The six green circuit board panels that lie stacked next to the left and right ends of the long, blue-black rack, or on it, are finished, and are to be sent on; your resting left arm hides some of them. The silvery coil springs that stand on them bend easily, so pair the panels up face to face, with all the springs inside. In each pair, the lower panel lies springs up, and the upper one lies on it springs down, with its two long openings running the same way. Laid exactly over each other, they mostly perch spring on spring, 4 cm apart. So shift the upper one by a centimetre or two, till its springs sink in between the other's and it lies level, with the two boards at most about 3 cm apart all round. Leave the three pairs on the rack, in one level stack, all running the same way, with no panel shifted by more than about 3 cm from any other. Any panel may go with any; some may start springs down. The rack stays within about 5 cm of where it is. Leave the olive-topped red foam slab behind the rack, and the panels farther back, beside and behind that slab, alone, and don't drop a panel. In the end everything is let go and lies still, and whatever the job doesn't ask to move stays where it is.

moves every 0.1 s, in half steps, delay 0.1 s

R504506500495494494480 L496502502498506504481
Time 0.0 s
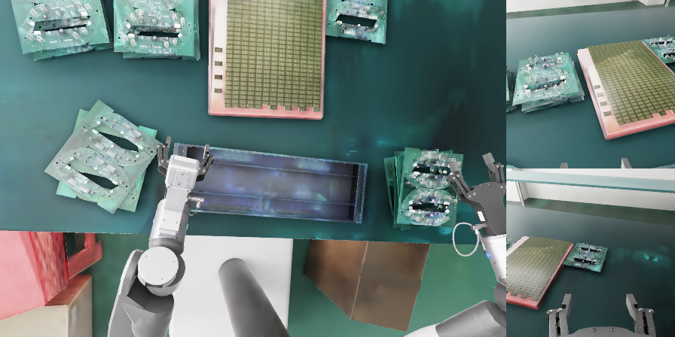C601 R634648251481529594598500520070e616673130 L499683258516562577598501479070e467670135

R506514501491490491480 L492502503497514508481
R514528503482482482487 L480504506495526514488
R518536502476474474500 L473506511494534519500
R526538504475472470500 L465506513492536523500
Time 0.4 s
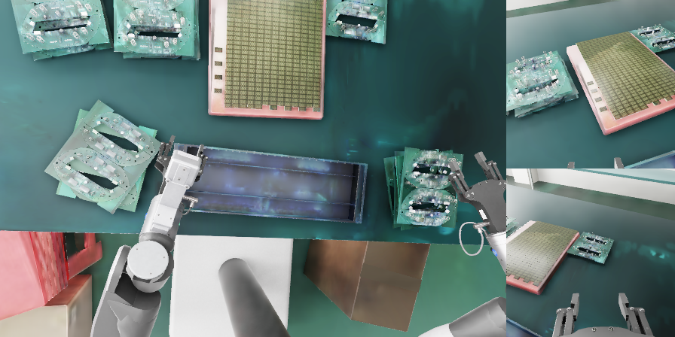C601 R635652251474539588595493531051e626669131 L498684258523565572593506465053e457665139

R526538504475472470500 L467506513492538525500e384408553
R524540504473472470500 L465506513494538525500e396398552
R524538504473470470500e608408512 L463508513494538525500
R526538504475470470500e602398517 L465510511492536525500
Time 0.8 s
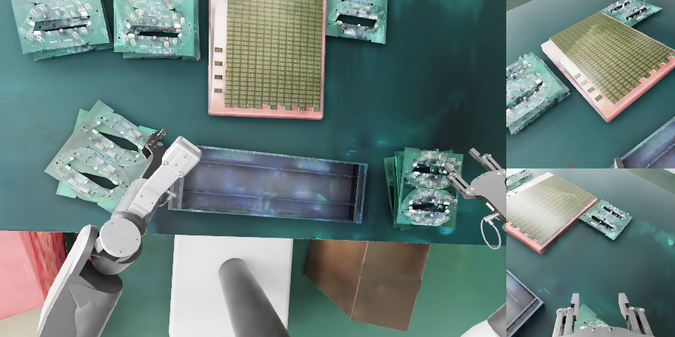C601 R638660251466560573583483553051e647657134 L492685260531573561578517440053e436648149

R532542501473472468500 L463508513492536525500
R528540501473472470500 L465504515492538523500
R528534503475472470500 L463504515494538523500
R529532505475472470500e537416555 L465504515494536523500
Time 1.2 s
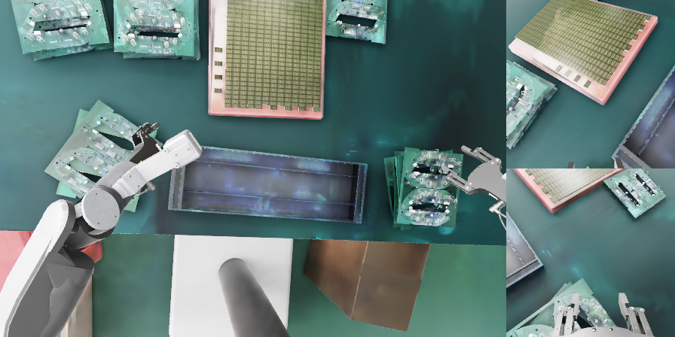C601 R643669251467579552565479573051e661639140 L487687262534582547554523419053e428634158

R527530508475472472500e524428562 L467504515492536523500
R533528507475472470500 L469502517494536521500
R525526510477472472500 L471502517494536521500
R525524510477472472500 L473504514494536521500
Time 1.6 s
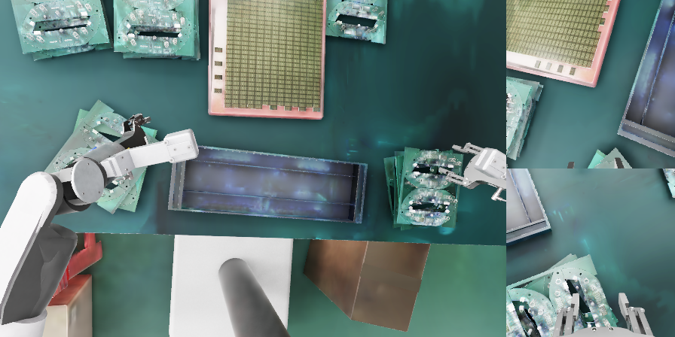C601 R647676250474591531546483587051e665627151 L481689264532588534530525408053e428629165

R529524507477472470500 L475502516494538521500
R531522509477470470500 L473504514492538521500
R527520514477470470500 L473504514492536519500e516472549
R523512512484480477500 L473504514494536519500e516466549
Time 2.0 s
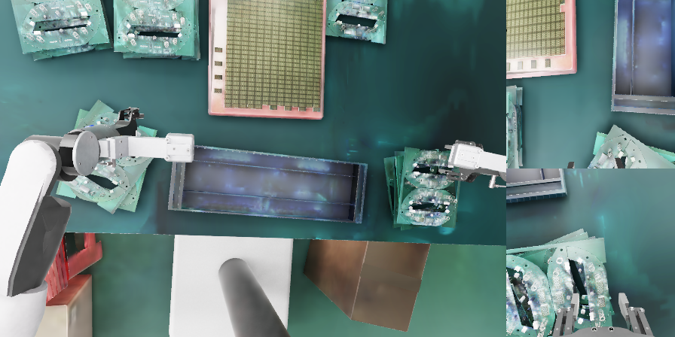C601 R652685250491599508521494598051e664612165 L475691266524595519495521402053e432627176

R515506511488486483500 L469502515494536523500
R507504505495494492500 L473504514492538523500
R500500504 L475504514492538521500
L469502515492536523500
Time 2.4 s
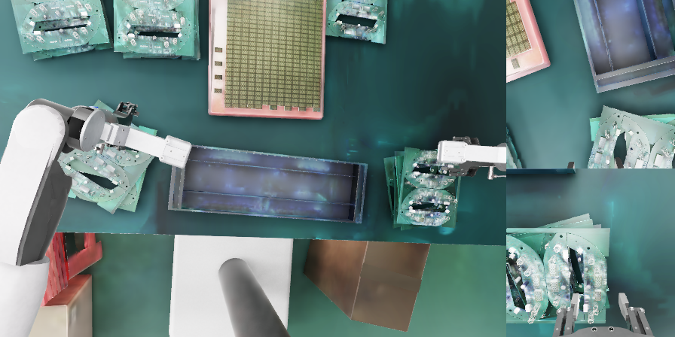C601 R655687252500600500512500599051e660605173 L469693268514599508465513407053e436620185

Re497478506 L469502513492536523500
Re497472506 L477500512495528516500
R506494501 L483500510497518512500
R498498502 L490500505499510506500
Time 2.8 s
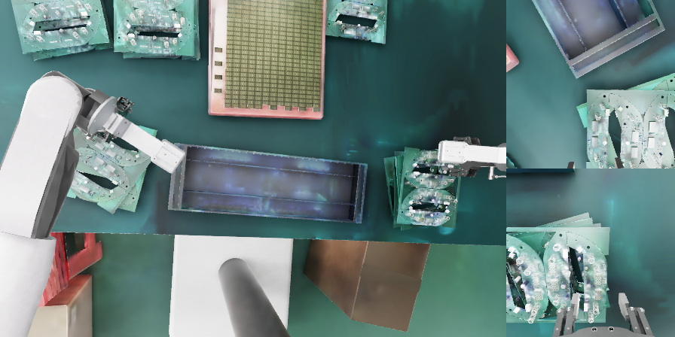C601 R655687252500600501512499599051e660603174 L464693270502600502444503417053e441613192

hold
hold
hold
hold
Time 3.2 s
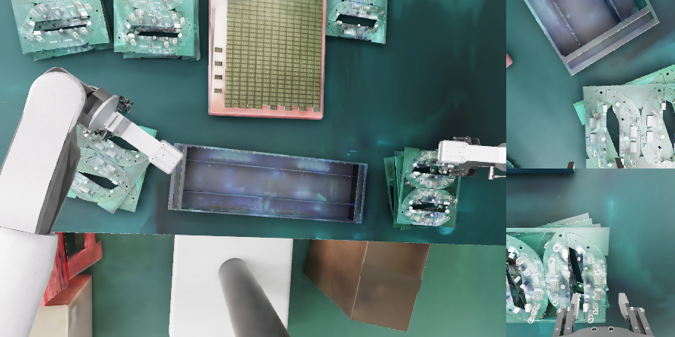C601 R655687252500600501512499599051e660602174 L464693270500600501442501419053e441612193

hold
hold
hold
L502514496
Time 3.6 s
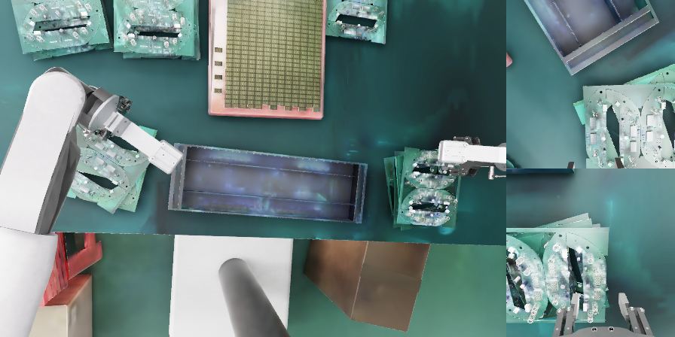C601 R655687252500600501512499599051e660602174 L464693270500600501442501419053e441612193

L501528490
L502552482
L502568480e502504500
L500562482e505498506
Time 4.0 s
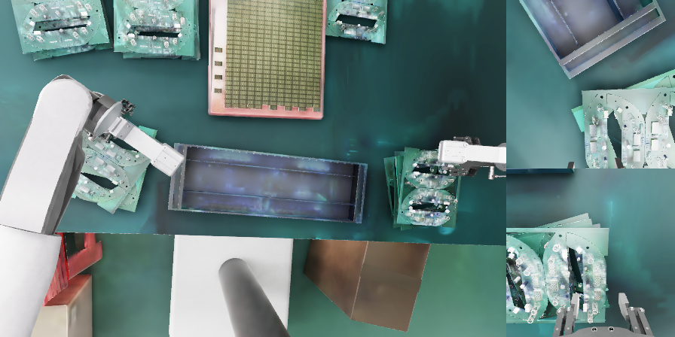C601 R655687252500600501512499599051e660602174 L464700269501600502442502419053e441613193

L495542490
L498522498
L500514498
L500508498
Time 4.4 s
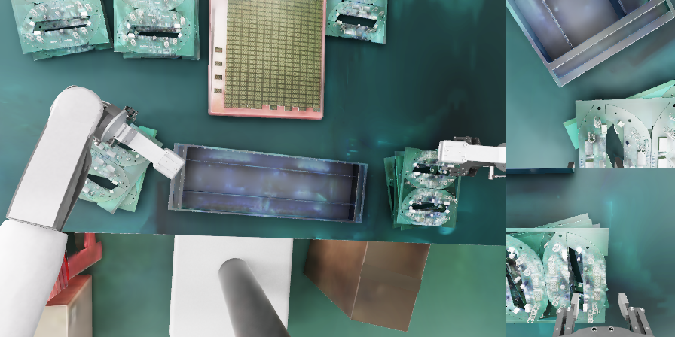C601 R655687252500600501512499599051e660602174 L464707267501600502442502419053e442613194

L500504498e502492504
Le502492504
hold
hold
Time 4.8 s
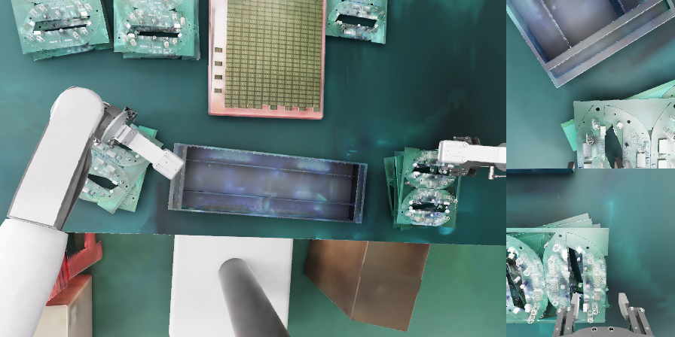C601 R655687252500600501512499599051e660602174 L464708267500600501442501419053e443613194

hold
hold
hold
hold
hold
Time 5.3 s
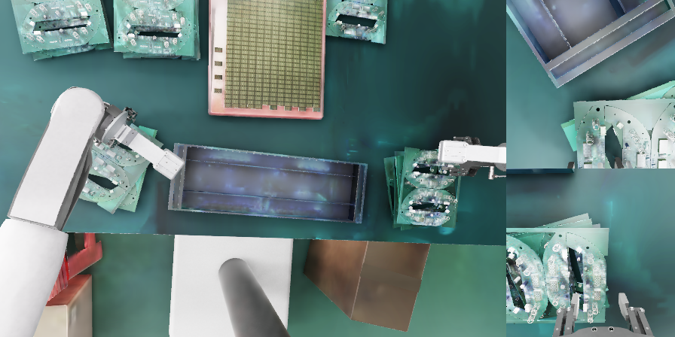C601 R655687252500600501512499599051e660602174 L464708267500600501442501419053e443613194

hold
L500500500500500500460
L500500500500500500460
L500500500500500500460
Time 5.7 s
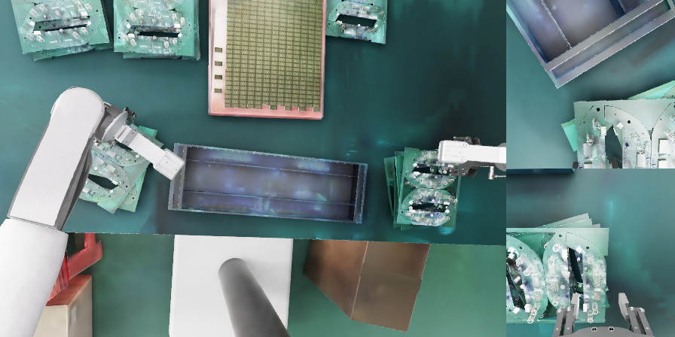C601 R655687252500600501512499599051e660602174 L464708267500600501442501419032e443613194

L500500500500500500478
L500500500500500500478
L500500500500500500478
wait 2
L500484500
L502470500
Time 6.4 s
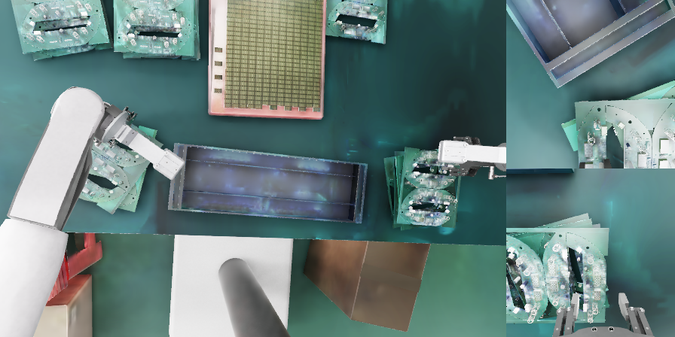C601 R655687252500600501512499599051e660602174 L464708267500600501442501419023e442612194

L526454500500494500490
L552448497500490500490
L596464493502486500490e511472515
L621482487502480500490e526476526
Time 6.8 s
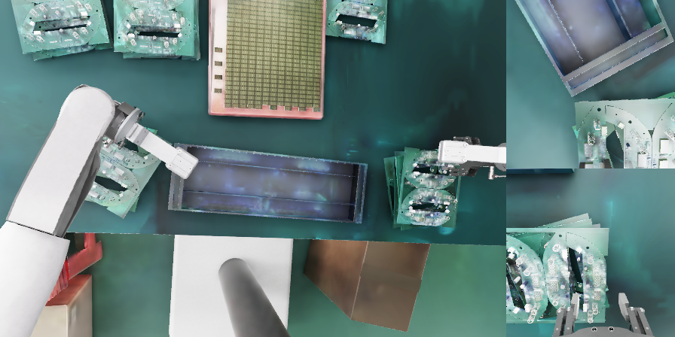C601 R655687252500600501512499599051e660602174 L472700266500600501447501415023e443610194

L633492482500482500490
L631492484500480500490
L635494484500480500490
L637494482500480498490
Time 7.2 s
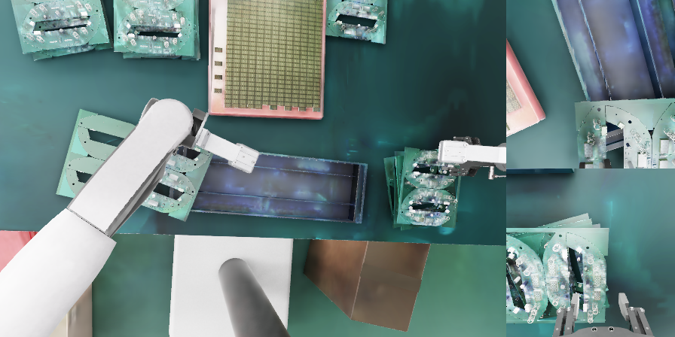C601 R655687252500600501512499599051e660602174 L497698263499600502463501407023e450607201

L637494480500480498490e574492541
L637494482500480500490e584490541
L629492486500480502490
L629494486500478500490
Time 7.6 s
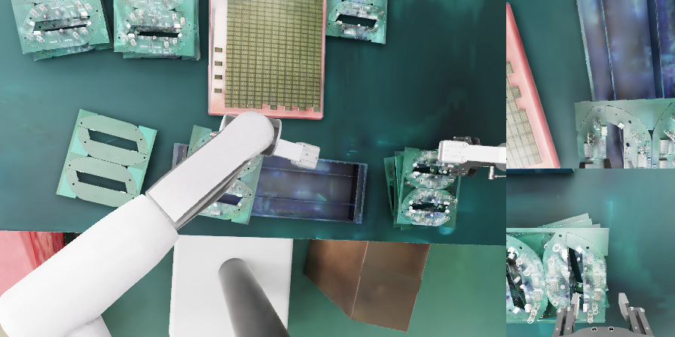C601 R655687252500600501512499599051e660602174 L525697259499600501479501402023e465607208

L601496489500484498490
L576498491500490498490
L534500499500494500490e531490507
L512500499e512486503
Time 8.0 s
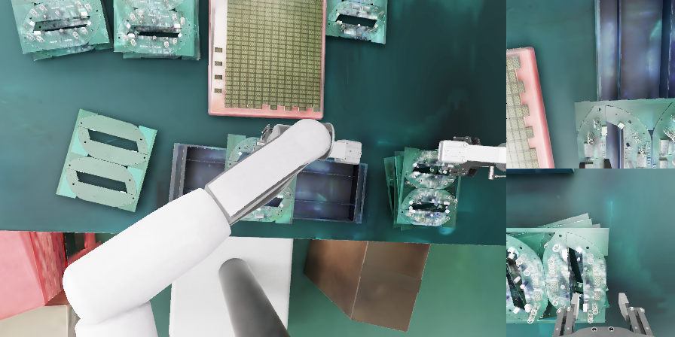C601 R655687252500600501512499599051e660602174 L543696256500600501489501401023e478609212

L495498507
L496498504
L498500504
L498500504
hold
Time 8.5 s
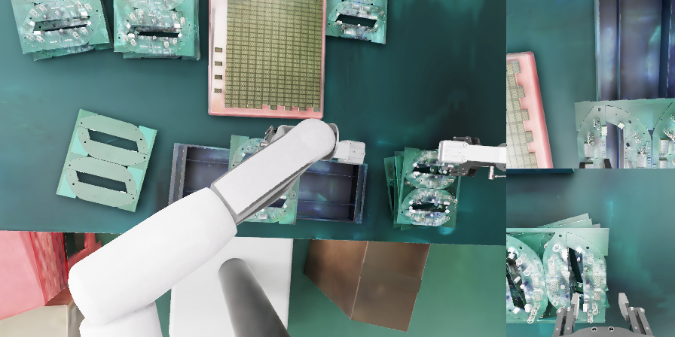C601 R655687252500600501512499599051e660602174 L544696257500600501490501401023e479608212

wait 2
R500512498 L512500495
R498524496500498500500 L525502488
R497544492 L537518485
R495556490 L543534482
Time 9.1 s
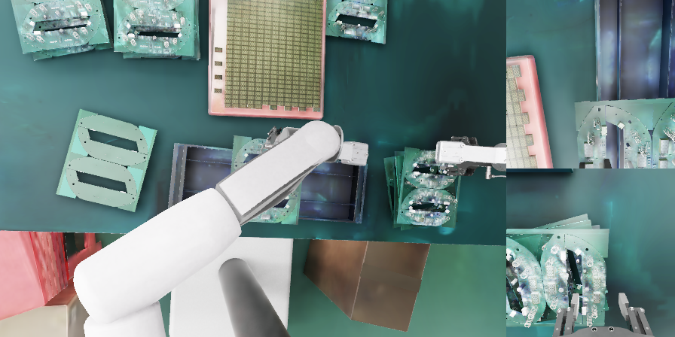C601 R655690252500600502511498599051e660603174 L546697256499600502490501401023e481608213

R499548490e493504511 L529540487e530514501
R501536492e491496513 L517536492e520508500
R506516499 L502524500
R504508502 L502516496
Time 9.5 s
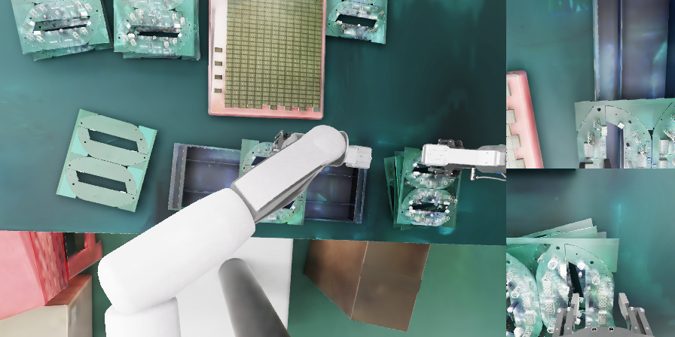C601 R654698251500600501511499599051e659604175 L551703255499600501490501401023e486611213

L502508496
L502504498
L502502498
L502502496
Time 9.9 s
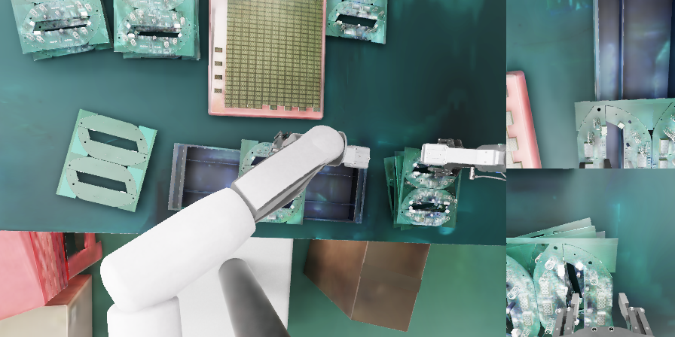C601 R654698251500600501511499599051e658604176 L551705255499600501490501401023e487612213

L502502496
L502502496
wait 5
R500500500500498500460 L500500500500500500529
R500500500500498500460 L500500500500500500529
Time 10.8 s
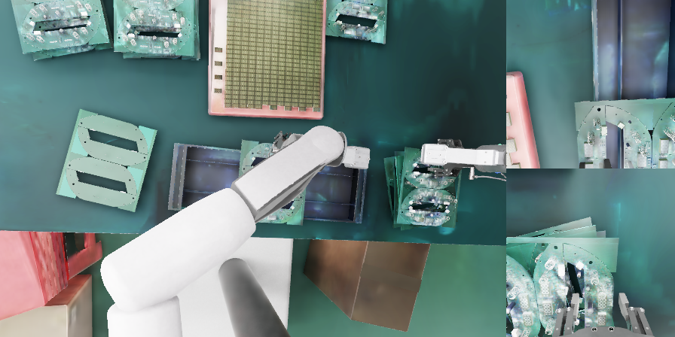C601 R654699251500600501511499599045e658604176 L551705254500600501490501401025e487612213

R500500500500500500461 L500500500500500500524
R500500500500500500463 L500500500500500500507
R500500500500500500463
R500500500500500500463
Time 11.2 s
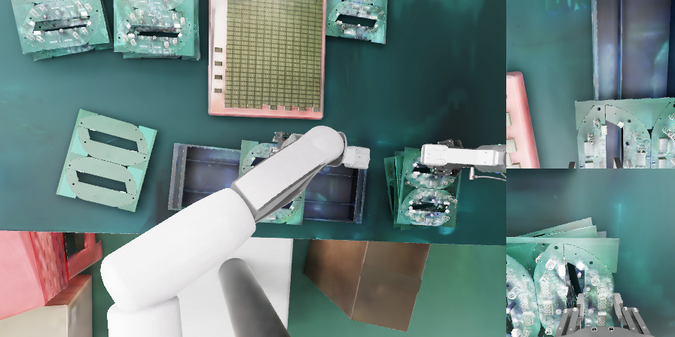C601 R654699251500600501511499599037e658604176 L551705254500600501490501401050e486612213

R500500500
R500500500 L500486500
L500472500
R500484500 L496452498501500494500
R498470500 L493438493501500488500
R470454501501500512490 L486448479500498474500
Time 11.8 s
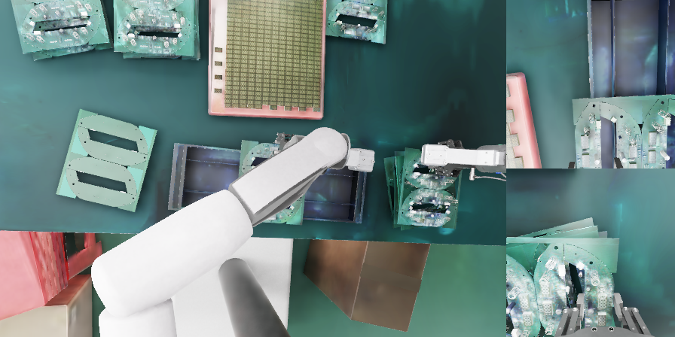C601 R654697250500600500511500599037e659603176 L551699253502600500489501401051e482610212

R442448501502498524490e507474489 L483462467499498462500
R412454502503498538490e507482489 L474474458496496456500
R398462501504498542490 L476474454496496454500
R389468498504498546490 L474476452498496456500e387526432
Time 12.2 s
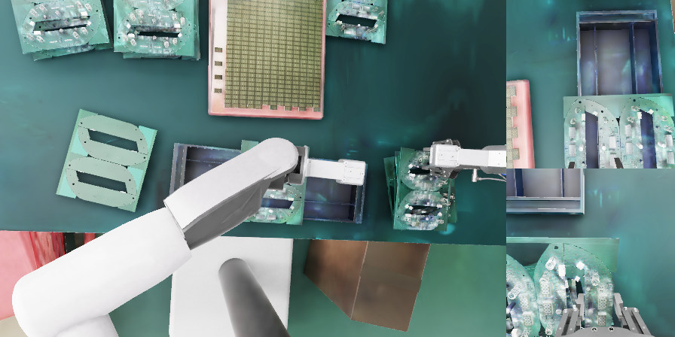C601 R640689250479598501510501599037e660600174 L549691246529596500491502400051e461612206

R385472496504496548490 L474476452498498456500
R387474496502496546490 L474476454496498456500
R387474494502496546490 L472476456496496456500
R385476494504498548490 L472478456496496458500
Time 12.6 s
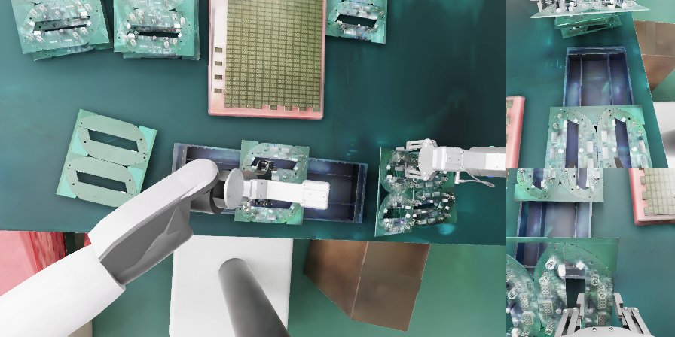C601 R616683250448585503508502600037e661604173 L545685236558581498493503400051e441617191

R385480492502498548490 L470480455496496458500
R387484492500496546490 L470480455496496456500
R385484494502496546490 L470480455496496458500
R385484494502496548490 L470480457496496458500
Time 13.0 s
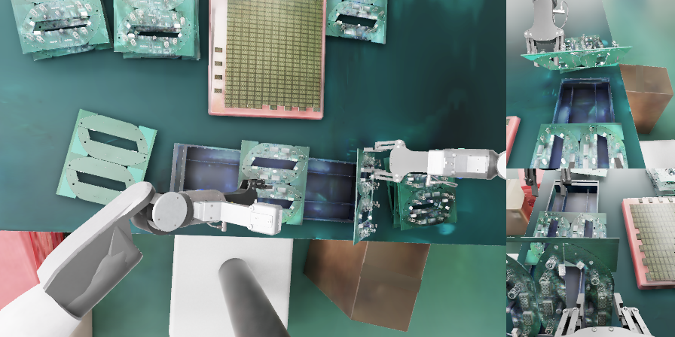C601 R592678250422562503506502600037e659610174 L540680227581558498495503400051e430618176

R385484492502496548490 L472480456496496458500
R385486492502498546490 L470484455496496458500
R385484492500498546490e463572517 L470486453494496458500
R385484492500496548490e451580518 L470488455494496460500
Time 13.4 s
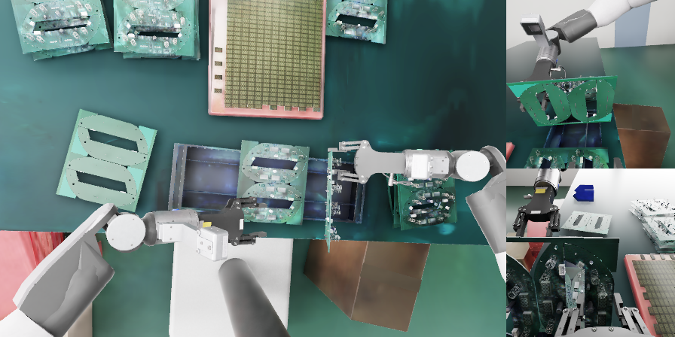C601 R569673249405532503504501600037e654620178 L536673218596528499498503400051e425618166

R385482492501496550490 L470488455496496460500
R411490492501498536490 L477492466495498470500
R437492494500498524490 L484500475496500482500
R472494501501500512490 L491500489499500490500e501514490
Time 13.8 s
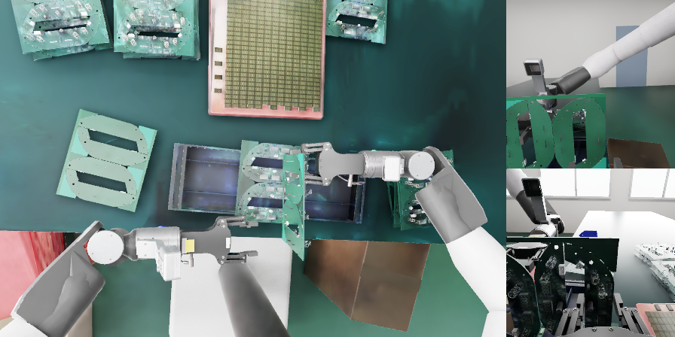C601 R549670248400504501501500600037e645633182 L532670210600503500500501400051e424620162

R490496501 L495504494e499510490
R500496502
R500496502
R500496502
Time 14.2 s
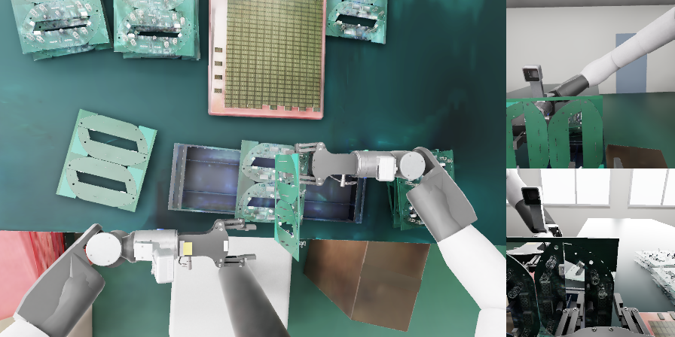C601 R547670248400500501501500600037e642635182 L531670209600500500500500400051e424621161

R500496502
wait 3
L516502501
L532504499
L558504499502498500500
L576506497
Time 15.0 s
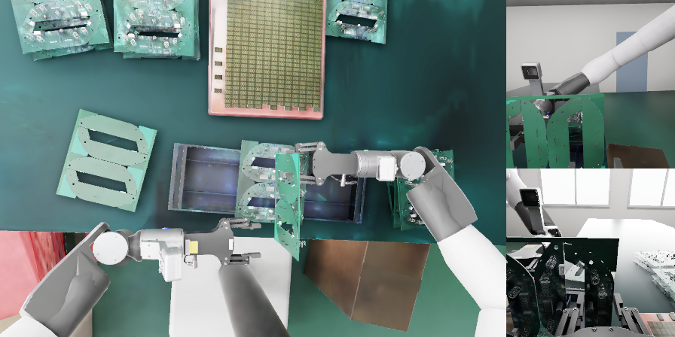C601 R547670248400500501501500600037e642635182 L535671210600501501501501400051e425623163

L570502492
L554500493
L534500497
L524498496
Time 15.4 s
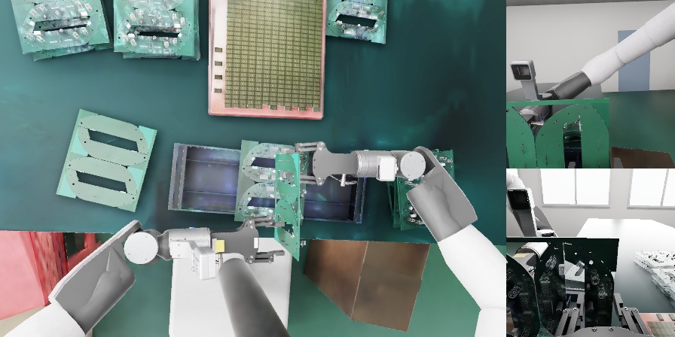C601 R547670248400500501501500600037e642635182 L547672209600501501501501400051e429628166

L512498497
L504498498
hold
hold
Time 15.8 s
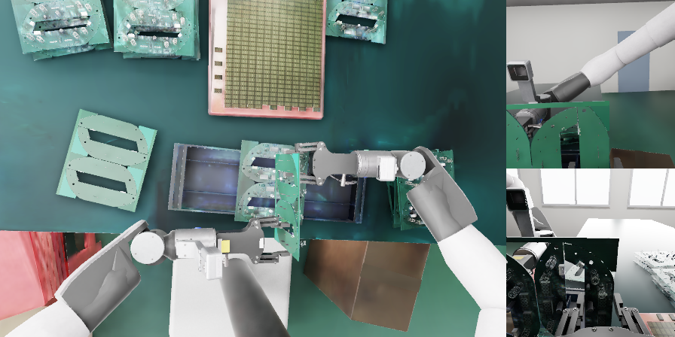C601 R547670248400500501501500600037e642634182 L549672209600501501501501400051e429630167

L502498500500500500460
L502498500500500500460
L500498500500500500462
L500498500500500500464
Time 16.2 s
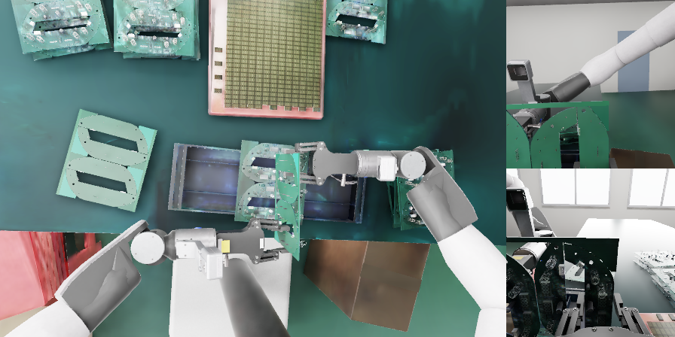C601 R547670248400500501501500600037e642634182 L549672209600501501501501400037e429630167

L500498500500500500464
L500498500500500500464
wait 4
R500500498498500500514
R500500498500500500514
R500500500500500500512
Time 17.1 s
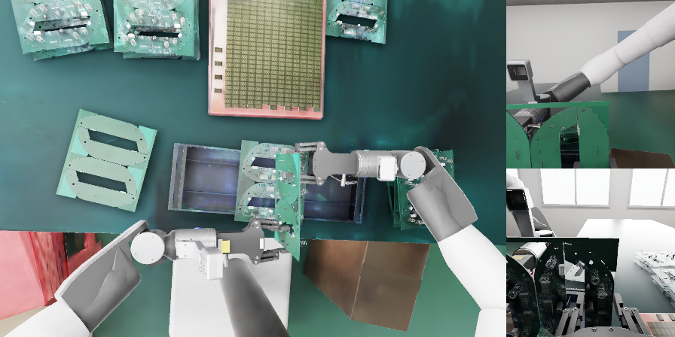C601 R547669248400500501501500600042e642634182 L549672209600501501501501400037e429629167

hold
hold
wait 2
R514502499
R528502499
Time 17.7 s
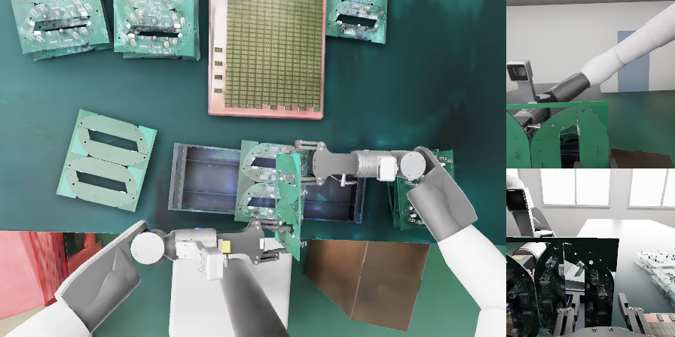C601 R547669248400500501501500600049e643634182 L549672209600501501501501400037e429629167

R558502503500502496500
R579504503499502492500
R593510508498504476500 L498504500501500506490
R597514509499504464500 L498508500501500514490
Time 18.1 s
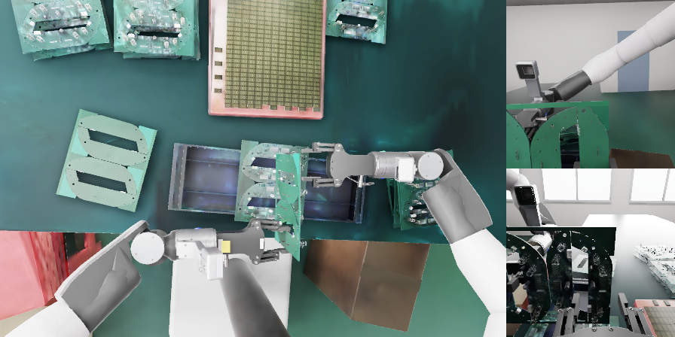C601 R559671247400506501501501600049e647631179 L549672209600502501501501400037e429629167

R599512507500502458500 L496512500501502528490
R599514507500502456500 L492514501502502540490
R597512507500502456500 L490510503506502542490
R597512505500502456500 L492508503506502542490
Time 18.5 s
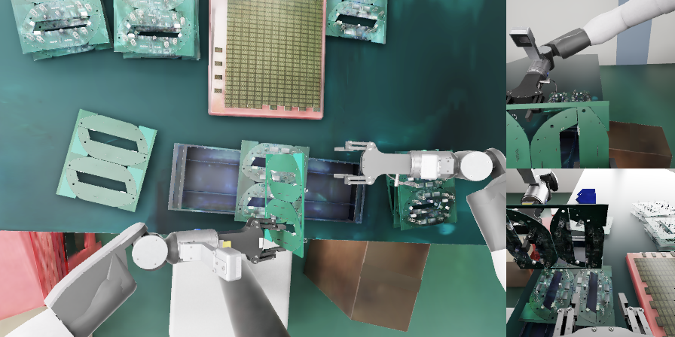C601 R579676248407536502503502600049e656621175 L548676209597525500500501400037e427624166

R597512505500502456500 L492510503504502542490
R599512507498502456500 L492508503504504542490
R597512507498504458500e513472487 L492510505506504542490
R597512509500504458500e511474489 L494508505506504542490
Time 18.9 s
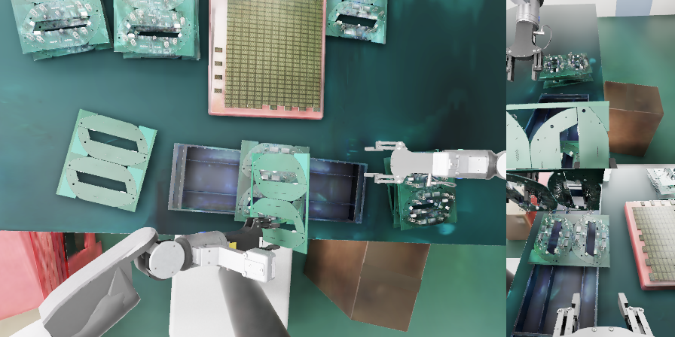C601 R599680249424564502505503600049e660613173 L545680209584554499498502400037e426619168

R595512505500502458500 L498508502504504540490
R595512505500502456500 L498508502506504540490
R595512505498502456500 L496510502506504542490
R595512505498502456500 L496510500504504542490e539516559
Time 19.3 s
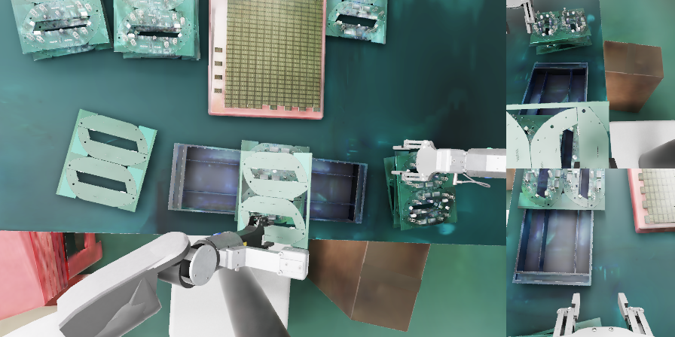C601 R620684249448586502508502600049e661607171 L543684210563578499496502400037e429619175

R595514507498502456500 L498512500504504542490e548514566
R593514506498502458500 L500510500504504540490
R593514506498502458500 L498514502504506542490
R595514505498502456500 L494518505504504542490
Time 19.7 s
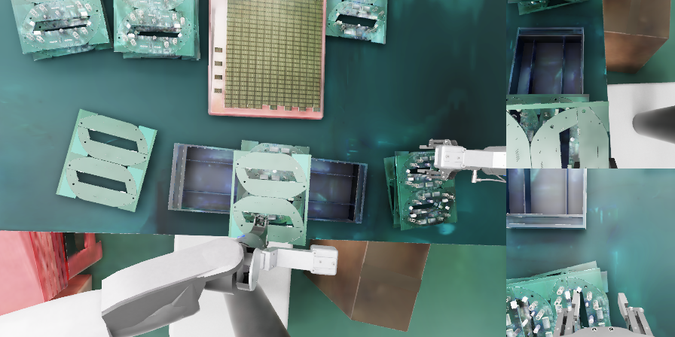C601 R641688250478598501510501599049e661604172 L541687210536593499493502400037e440618189

R569510504499500468500 L494520505504504542490
R545506504498500478500 L487522511506506546490
R522504502499500488500e493480511 L484516520509504537490e602384561
R504500502e495478507 L486512519509504527490e577424533
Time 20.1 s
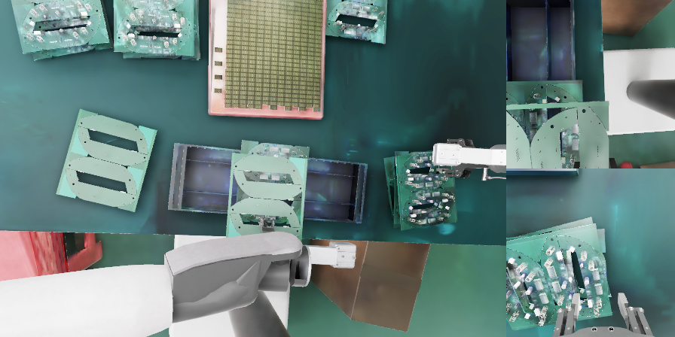C601 R654690251499600500511500599049e660602174 L540692208508600498491499400037e457603205

R502496502 L491506513505502514490
R498498504 L497502508
hold
hold
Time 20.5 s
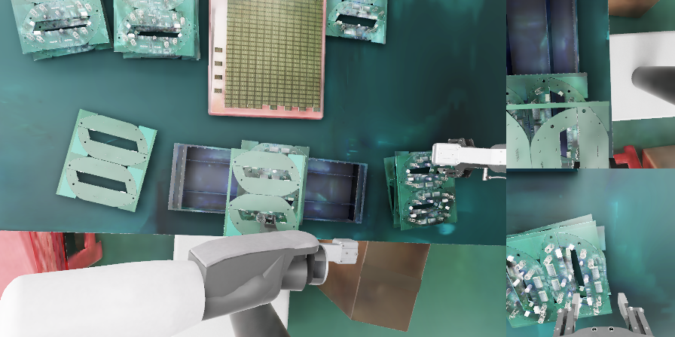C601 R654690251501600500511500599049e659599175 L539693210500600501490501401037e465595209

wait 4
R498504496500492500500 L510504499
R493508495500484500500 L520508498
R491520491500476500500 L535516493e543496514
R491532489500470500500 L545522492e558494517
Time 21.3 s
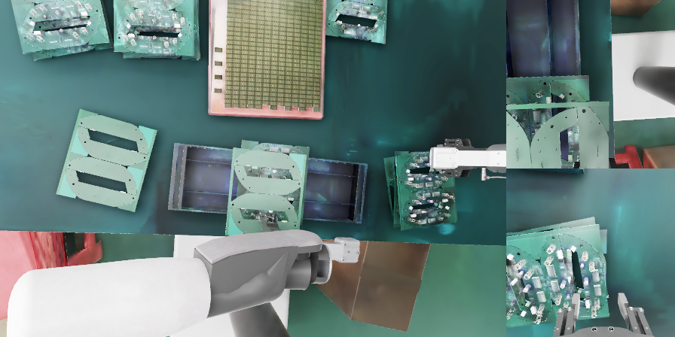C601 R653691251500600501502499600049e659600175 L541694210500600501490501400037e468596210

R495548488498480500500 L532520499
R499558490498492500500e489510515 L518518498
R501552494e489506515 L506518497e524482504
R503538494 L502516496e526470502
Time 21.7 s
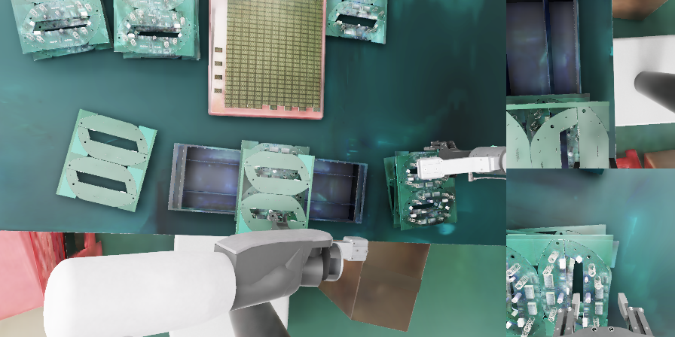C601 R652700249499600501490499600049e658602176 L547698209500600501490501401037e475595212

R500520500 L497512506
R500512496 L500512502
R500506500 L502510500e524476500
L502510498e528466499
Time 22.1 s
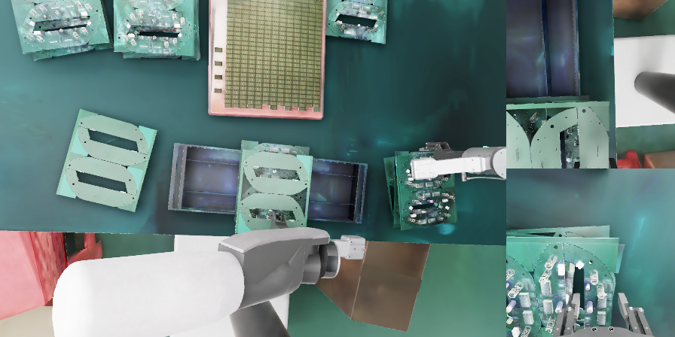C601 R652704249500600500490500600049e657603178 L547700209500600501490501400037e479592212

L497502506
hold
hold
hold
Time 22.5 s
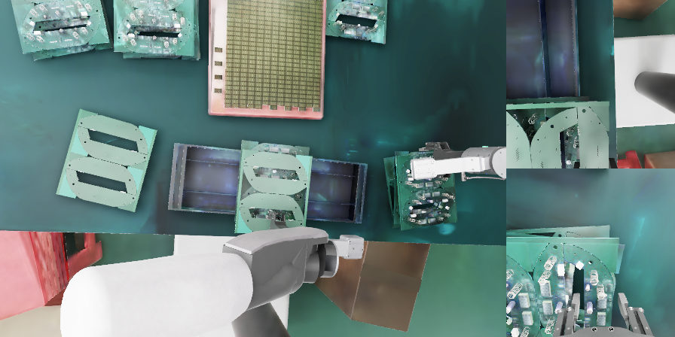C601 R652704249500600500490500600049e657603178 L547701210500600502490502401037e482588212

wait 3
R500500500500500500460 L502500498498500500515
R500498500500500500460 L502500498498500500515
R500500500500500500462 L500500502500500500513
R500500500500500500463
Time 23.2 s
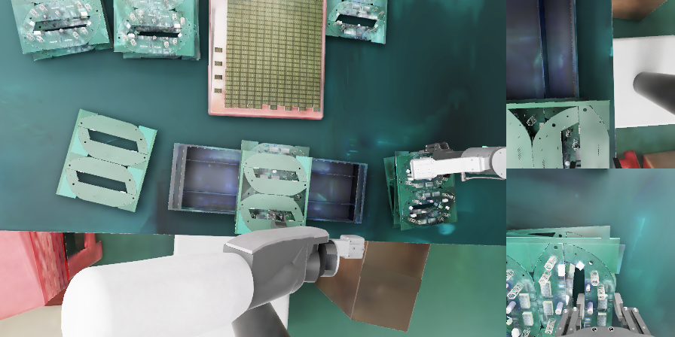C601 R652705249500600500490500600037e657603178 L547701209500600501490501401049e482588212

R500498500500500500463
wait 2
L500486500
L500470500
R500486500 L483454512e491442485
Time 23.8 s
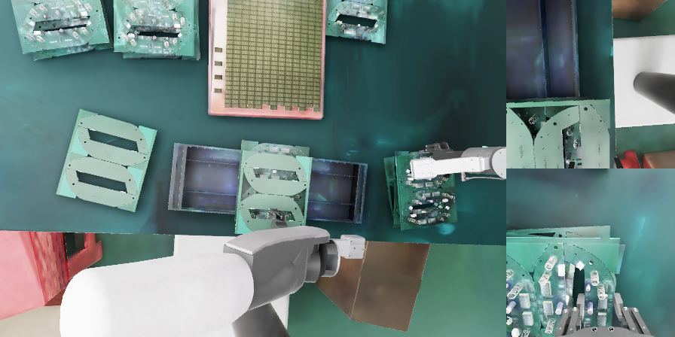C601 R652704249500600500490500600037e657603178 L547700210499600501490501401051e481586211

R498472500 L466448521e478428476
R468462501 L428468553504504502500
R438458502502504500490 L402490567502506500500
R398470503502504500490 L384502571500502502500
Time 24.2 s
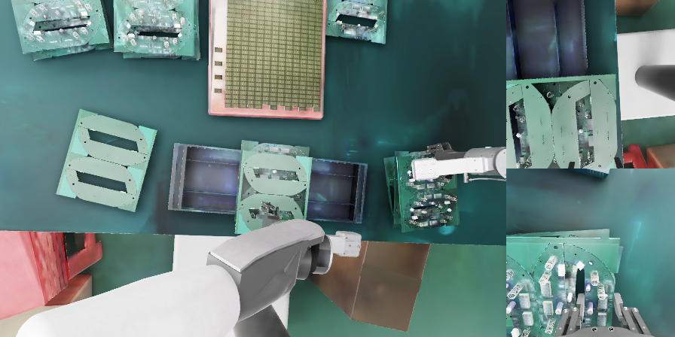C601 R648699249500600500491500600037e658601177 L538692216500600501486501401051e475577207

R378484503502506500490 L384502575500502502500e411506470
R363492500500504502490 L386502577500502500500e411520470
R365492500500504502490 L390506572498500498500
R367492500500506500490 L386504573500502500500
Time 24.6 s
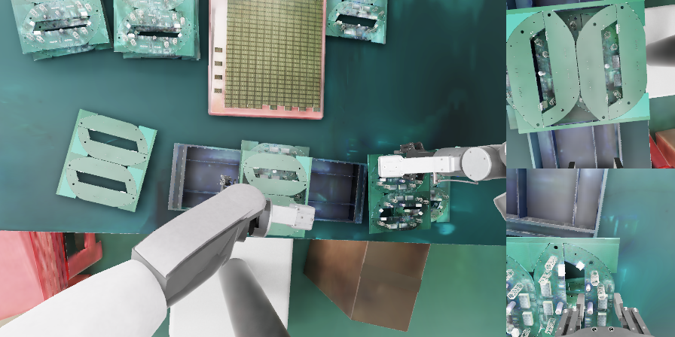C601 R625696249500600500497500600037e654599181 L515693231500600501482501402051e459576201

R365494496500504500490 L384502577502502502500e437528472
R363494496500504500490 L384502575500502502500e437542474
R365496496500504500490 L392506572498500496500
R363496498500504502490 L390506576500502498500
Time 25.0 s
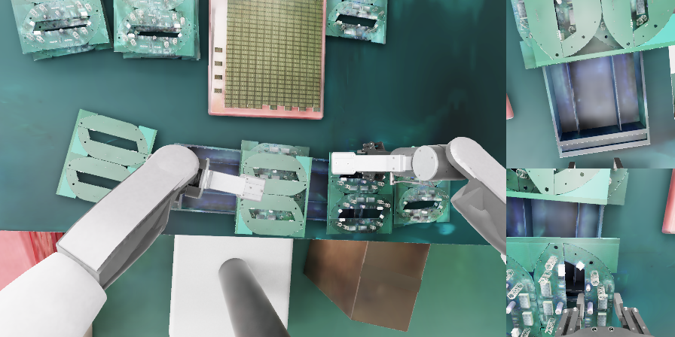C601 R598694249501600500503500600037e644599190 L492693246499600501478501403051e448581196

R363496496500506502490 L384508575502502502500e471544491
R367494498500506500490 L386508573500502502500e473556494
R367494498500506500490 L394508570500500498500
R398496499 L417506556500500498500
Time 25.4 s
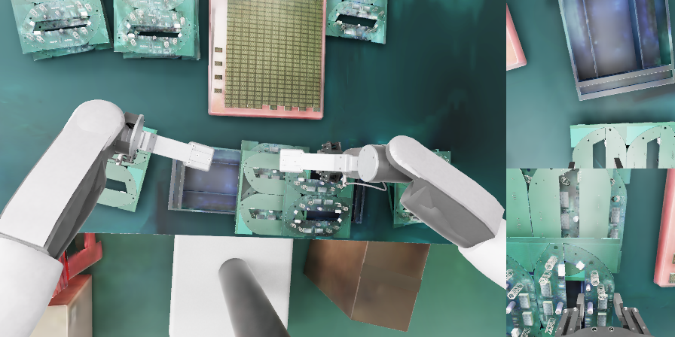C601 R572693248501600500509500600037e630602199 L469694261499600501474501404051e444588195

R428500499500502502490 L439504540
R466502501 L474502520e496526502
R488500499 L493502507e491520495
L504504500
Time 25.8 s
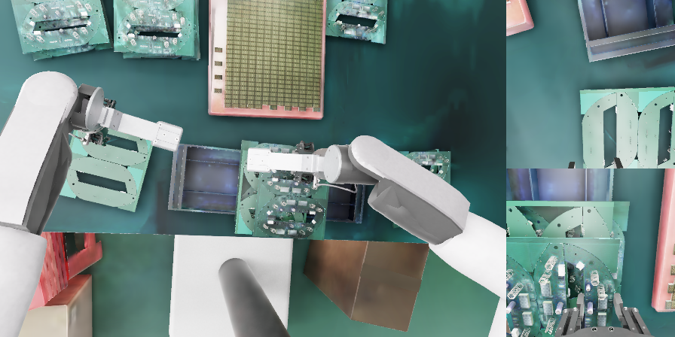C601 R559693248500600501510499600037e621604203 L459694268499600501473501404051e445592196

hold
hold
hold
R490506501 L500516498
R480510500 L500530498
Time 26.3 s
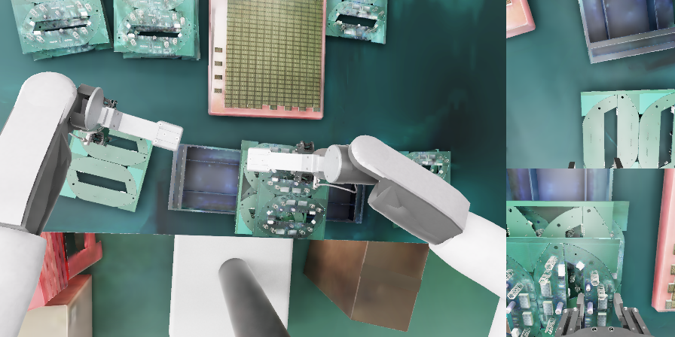C601 R559693248500600501510499599037e620604203 L459695268500600501474501403051e444594196

R462520499 L500556496500502500500
R450526499 L502572496
R462528497 L501564494e507544507
R476526496 L501548494e504538504
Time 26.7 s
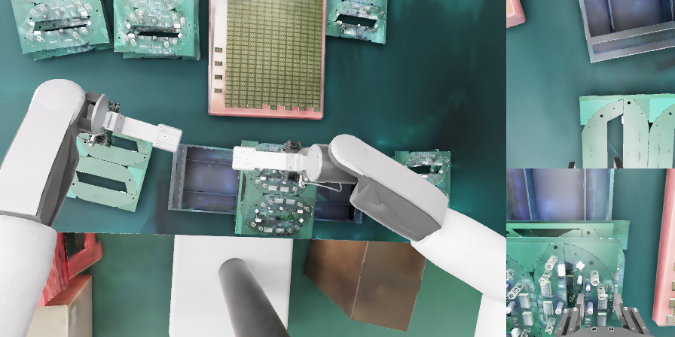C601 R552696248500600501510499599037e615607204 L459706268500600501473501404051e446599198

R490518499e484502503 L506528497
R496512498e490496503 L502516500
R502504504 L504504504
L504502502
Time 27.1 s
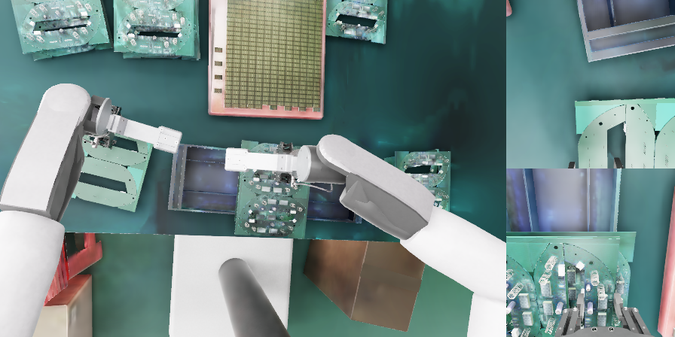C601 R550700248500600500511500599037e612608205 L459711268500600501474501404051e446603198

L504500502
L504500502
L504500502
L504500502
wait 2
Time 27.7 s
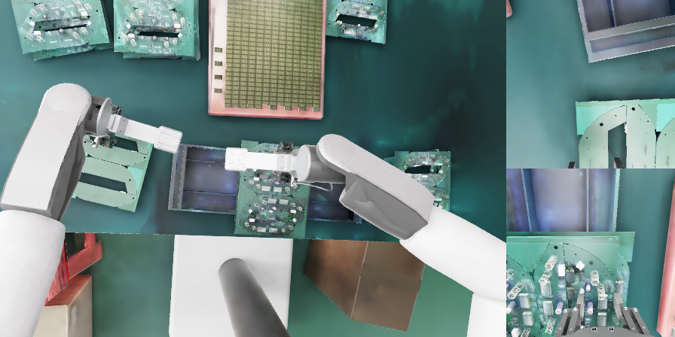C601 R550700248500600500510500599037e612608205 L459711268500600501473501404051e446604198

hold
R500500500500498500514 L502500500500500500460
R500500500500498500514 L500500500500500500460
R502500500500500500512 L500500500500500500462
L500500498500500500464
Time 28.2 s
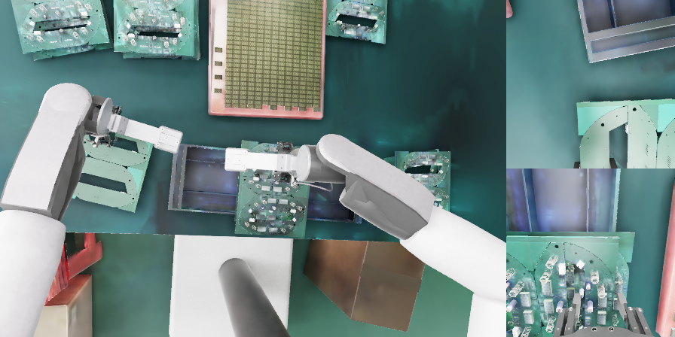C601 R550700248500600501510500600048e612608205 L459711268500600501473501404037e447604198

L500500500500500500464
L500500500500500500464
hold
R500486500
R500470500
R518454502 L500486500
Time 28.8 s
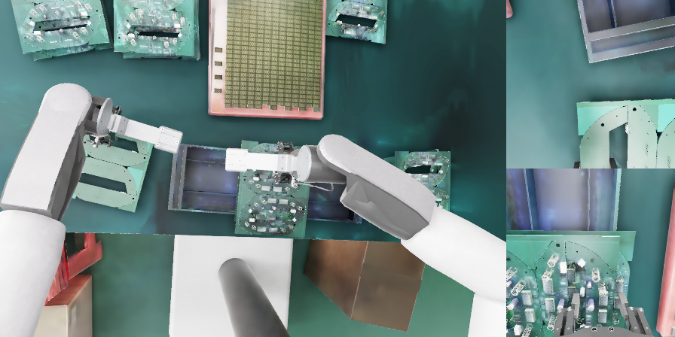C601 R550698248500600500510500600050e613606204 L459711268500600501473501404037e446603198

R539446505 L500472500
R583464507500498500500 L514448499
R615486506 L530436495500498502490
R637500506500498498500 L572440491502496500490
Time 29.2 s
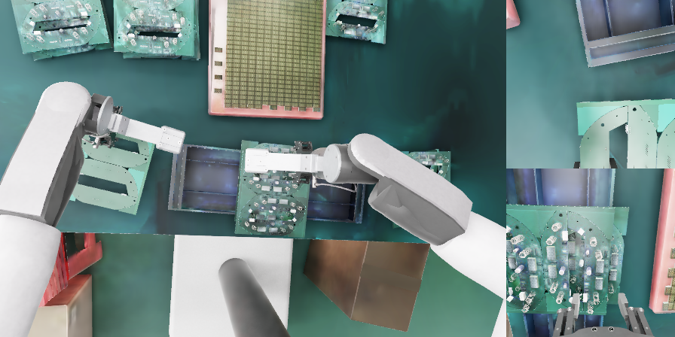C601 R561691248499600500508500600050e622600202 L461704267500600500474500403037e445600197

R637500504 L603450489502494500490
R637502504500498498500 L621456483500496498490
R637504504 L623456485500496498490
R635506504500498500500 L623456483500496500490
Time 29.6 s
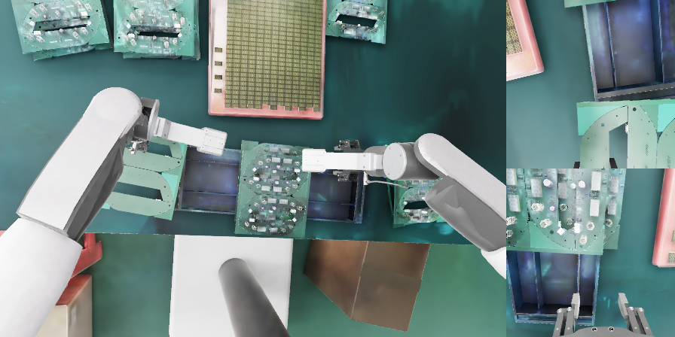C601 R588691249500600500505500600050e639597194 L481695264499600501479501402037e447594198

R635506504 L623456483502496500490
R637506504500500500500 L625464483502496500490
R639506503 L625470483500496500490
R639506503500500500500 L627482482500496500490
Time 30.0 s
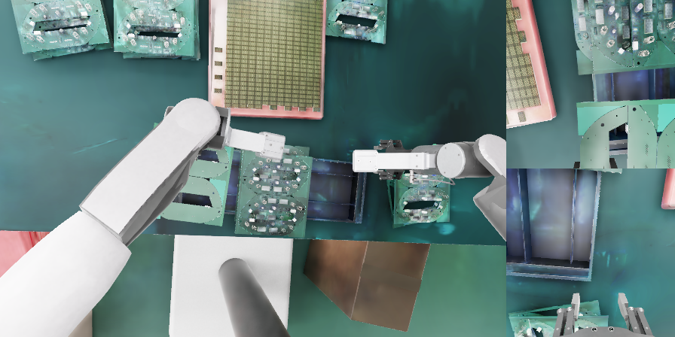C601 R615693250499600500503500600050e650596185 L505687261499600501484501401037e456591203

R637506504500498498500 L629492482502496500490
R637506504 L629500480500496498490
R635506502500500500500 L627500480500494498490
R606506500 L595500487
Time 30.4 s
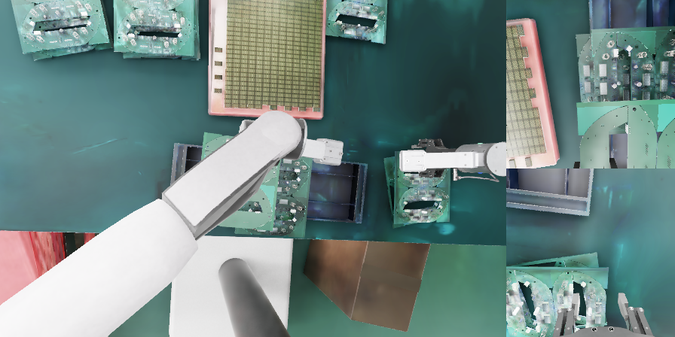C601 R642694251500600500500500600050e656597179 L530686257499600501489501401037e469592210

R576506499 L569502490
R534504499 L532502497
R514502499 L512500499
hold
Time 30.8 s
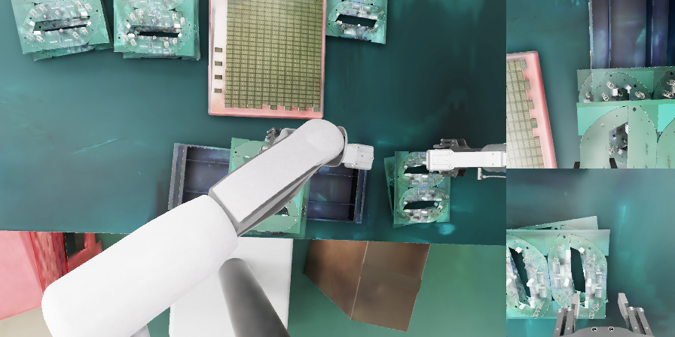C601 R654695251500600500501500600050e658598177 L542686255500600501489501401037e478594212

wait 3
R502516498 L510504499
R502530498 L520508498
R504554496 L538518497
R502568498 L550524497
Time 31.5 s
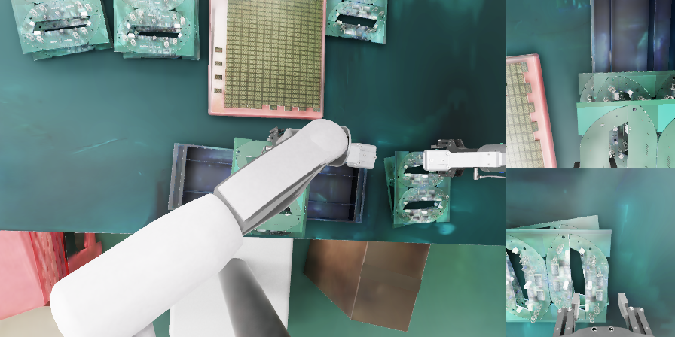C601 R655699251500600501501499600050e657600178 L545687255500600501490501401037e480595213

R501562494 L540524494
R499546494 L524520496
R500526498 L508516499
R498514500 L502516500
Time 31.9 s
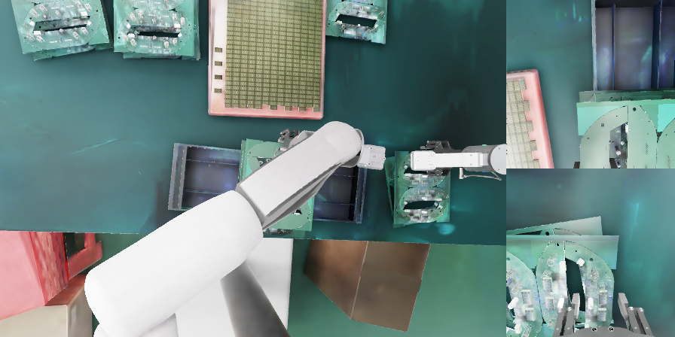C601 R655709250500600500501500600050e655604180 L551691255500600501490501401037e486598213

R498506500 L500514500e508500501
L500514500e508500501
L498510502
L498508502
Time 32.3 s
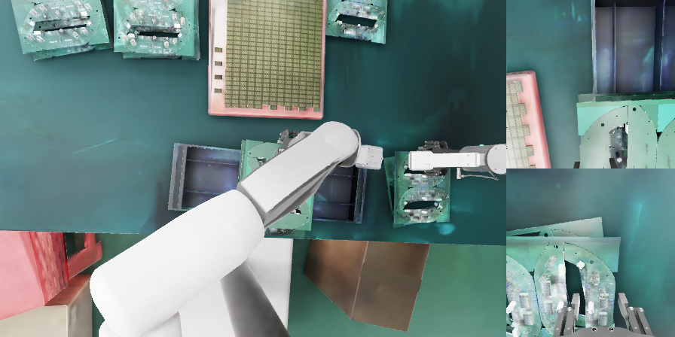C601 R655710250500600500501500600050e655605181 L552694254500600501490501401037e487599214

L500506500
hold
hold
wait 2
R500500500500498500460 L498502500500500500515
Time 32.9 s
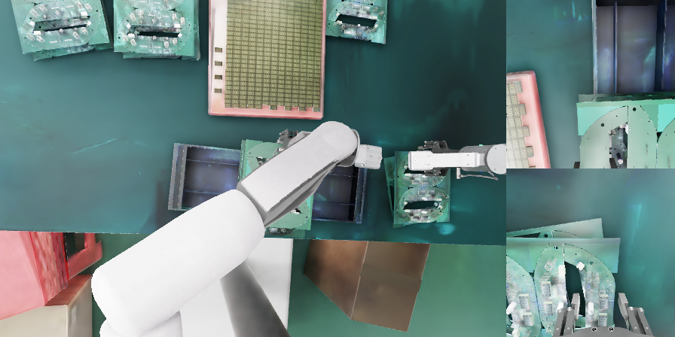C601 R655710250500600500501500600050e655605181 L552695254500600501490501401037e487599214

R502500500500498500460 L500502500500500500515
R502500500500500500462 L500500500500500500513
R502498500500500500463
R502498500500500500463
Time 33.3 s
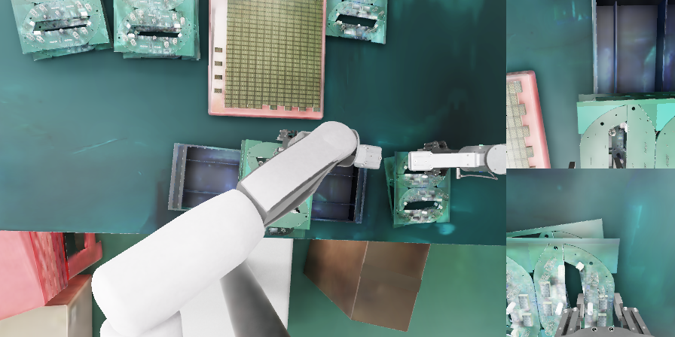C601 R655710250500600500500500600037e655605181 L552695254500600501490501401050e487599214

R502500500500500500463
hold
L500486500
L500470500
R498484502 L480452496
R496470500 L461440491500498496500
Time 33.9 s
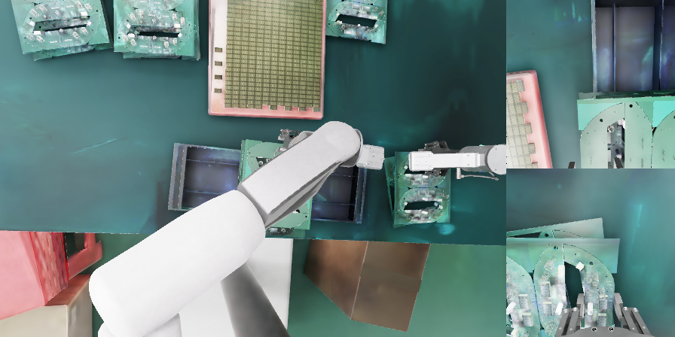C601 R655710250500600500500500600037e655605180 L551691254500600501489501401051e485597213

R464454505 L422452485499496490500
R434448506502502500490 L392470478499496486500
R394452510 L373480473499496486500
R372460510502502502490 L371482472499496486500
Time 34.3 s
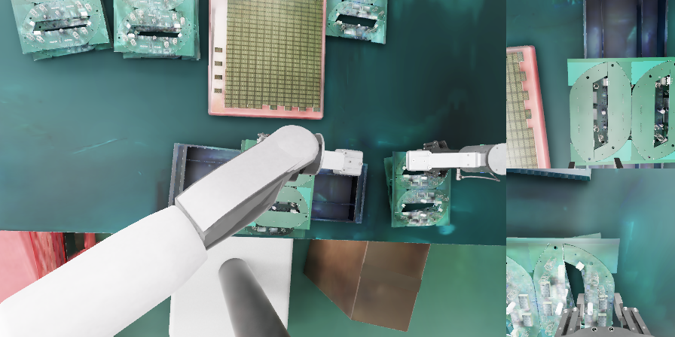C601 R647702250501600499502500600037e655601180 L534683251507600501491501400051e465592208

R358464507502502502490 L369482472499494486500
R358464507 L369482470499494486500
R360466509500500502490 L371482470499494486500
R360466509500502502490 L371484472499494486500
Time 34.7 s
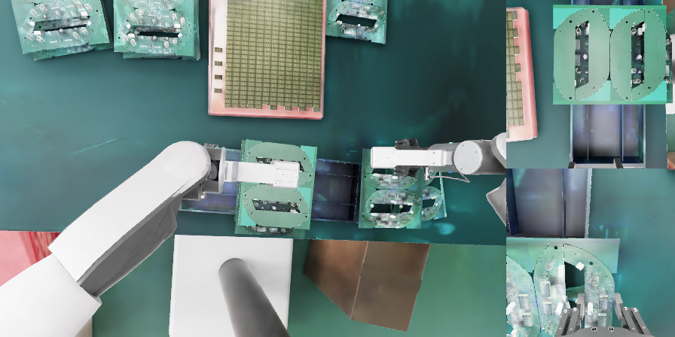C601 R620696251500600500505500600037e651597185 L508680245517599500494501400051e441591192

R362470507 L371484472499494486500
R360472507502500500490 L373482471499494484500
R360478505 L375482473501494484500
R358482503500500502490 L371482476501492486500
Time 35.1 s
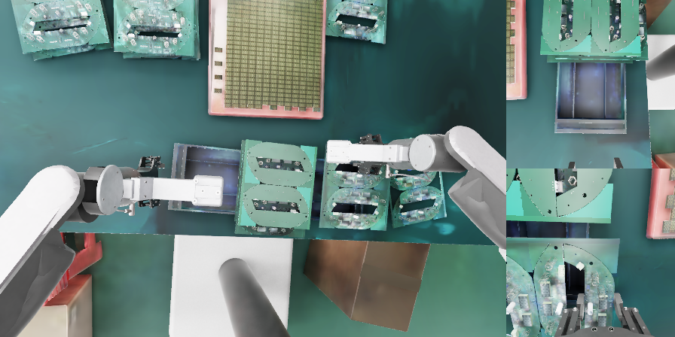C601 R594690252501600500508500600037e639596194 L482677239527596500495501400051e426594171

R362484505500504502490 L402486481499492490500
R362484505 L431490490499494492500
R392488502 L467496495
R422492501500500500490 L486498501
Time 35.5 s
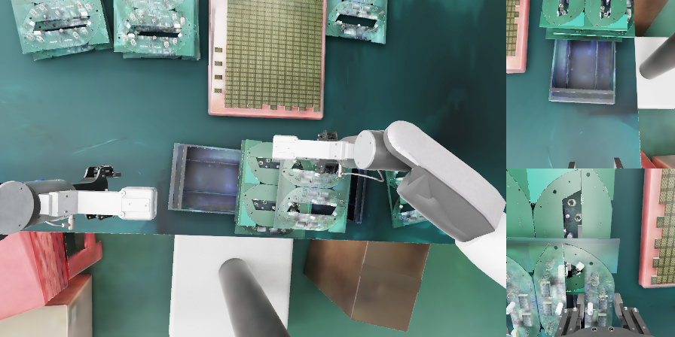C601 R567687253500600500510500600037e624597201 L465675236534594500499501400051e421597159

R464496501
R484498497
hold
hold
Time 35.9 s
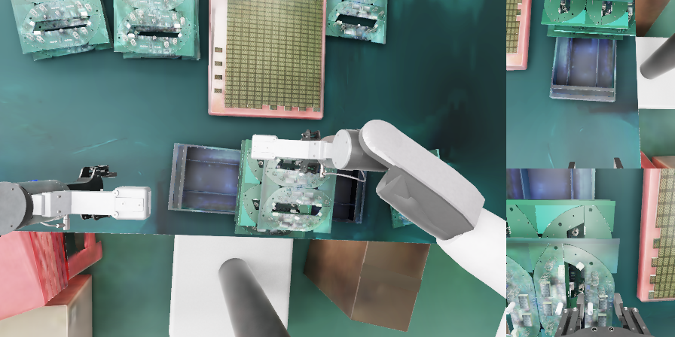C601 R560686253500600501510499599037e618598204 L464675236534594500499501400051e421598158

hold
R488504501
R478510502
R462520501
R450526503
R460526500
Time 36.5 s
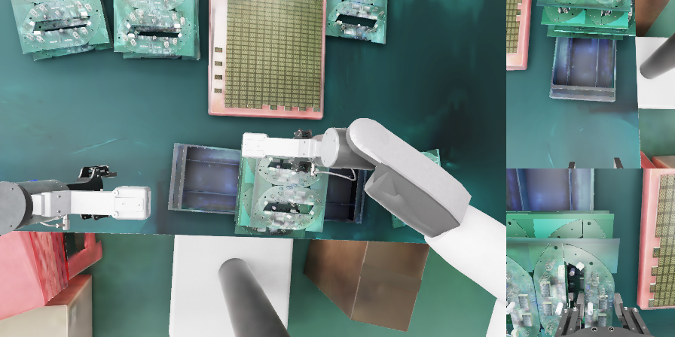C601 R555689254500600501511499599037e614599204 L464675236534594500499501400051e421598158

R474524498
R490518499e486500501
R496512498e492496501
R504504504
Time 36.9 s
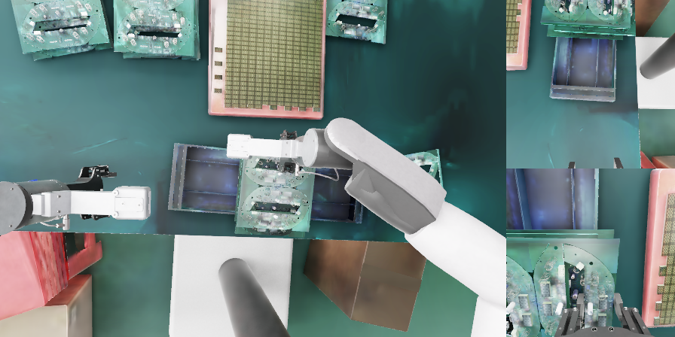C601 R550693253500600500511500599037e609602205 L464675236534594500499501400051e421598158

R502500504
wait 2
R500500502500498500514
R500500502500498500514
R500498502500500500512
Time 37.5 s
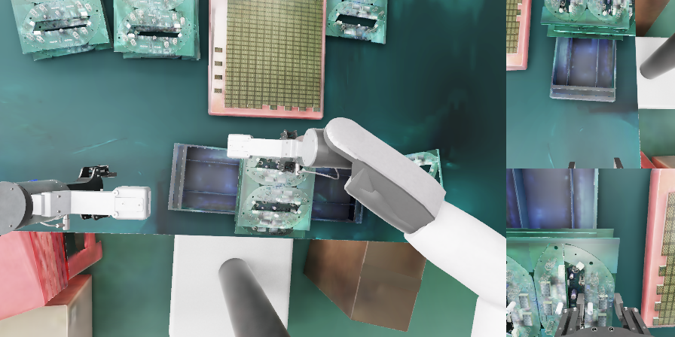C601 R551693254500600500510500600042e608602205 L464675236534594500499501400051e421598158

hold
hold
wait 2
R500486500
R500472500
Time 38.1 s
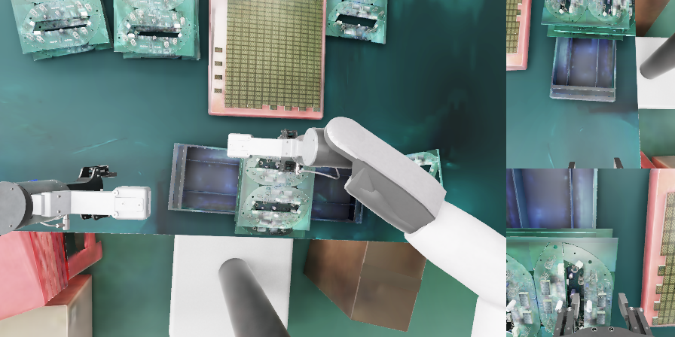C601 R551693254500600500510500600050e609601205 L464675236534594500499501400051e421598158

R518456500
R538448499500498500500
R580464499502494500500
R612486498502492500500
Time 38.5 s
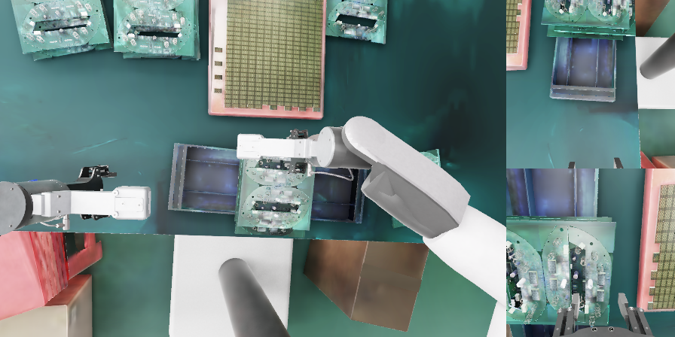C601 R556685254500600500508500600050e614596204 L464675236534594500499501400051e421598158

R634502494500494500500
R634504494500492500500
R632514492498492500500
R630522492498494500500
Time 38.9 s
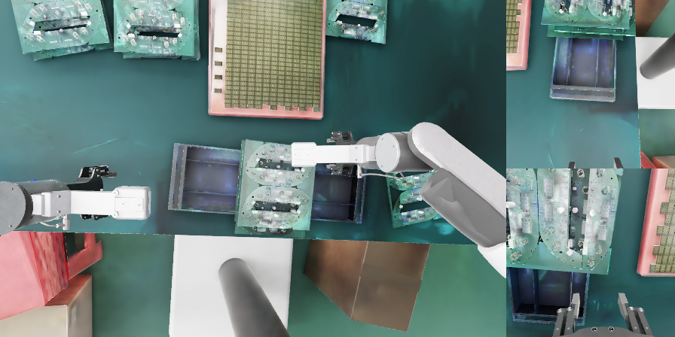C601 R581685253500600501501499600050e632592197 L464675236534594500499501400051e421598158

R630528492500494500500
R630528490500494500500
R630530490500494500500
R630530490498494500500
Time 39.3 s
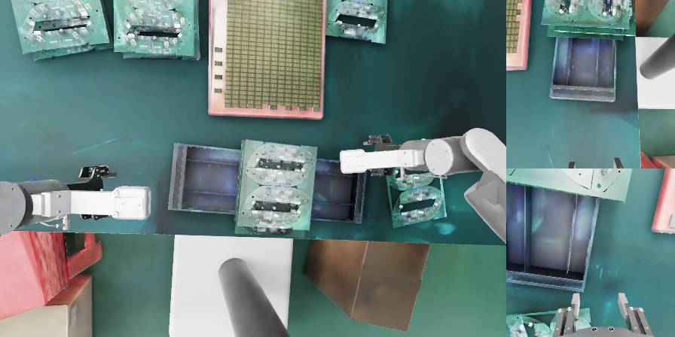C601 R607690252500600501494499600050e645593189 L464675236534594500499501400051e421598158

R630530492498494500500
R630532492500494498500
R630532490500494498500
R627532488498494500500
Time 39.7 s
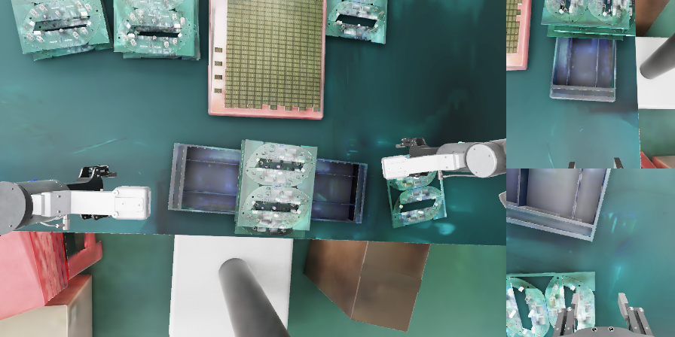C601 R632696251500600501487499599050e653595182 L464675236534594500499501400051e421598158

R600526491
R572520493500500500500
R532510497
R514506497
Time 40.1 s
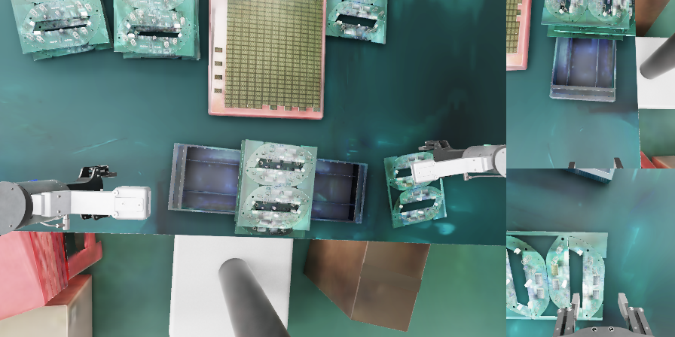C601 R650700250500600501484499599050e656598179 L464675236534594500499501400051e421598158

R500504498
hold
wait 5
R500514498
R502528498
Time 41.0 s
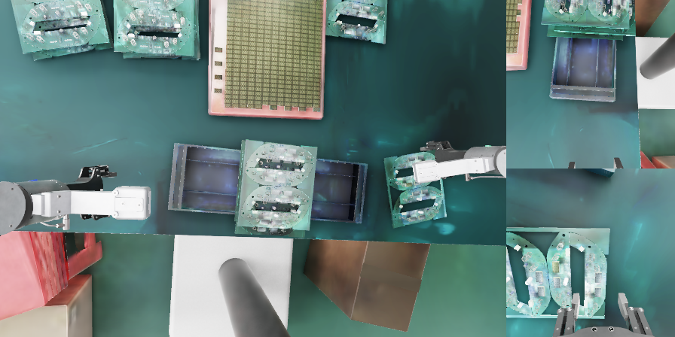C601 R651701250500600501484499599050e656598179 L464675236534594500499501400051e421598158

R502550496
R503564494
R501558492
R501542494
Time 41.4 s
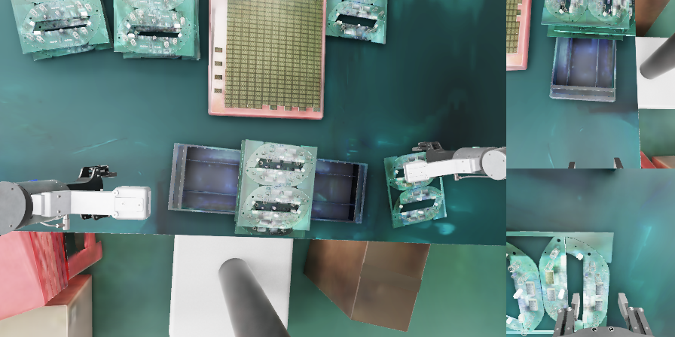C601 R651710249500600501484499599050e655602180 L464675236534594500499501400051e421598158

R500524498
R500512498
R498504500
hold
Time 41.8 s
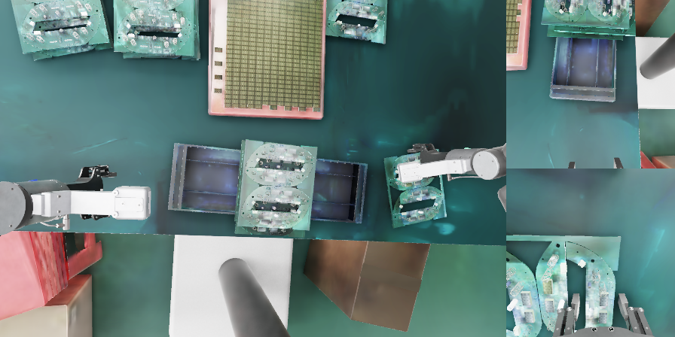C601 R651715249500600500484500599050e654605182 L464675236534594500499501400051e420598158

hold
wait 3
R500500500500500500460 L513498493501500494500
R500500500500500500460 L529494487501500486500
R500500500500500500462 L556490477499500472500
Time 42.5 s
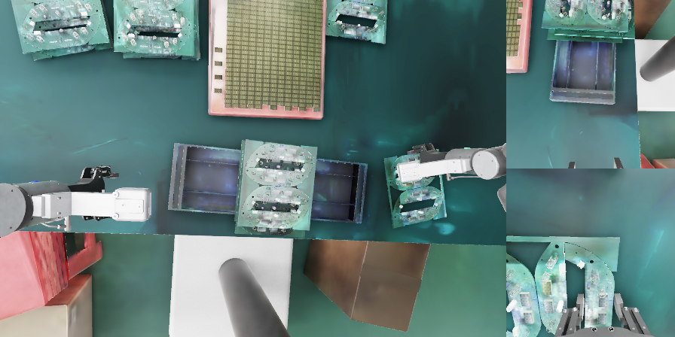C601 R651715249500600501484499599038e654605182 L466674235537593501499501400051e420598157

R500500500500500500463 L574486469499500462500
R500486500500500500463 L579486465498500458500
R498470500500500500463 L579486463498500458500
R472446503499502512490 L579490461498500460500
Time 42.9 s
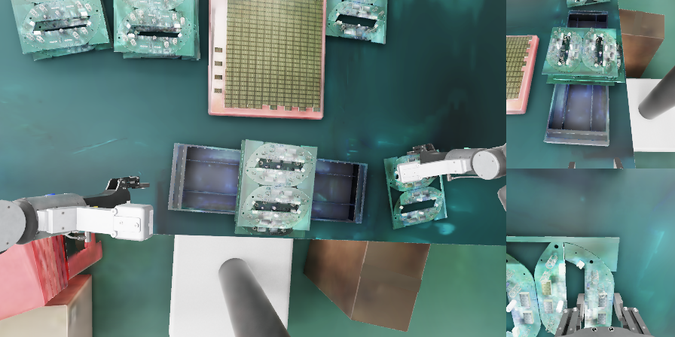C601 R651714248500600500484500599037e654604181 L481670230561579501499502400051e419600153

R446432503498502524490 L579490461498500460500
R416430508499504536490 L581488459496500458500
R398434505500504544490 L581490459496500458500
R392436504500504546490 L581490459496500458500
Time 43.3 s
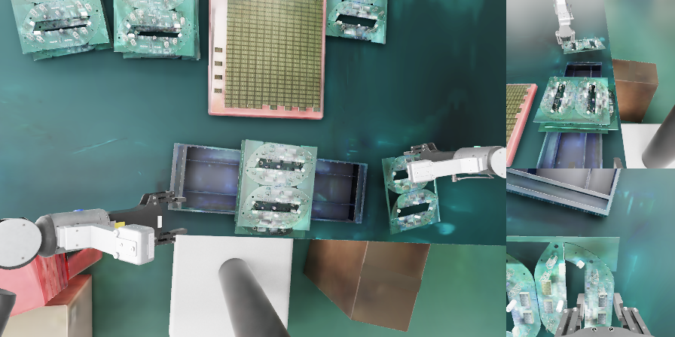C601 R637702248479598498486499599037e656601179 L498666223582557501500502400051e419602151

R394436502498504546490 L581490459496500460500
R392438500498504546490 L581490459496502460500
R394442500496504547490 L582490456496502458500
R393442498496502547490 L582492456496502458500
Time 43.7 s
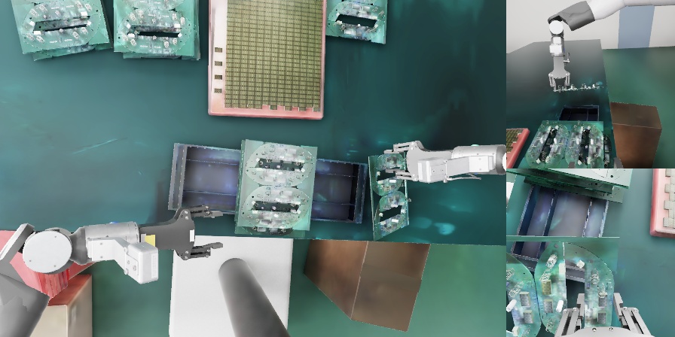C601 R614689249447585498491497600037e658602177 L515661217596529501501502400051e420602155

R394442500498502546490 L582492454494502460500
R389442496496502547490e500532498 L563496462495502470500e514530543
R389442496496504547490e498536500 L543500470496502480500e510532525
R387442496496504549490 L521500486497500488500
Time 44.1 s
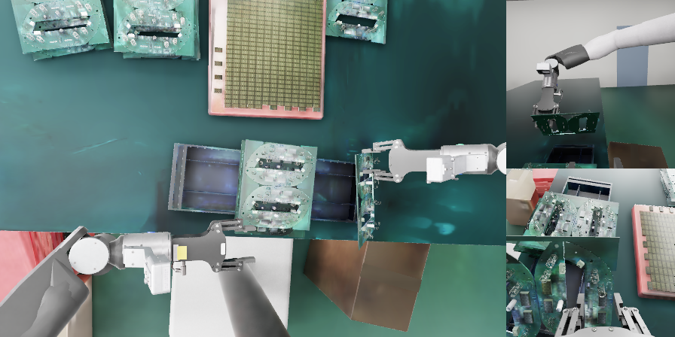C601 R592676249422562498495496600037e657607177 L529659210600504501501501400051e422605165

R389444494496502547490 L507504491
R389450494496502547490
R389456494496502547490
R389468492496502547490
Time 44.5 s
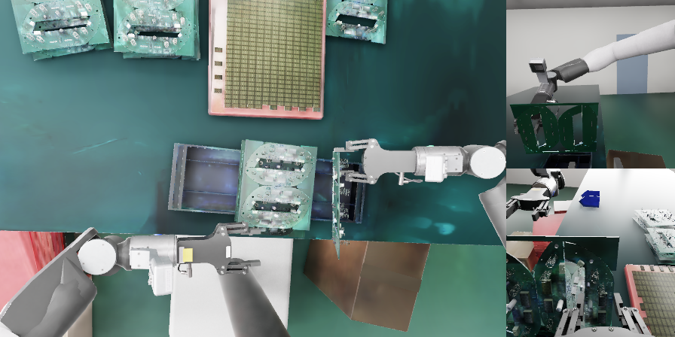C601 R569664249405532500499497600037e655614179 L531659209600500501501500400051e423607166

R389476492496502547490
R415486494495500535490e465564511
R441492495496500524490e470552507
R472494501497502514490
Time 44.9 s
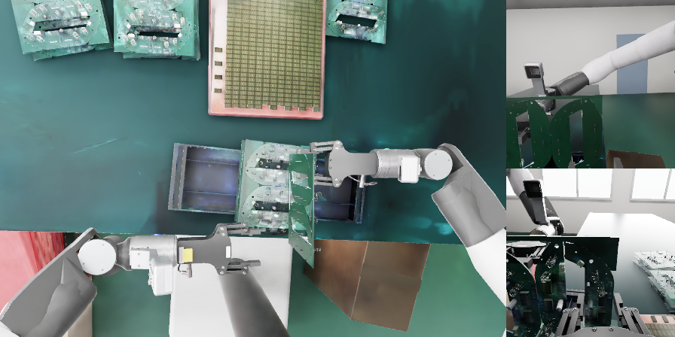C601 R550659248400504501501499600037e649624182 L531659209600500501501500400051e423607166

R490500499
R500496504
R500496504
R500496502
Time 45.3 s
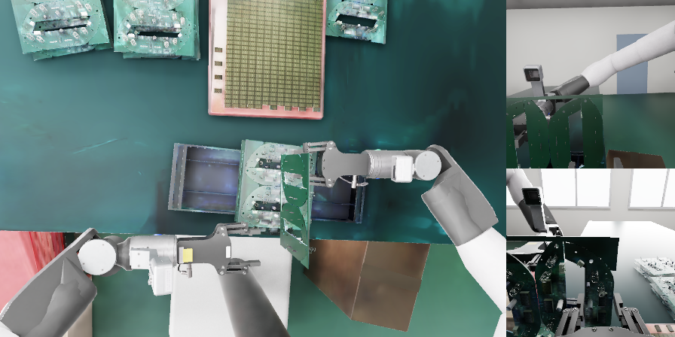C601 R547659248400500501501501600037e647627183 L531659209600500501501500400051e423607166

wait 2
L512500501
L524502500
L546504498
L562506496
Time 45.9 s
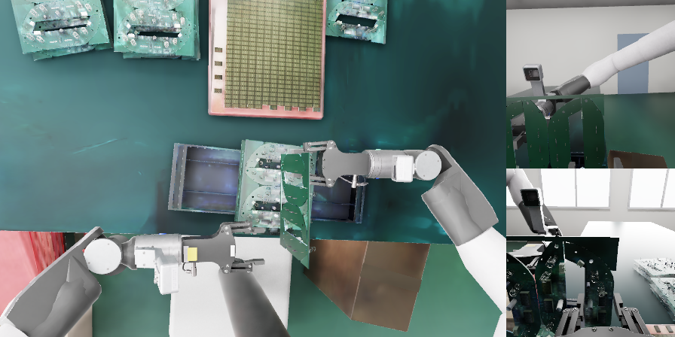C601 R547659248400500501501501600037e647627183 L534660210600500501501500400051e424608168

L562504494
L556502495
L544500496
L534500495e509514511
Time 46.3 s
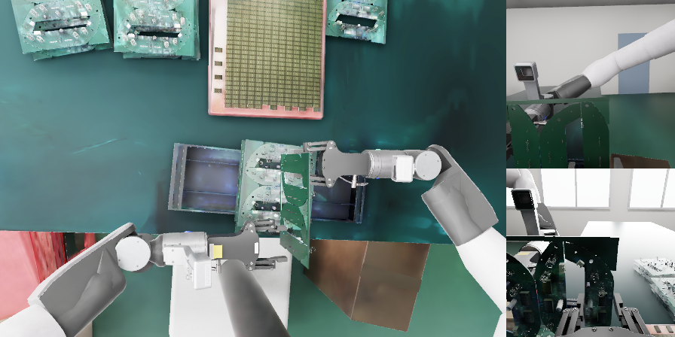C601 R547659248400500501501501600037e647627183 L545661210600500501501500400051e428610176

L522500496e504512504
L516498497
L508500497
hold
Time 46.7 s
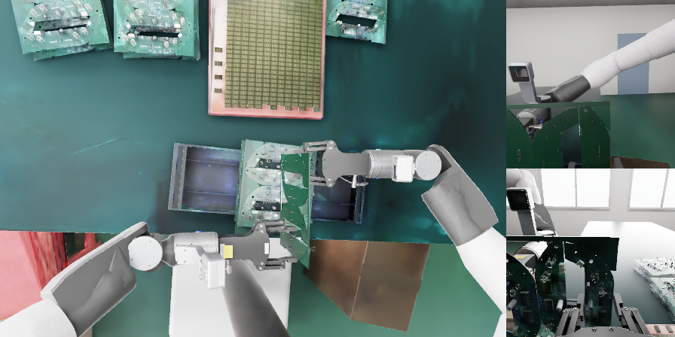C601 R547659248400500501501501600037e647627183 L549661209600500501501500400051e429612177

hold
hold
L502500500500500502460
L502498500500500502460
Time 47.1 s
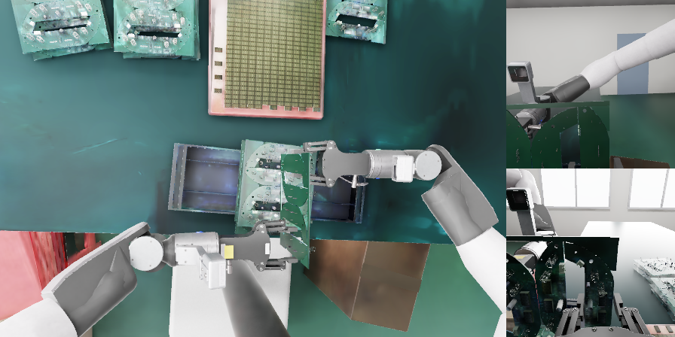C601 R547659248400500501501501600037e647627183 L550661209600500501501500400045e429612177

L500496500500500500462
L500498502500500500464
L500498500500500500464
L500498500500500500464
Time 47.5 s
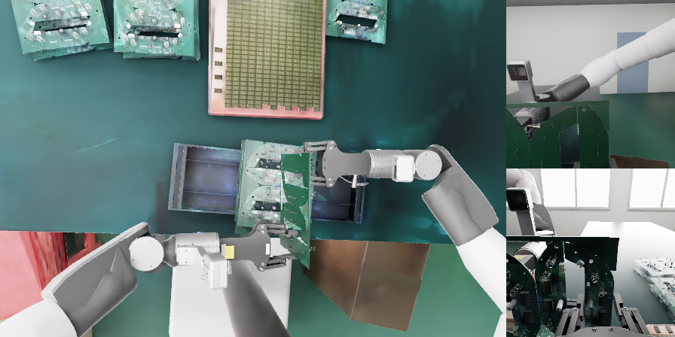C601 R547659248400500501501501600037e647627183 L550661209600501500500500400037e429612177

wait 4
R500502500500500500514
R500502500500500500514
R500502500500500500513
hold
hold
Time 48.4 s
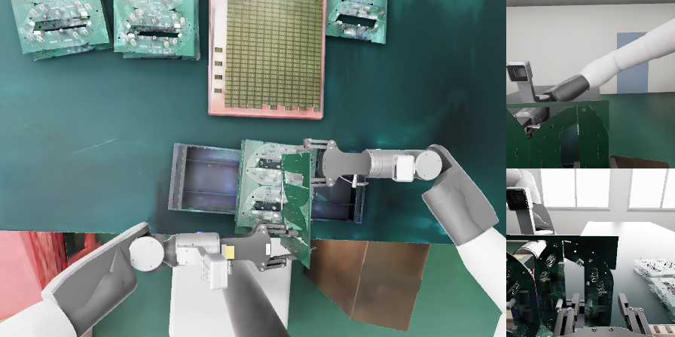C601 R547659248400500501501501600050e647627183 L550660209600501500500500400037e429612177

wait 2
R514500499
R528500499
R558502501501502494500
R578502499501502490500
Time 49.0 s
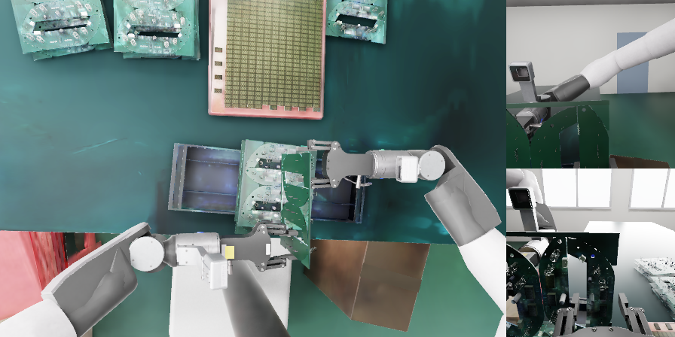C601 R551659247400500501501500600050e649626181 L550660209600501500500500400037e429612177

R594506493500502478500 L498504500501500508490
R597514489501502466500 L496508500501500514490
R601512487500500458500 L494508501503502528490
R601510487500500456500 L492514501502502540490
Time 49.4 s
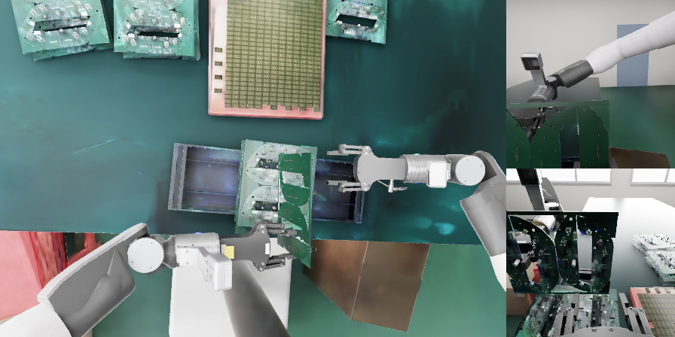C601 R569663245402520501501501600050e657619175 L549662209600510500500500400037e428610176

R601508487502500458500e536460455 L490508501504502542490
R601508485502502458500e532468455 L490506501506502540490
R599506487502502458500 L492506501506504540490
R599506485502500458500 L492508503504504542490
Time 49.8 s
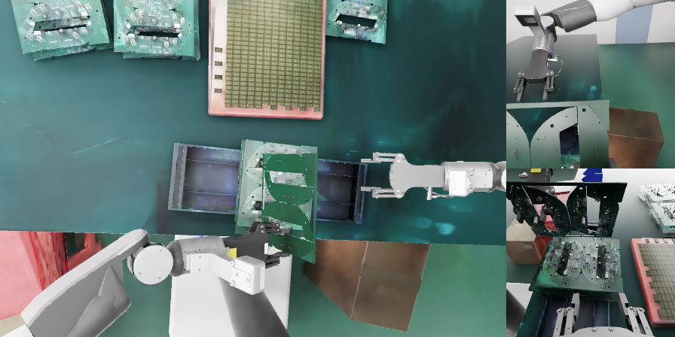C601 R590667241414550500501501600050e663611167 L546666209592540499499501400037e425604171

R599508485502500458500 L492506503506504542490
R599510485502502458500 L494506501506504542490e510486519
R597510485500502458500 L494506501506504542490e517488531
R597510485500500458500 L496508498504504542490
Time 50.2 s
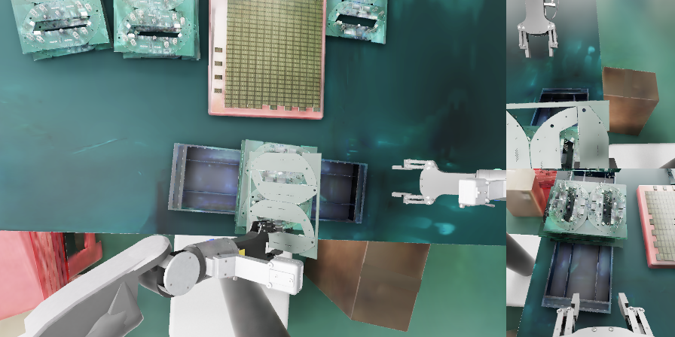C601 R611671238434575501501500600050e667605160 L544670209574567499497502400037e427600174

R595510485502500458500 L496510498504504542490
R595510483502500458500 L494510501506504542490
R571506487499500470500 L494512503506504542490
R547502492500502480500 L494514501504506542490
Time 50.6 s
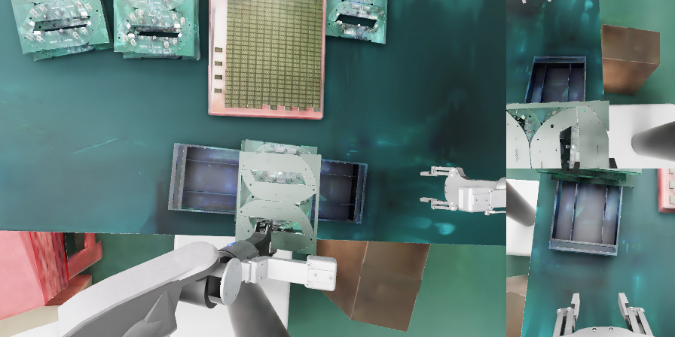C601 R631675234460591500501500600050e669602156 L541673209550586499495502400037e434595185

R524500496501502490500 L492516505504506544490
R506498497 L493518507506504544490
R500498500 L492518505506504542490
Re498482502 L492520503504504542490
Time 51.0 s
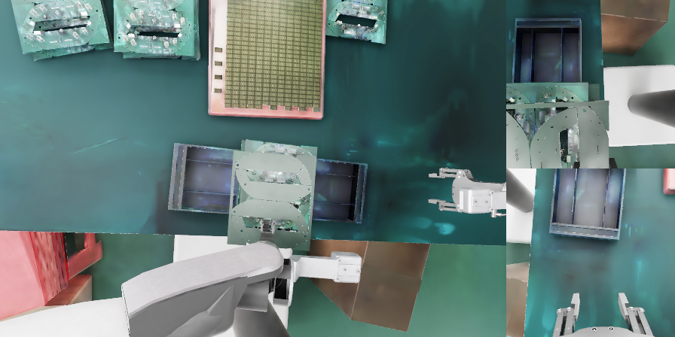C601 R635675233466594501502500600050e669601155 L539676209521598500492501400037e448589198

Re498480504 L496518504503504532490e586462540
R502494504 L500512504504504522490e572450524
R496496502 L495506509503502514490
L497502508503500506490
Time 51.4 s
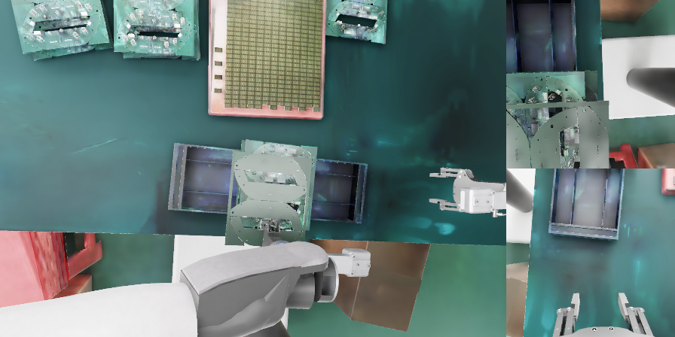C601 R635674234466594501502499600050e669599155 L538679209501600500490500401037e463583205

L497500506
hold
hold
hold
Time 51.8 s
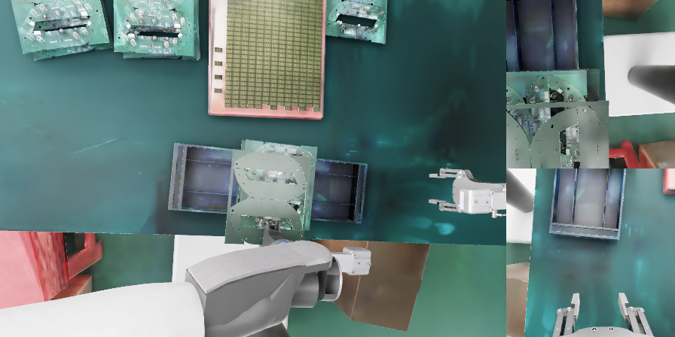C601 R635675233466594501502500600050e669599155 L538680209500600501490501401037e464582206

hold
hold
hold
L510506499
L520510498
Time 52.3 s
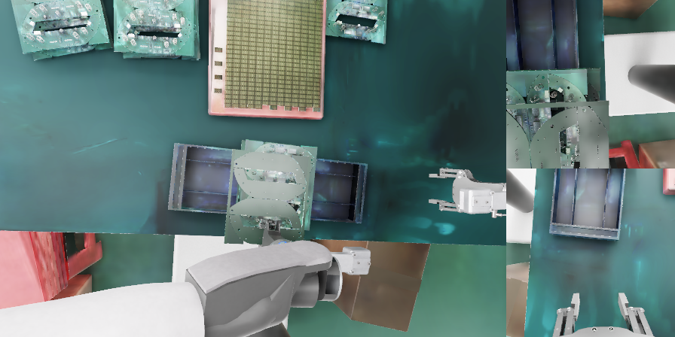C601 R635675233466594501502500600050e669599155 L538680210499600501490501400037e465582206

L538518497e547490514
L548524498e564486516
L534522501
L518520500
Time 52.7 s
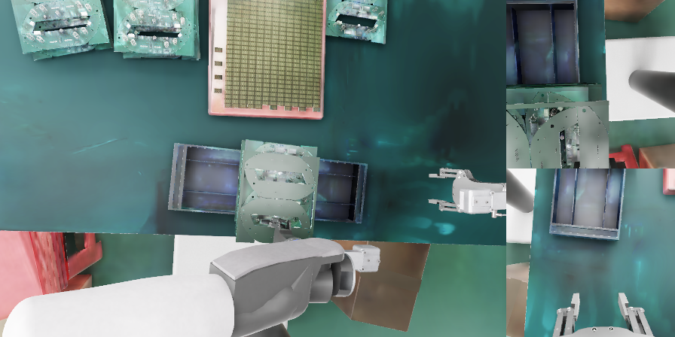C601 R635675233466594501502500600050e669599155 L545683209500600501490501400037e473581208

L508518497e528478499
L504516498e530466495
L497512506
L498514504
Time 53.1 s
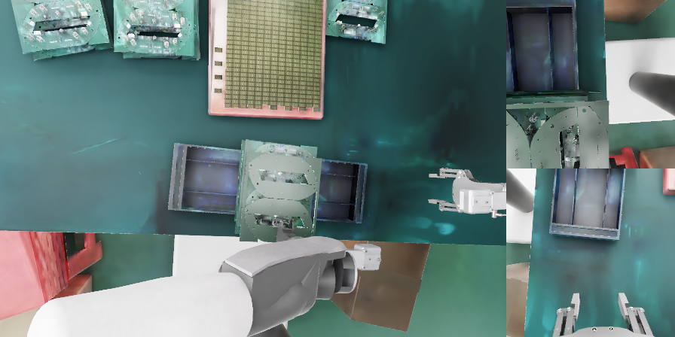C601 R635675233466594501502500600050e669599155 L546687209500600501490501400037e478578209

L500512502e524476494
L502510498e529466491
L496502504
hold
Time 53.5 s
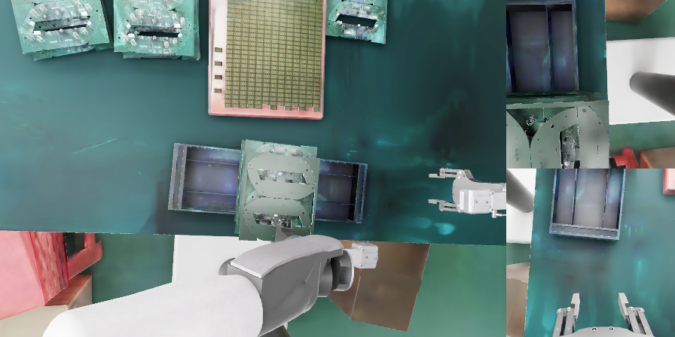C601 R635675233466594501502500600050e669599155 L546689209500600501490501400037e482575208

hold
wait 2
L502500500500502500515
L502500500500502500515
L500500502500500500513
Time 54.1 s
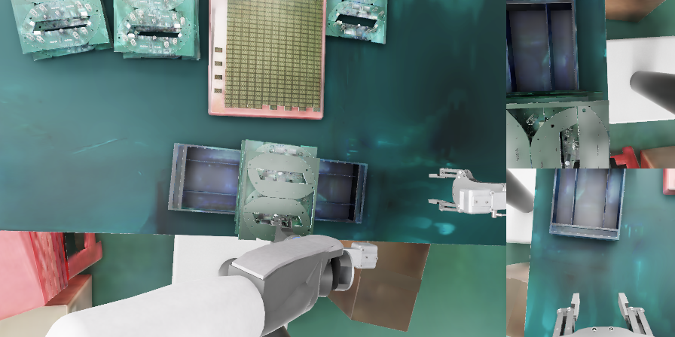C601 R635675233466594501502500600050e669599155 L546689209499600501490501401038e482574208

hold
hold
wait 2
L500486500
L500472500
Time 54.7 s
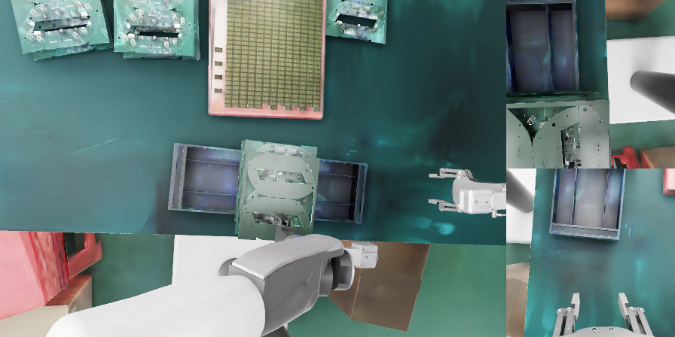C601 R635675233466594501502500600050e669599155 L546688209499600501490501401051e482573207

L488446499
L474428498e472430458
L444424503e445424443
L414428508
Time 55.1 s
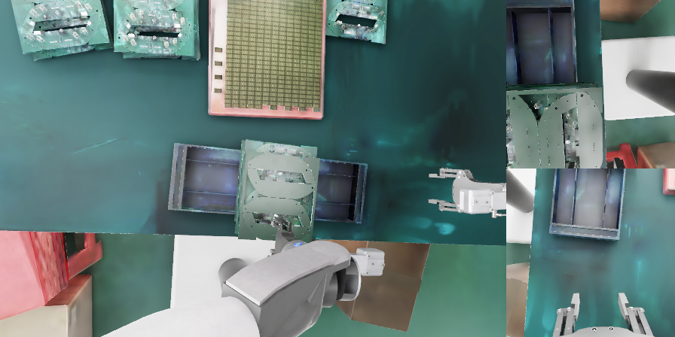C601 R635675233466594501502500600050e669599155 L542678208499600500489500401051e477565202

L424446505
L446462501
L474482498
L492494499
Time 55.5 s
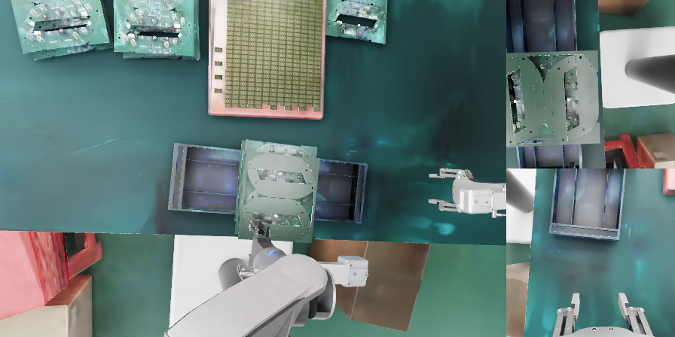C601 R635675233466594501502500600050e669599155 L530668209499600501489501401051e465558193

hold
hold
hold
hold
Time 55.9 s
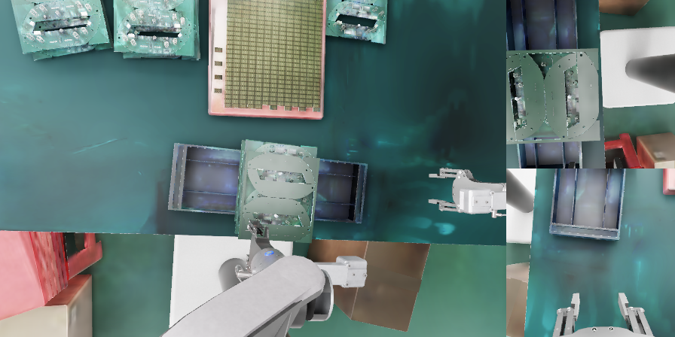C601 R635675233466594501502500600050e669599155 L529667209499600501490501401051e464557192

hold
hold
hold
hold
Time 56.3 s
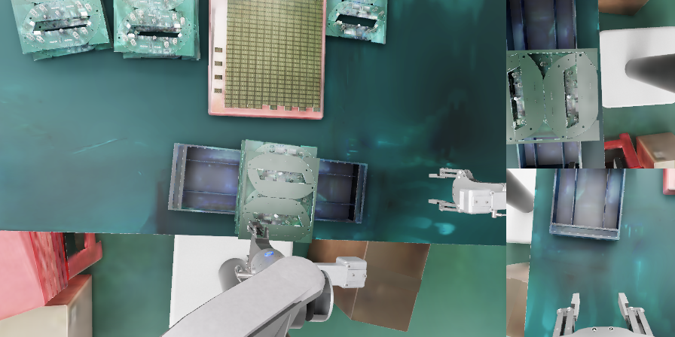C601 R635675233466594501502500600050e669599155 L529667209499600501490501401051e463557192

hold
hold
hold
hold
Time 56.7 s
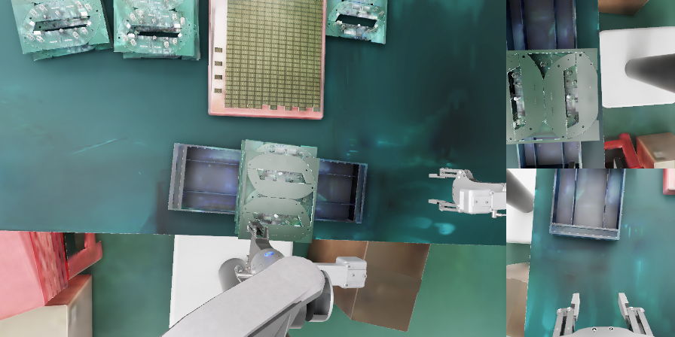C601 R635675233466594501502500600050e669599155 L529667209499600501490501401051e463557192

done
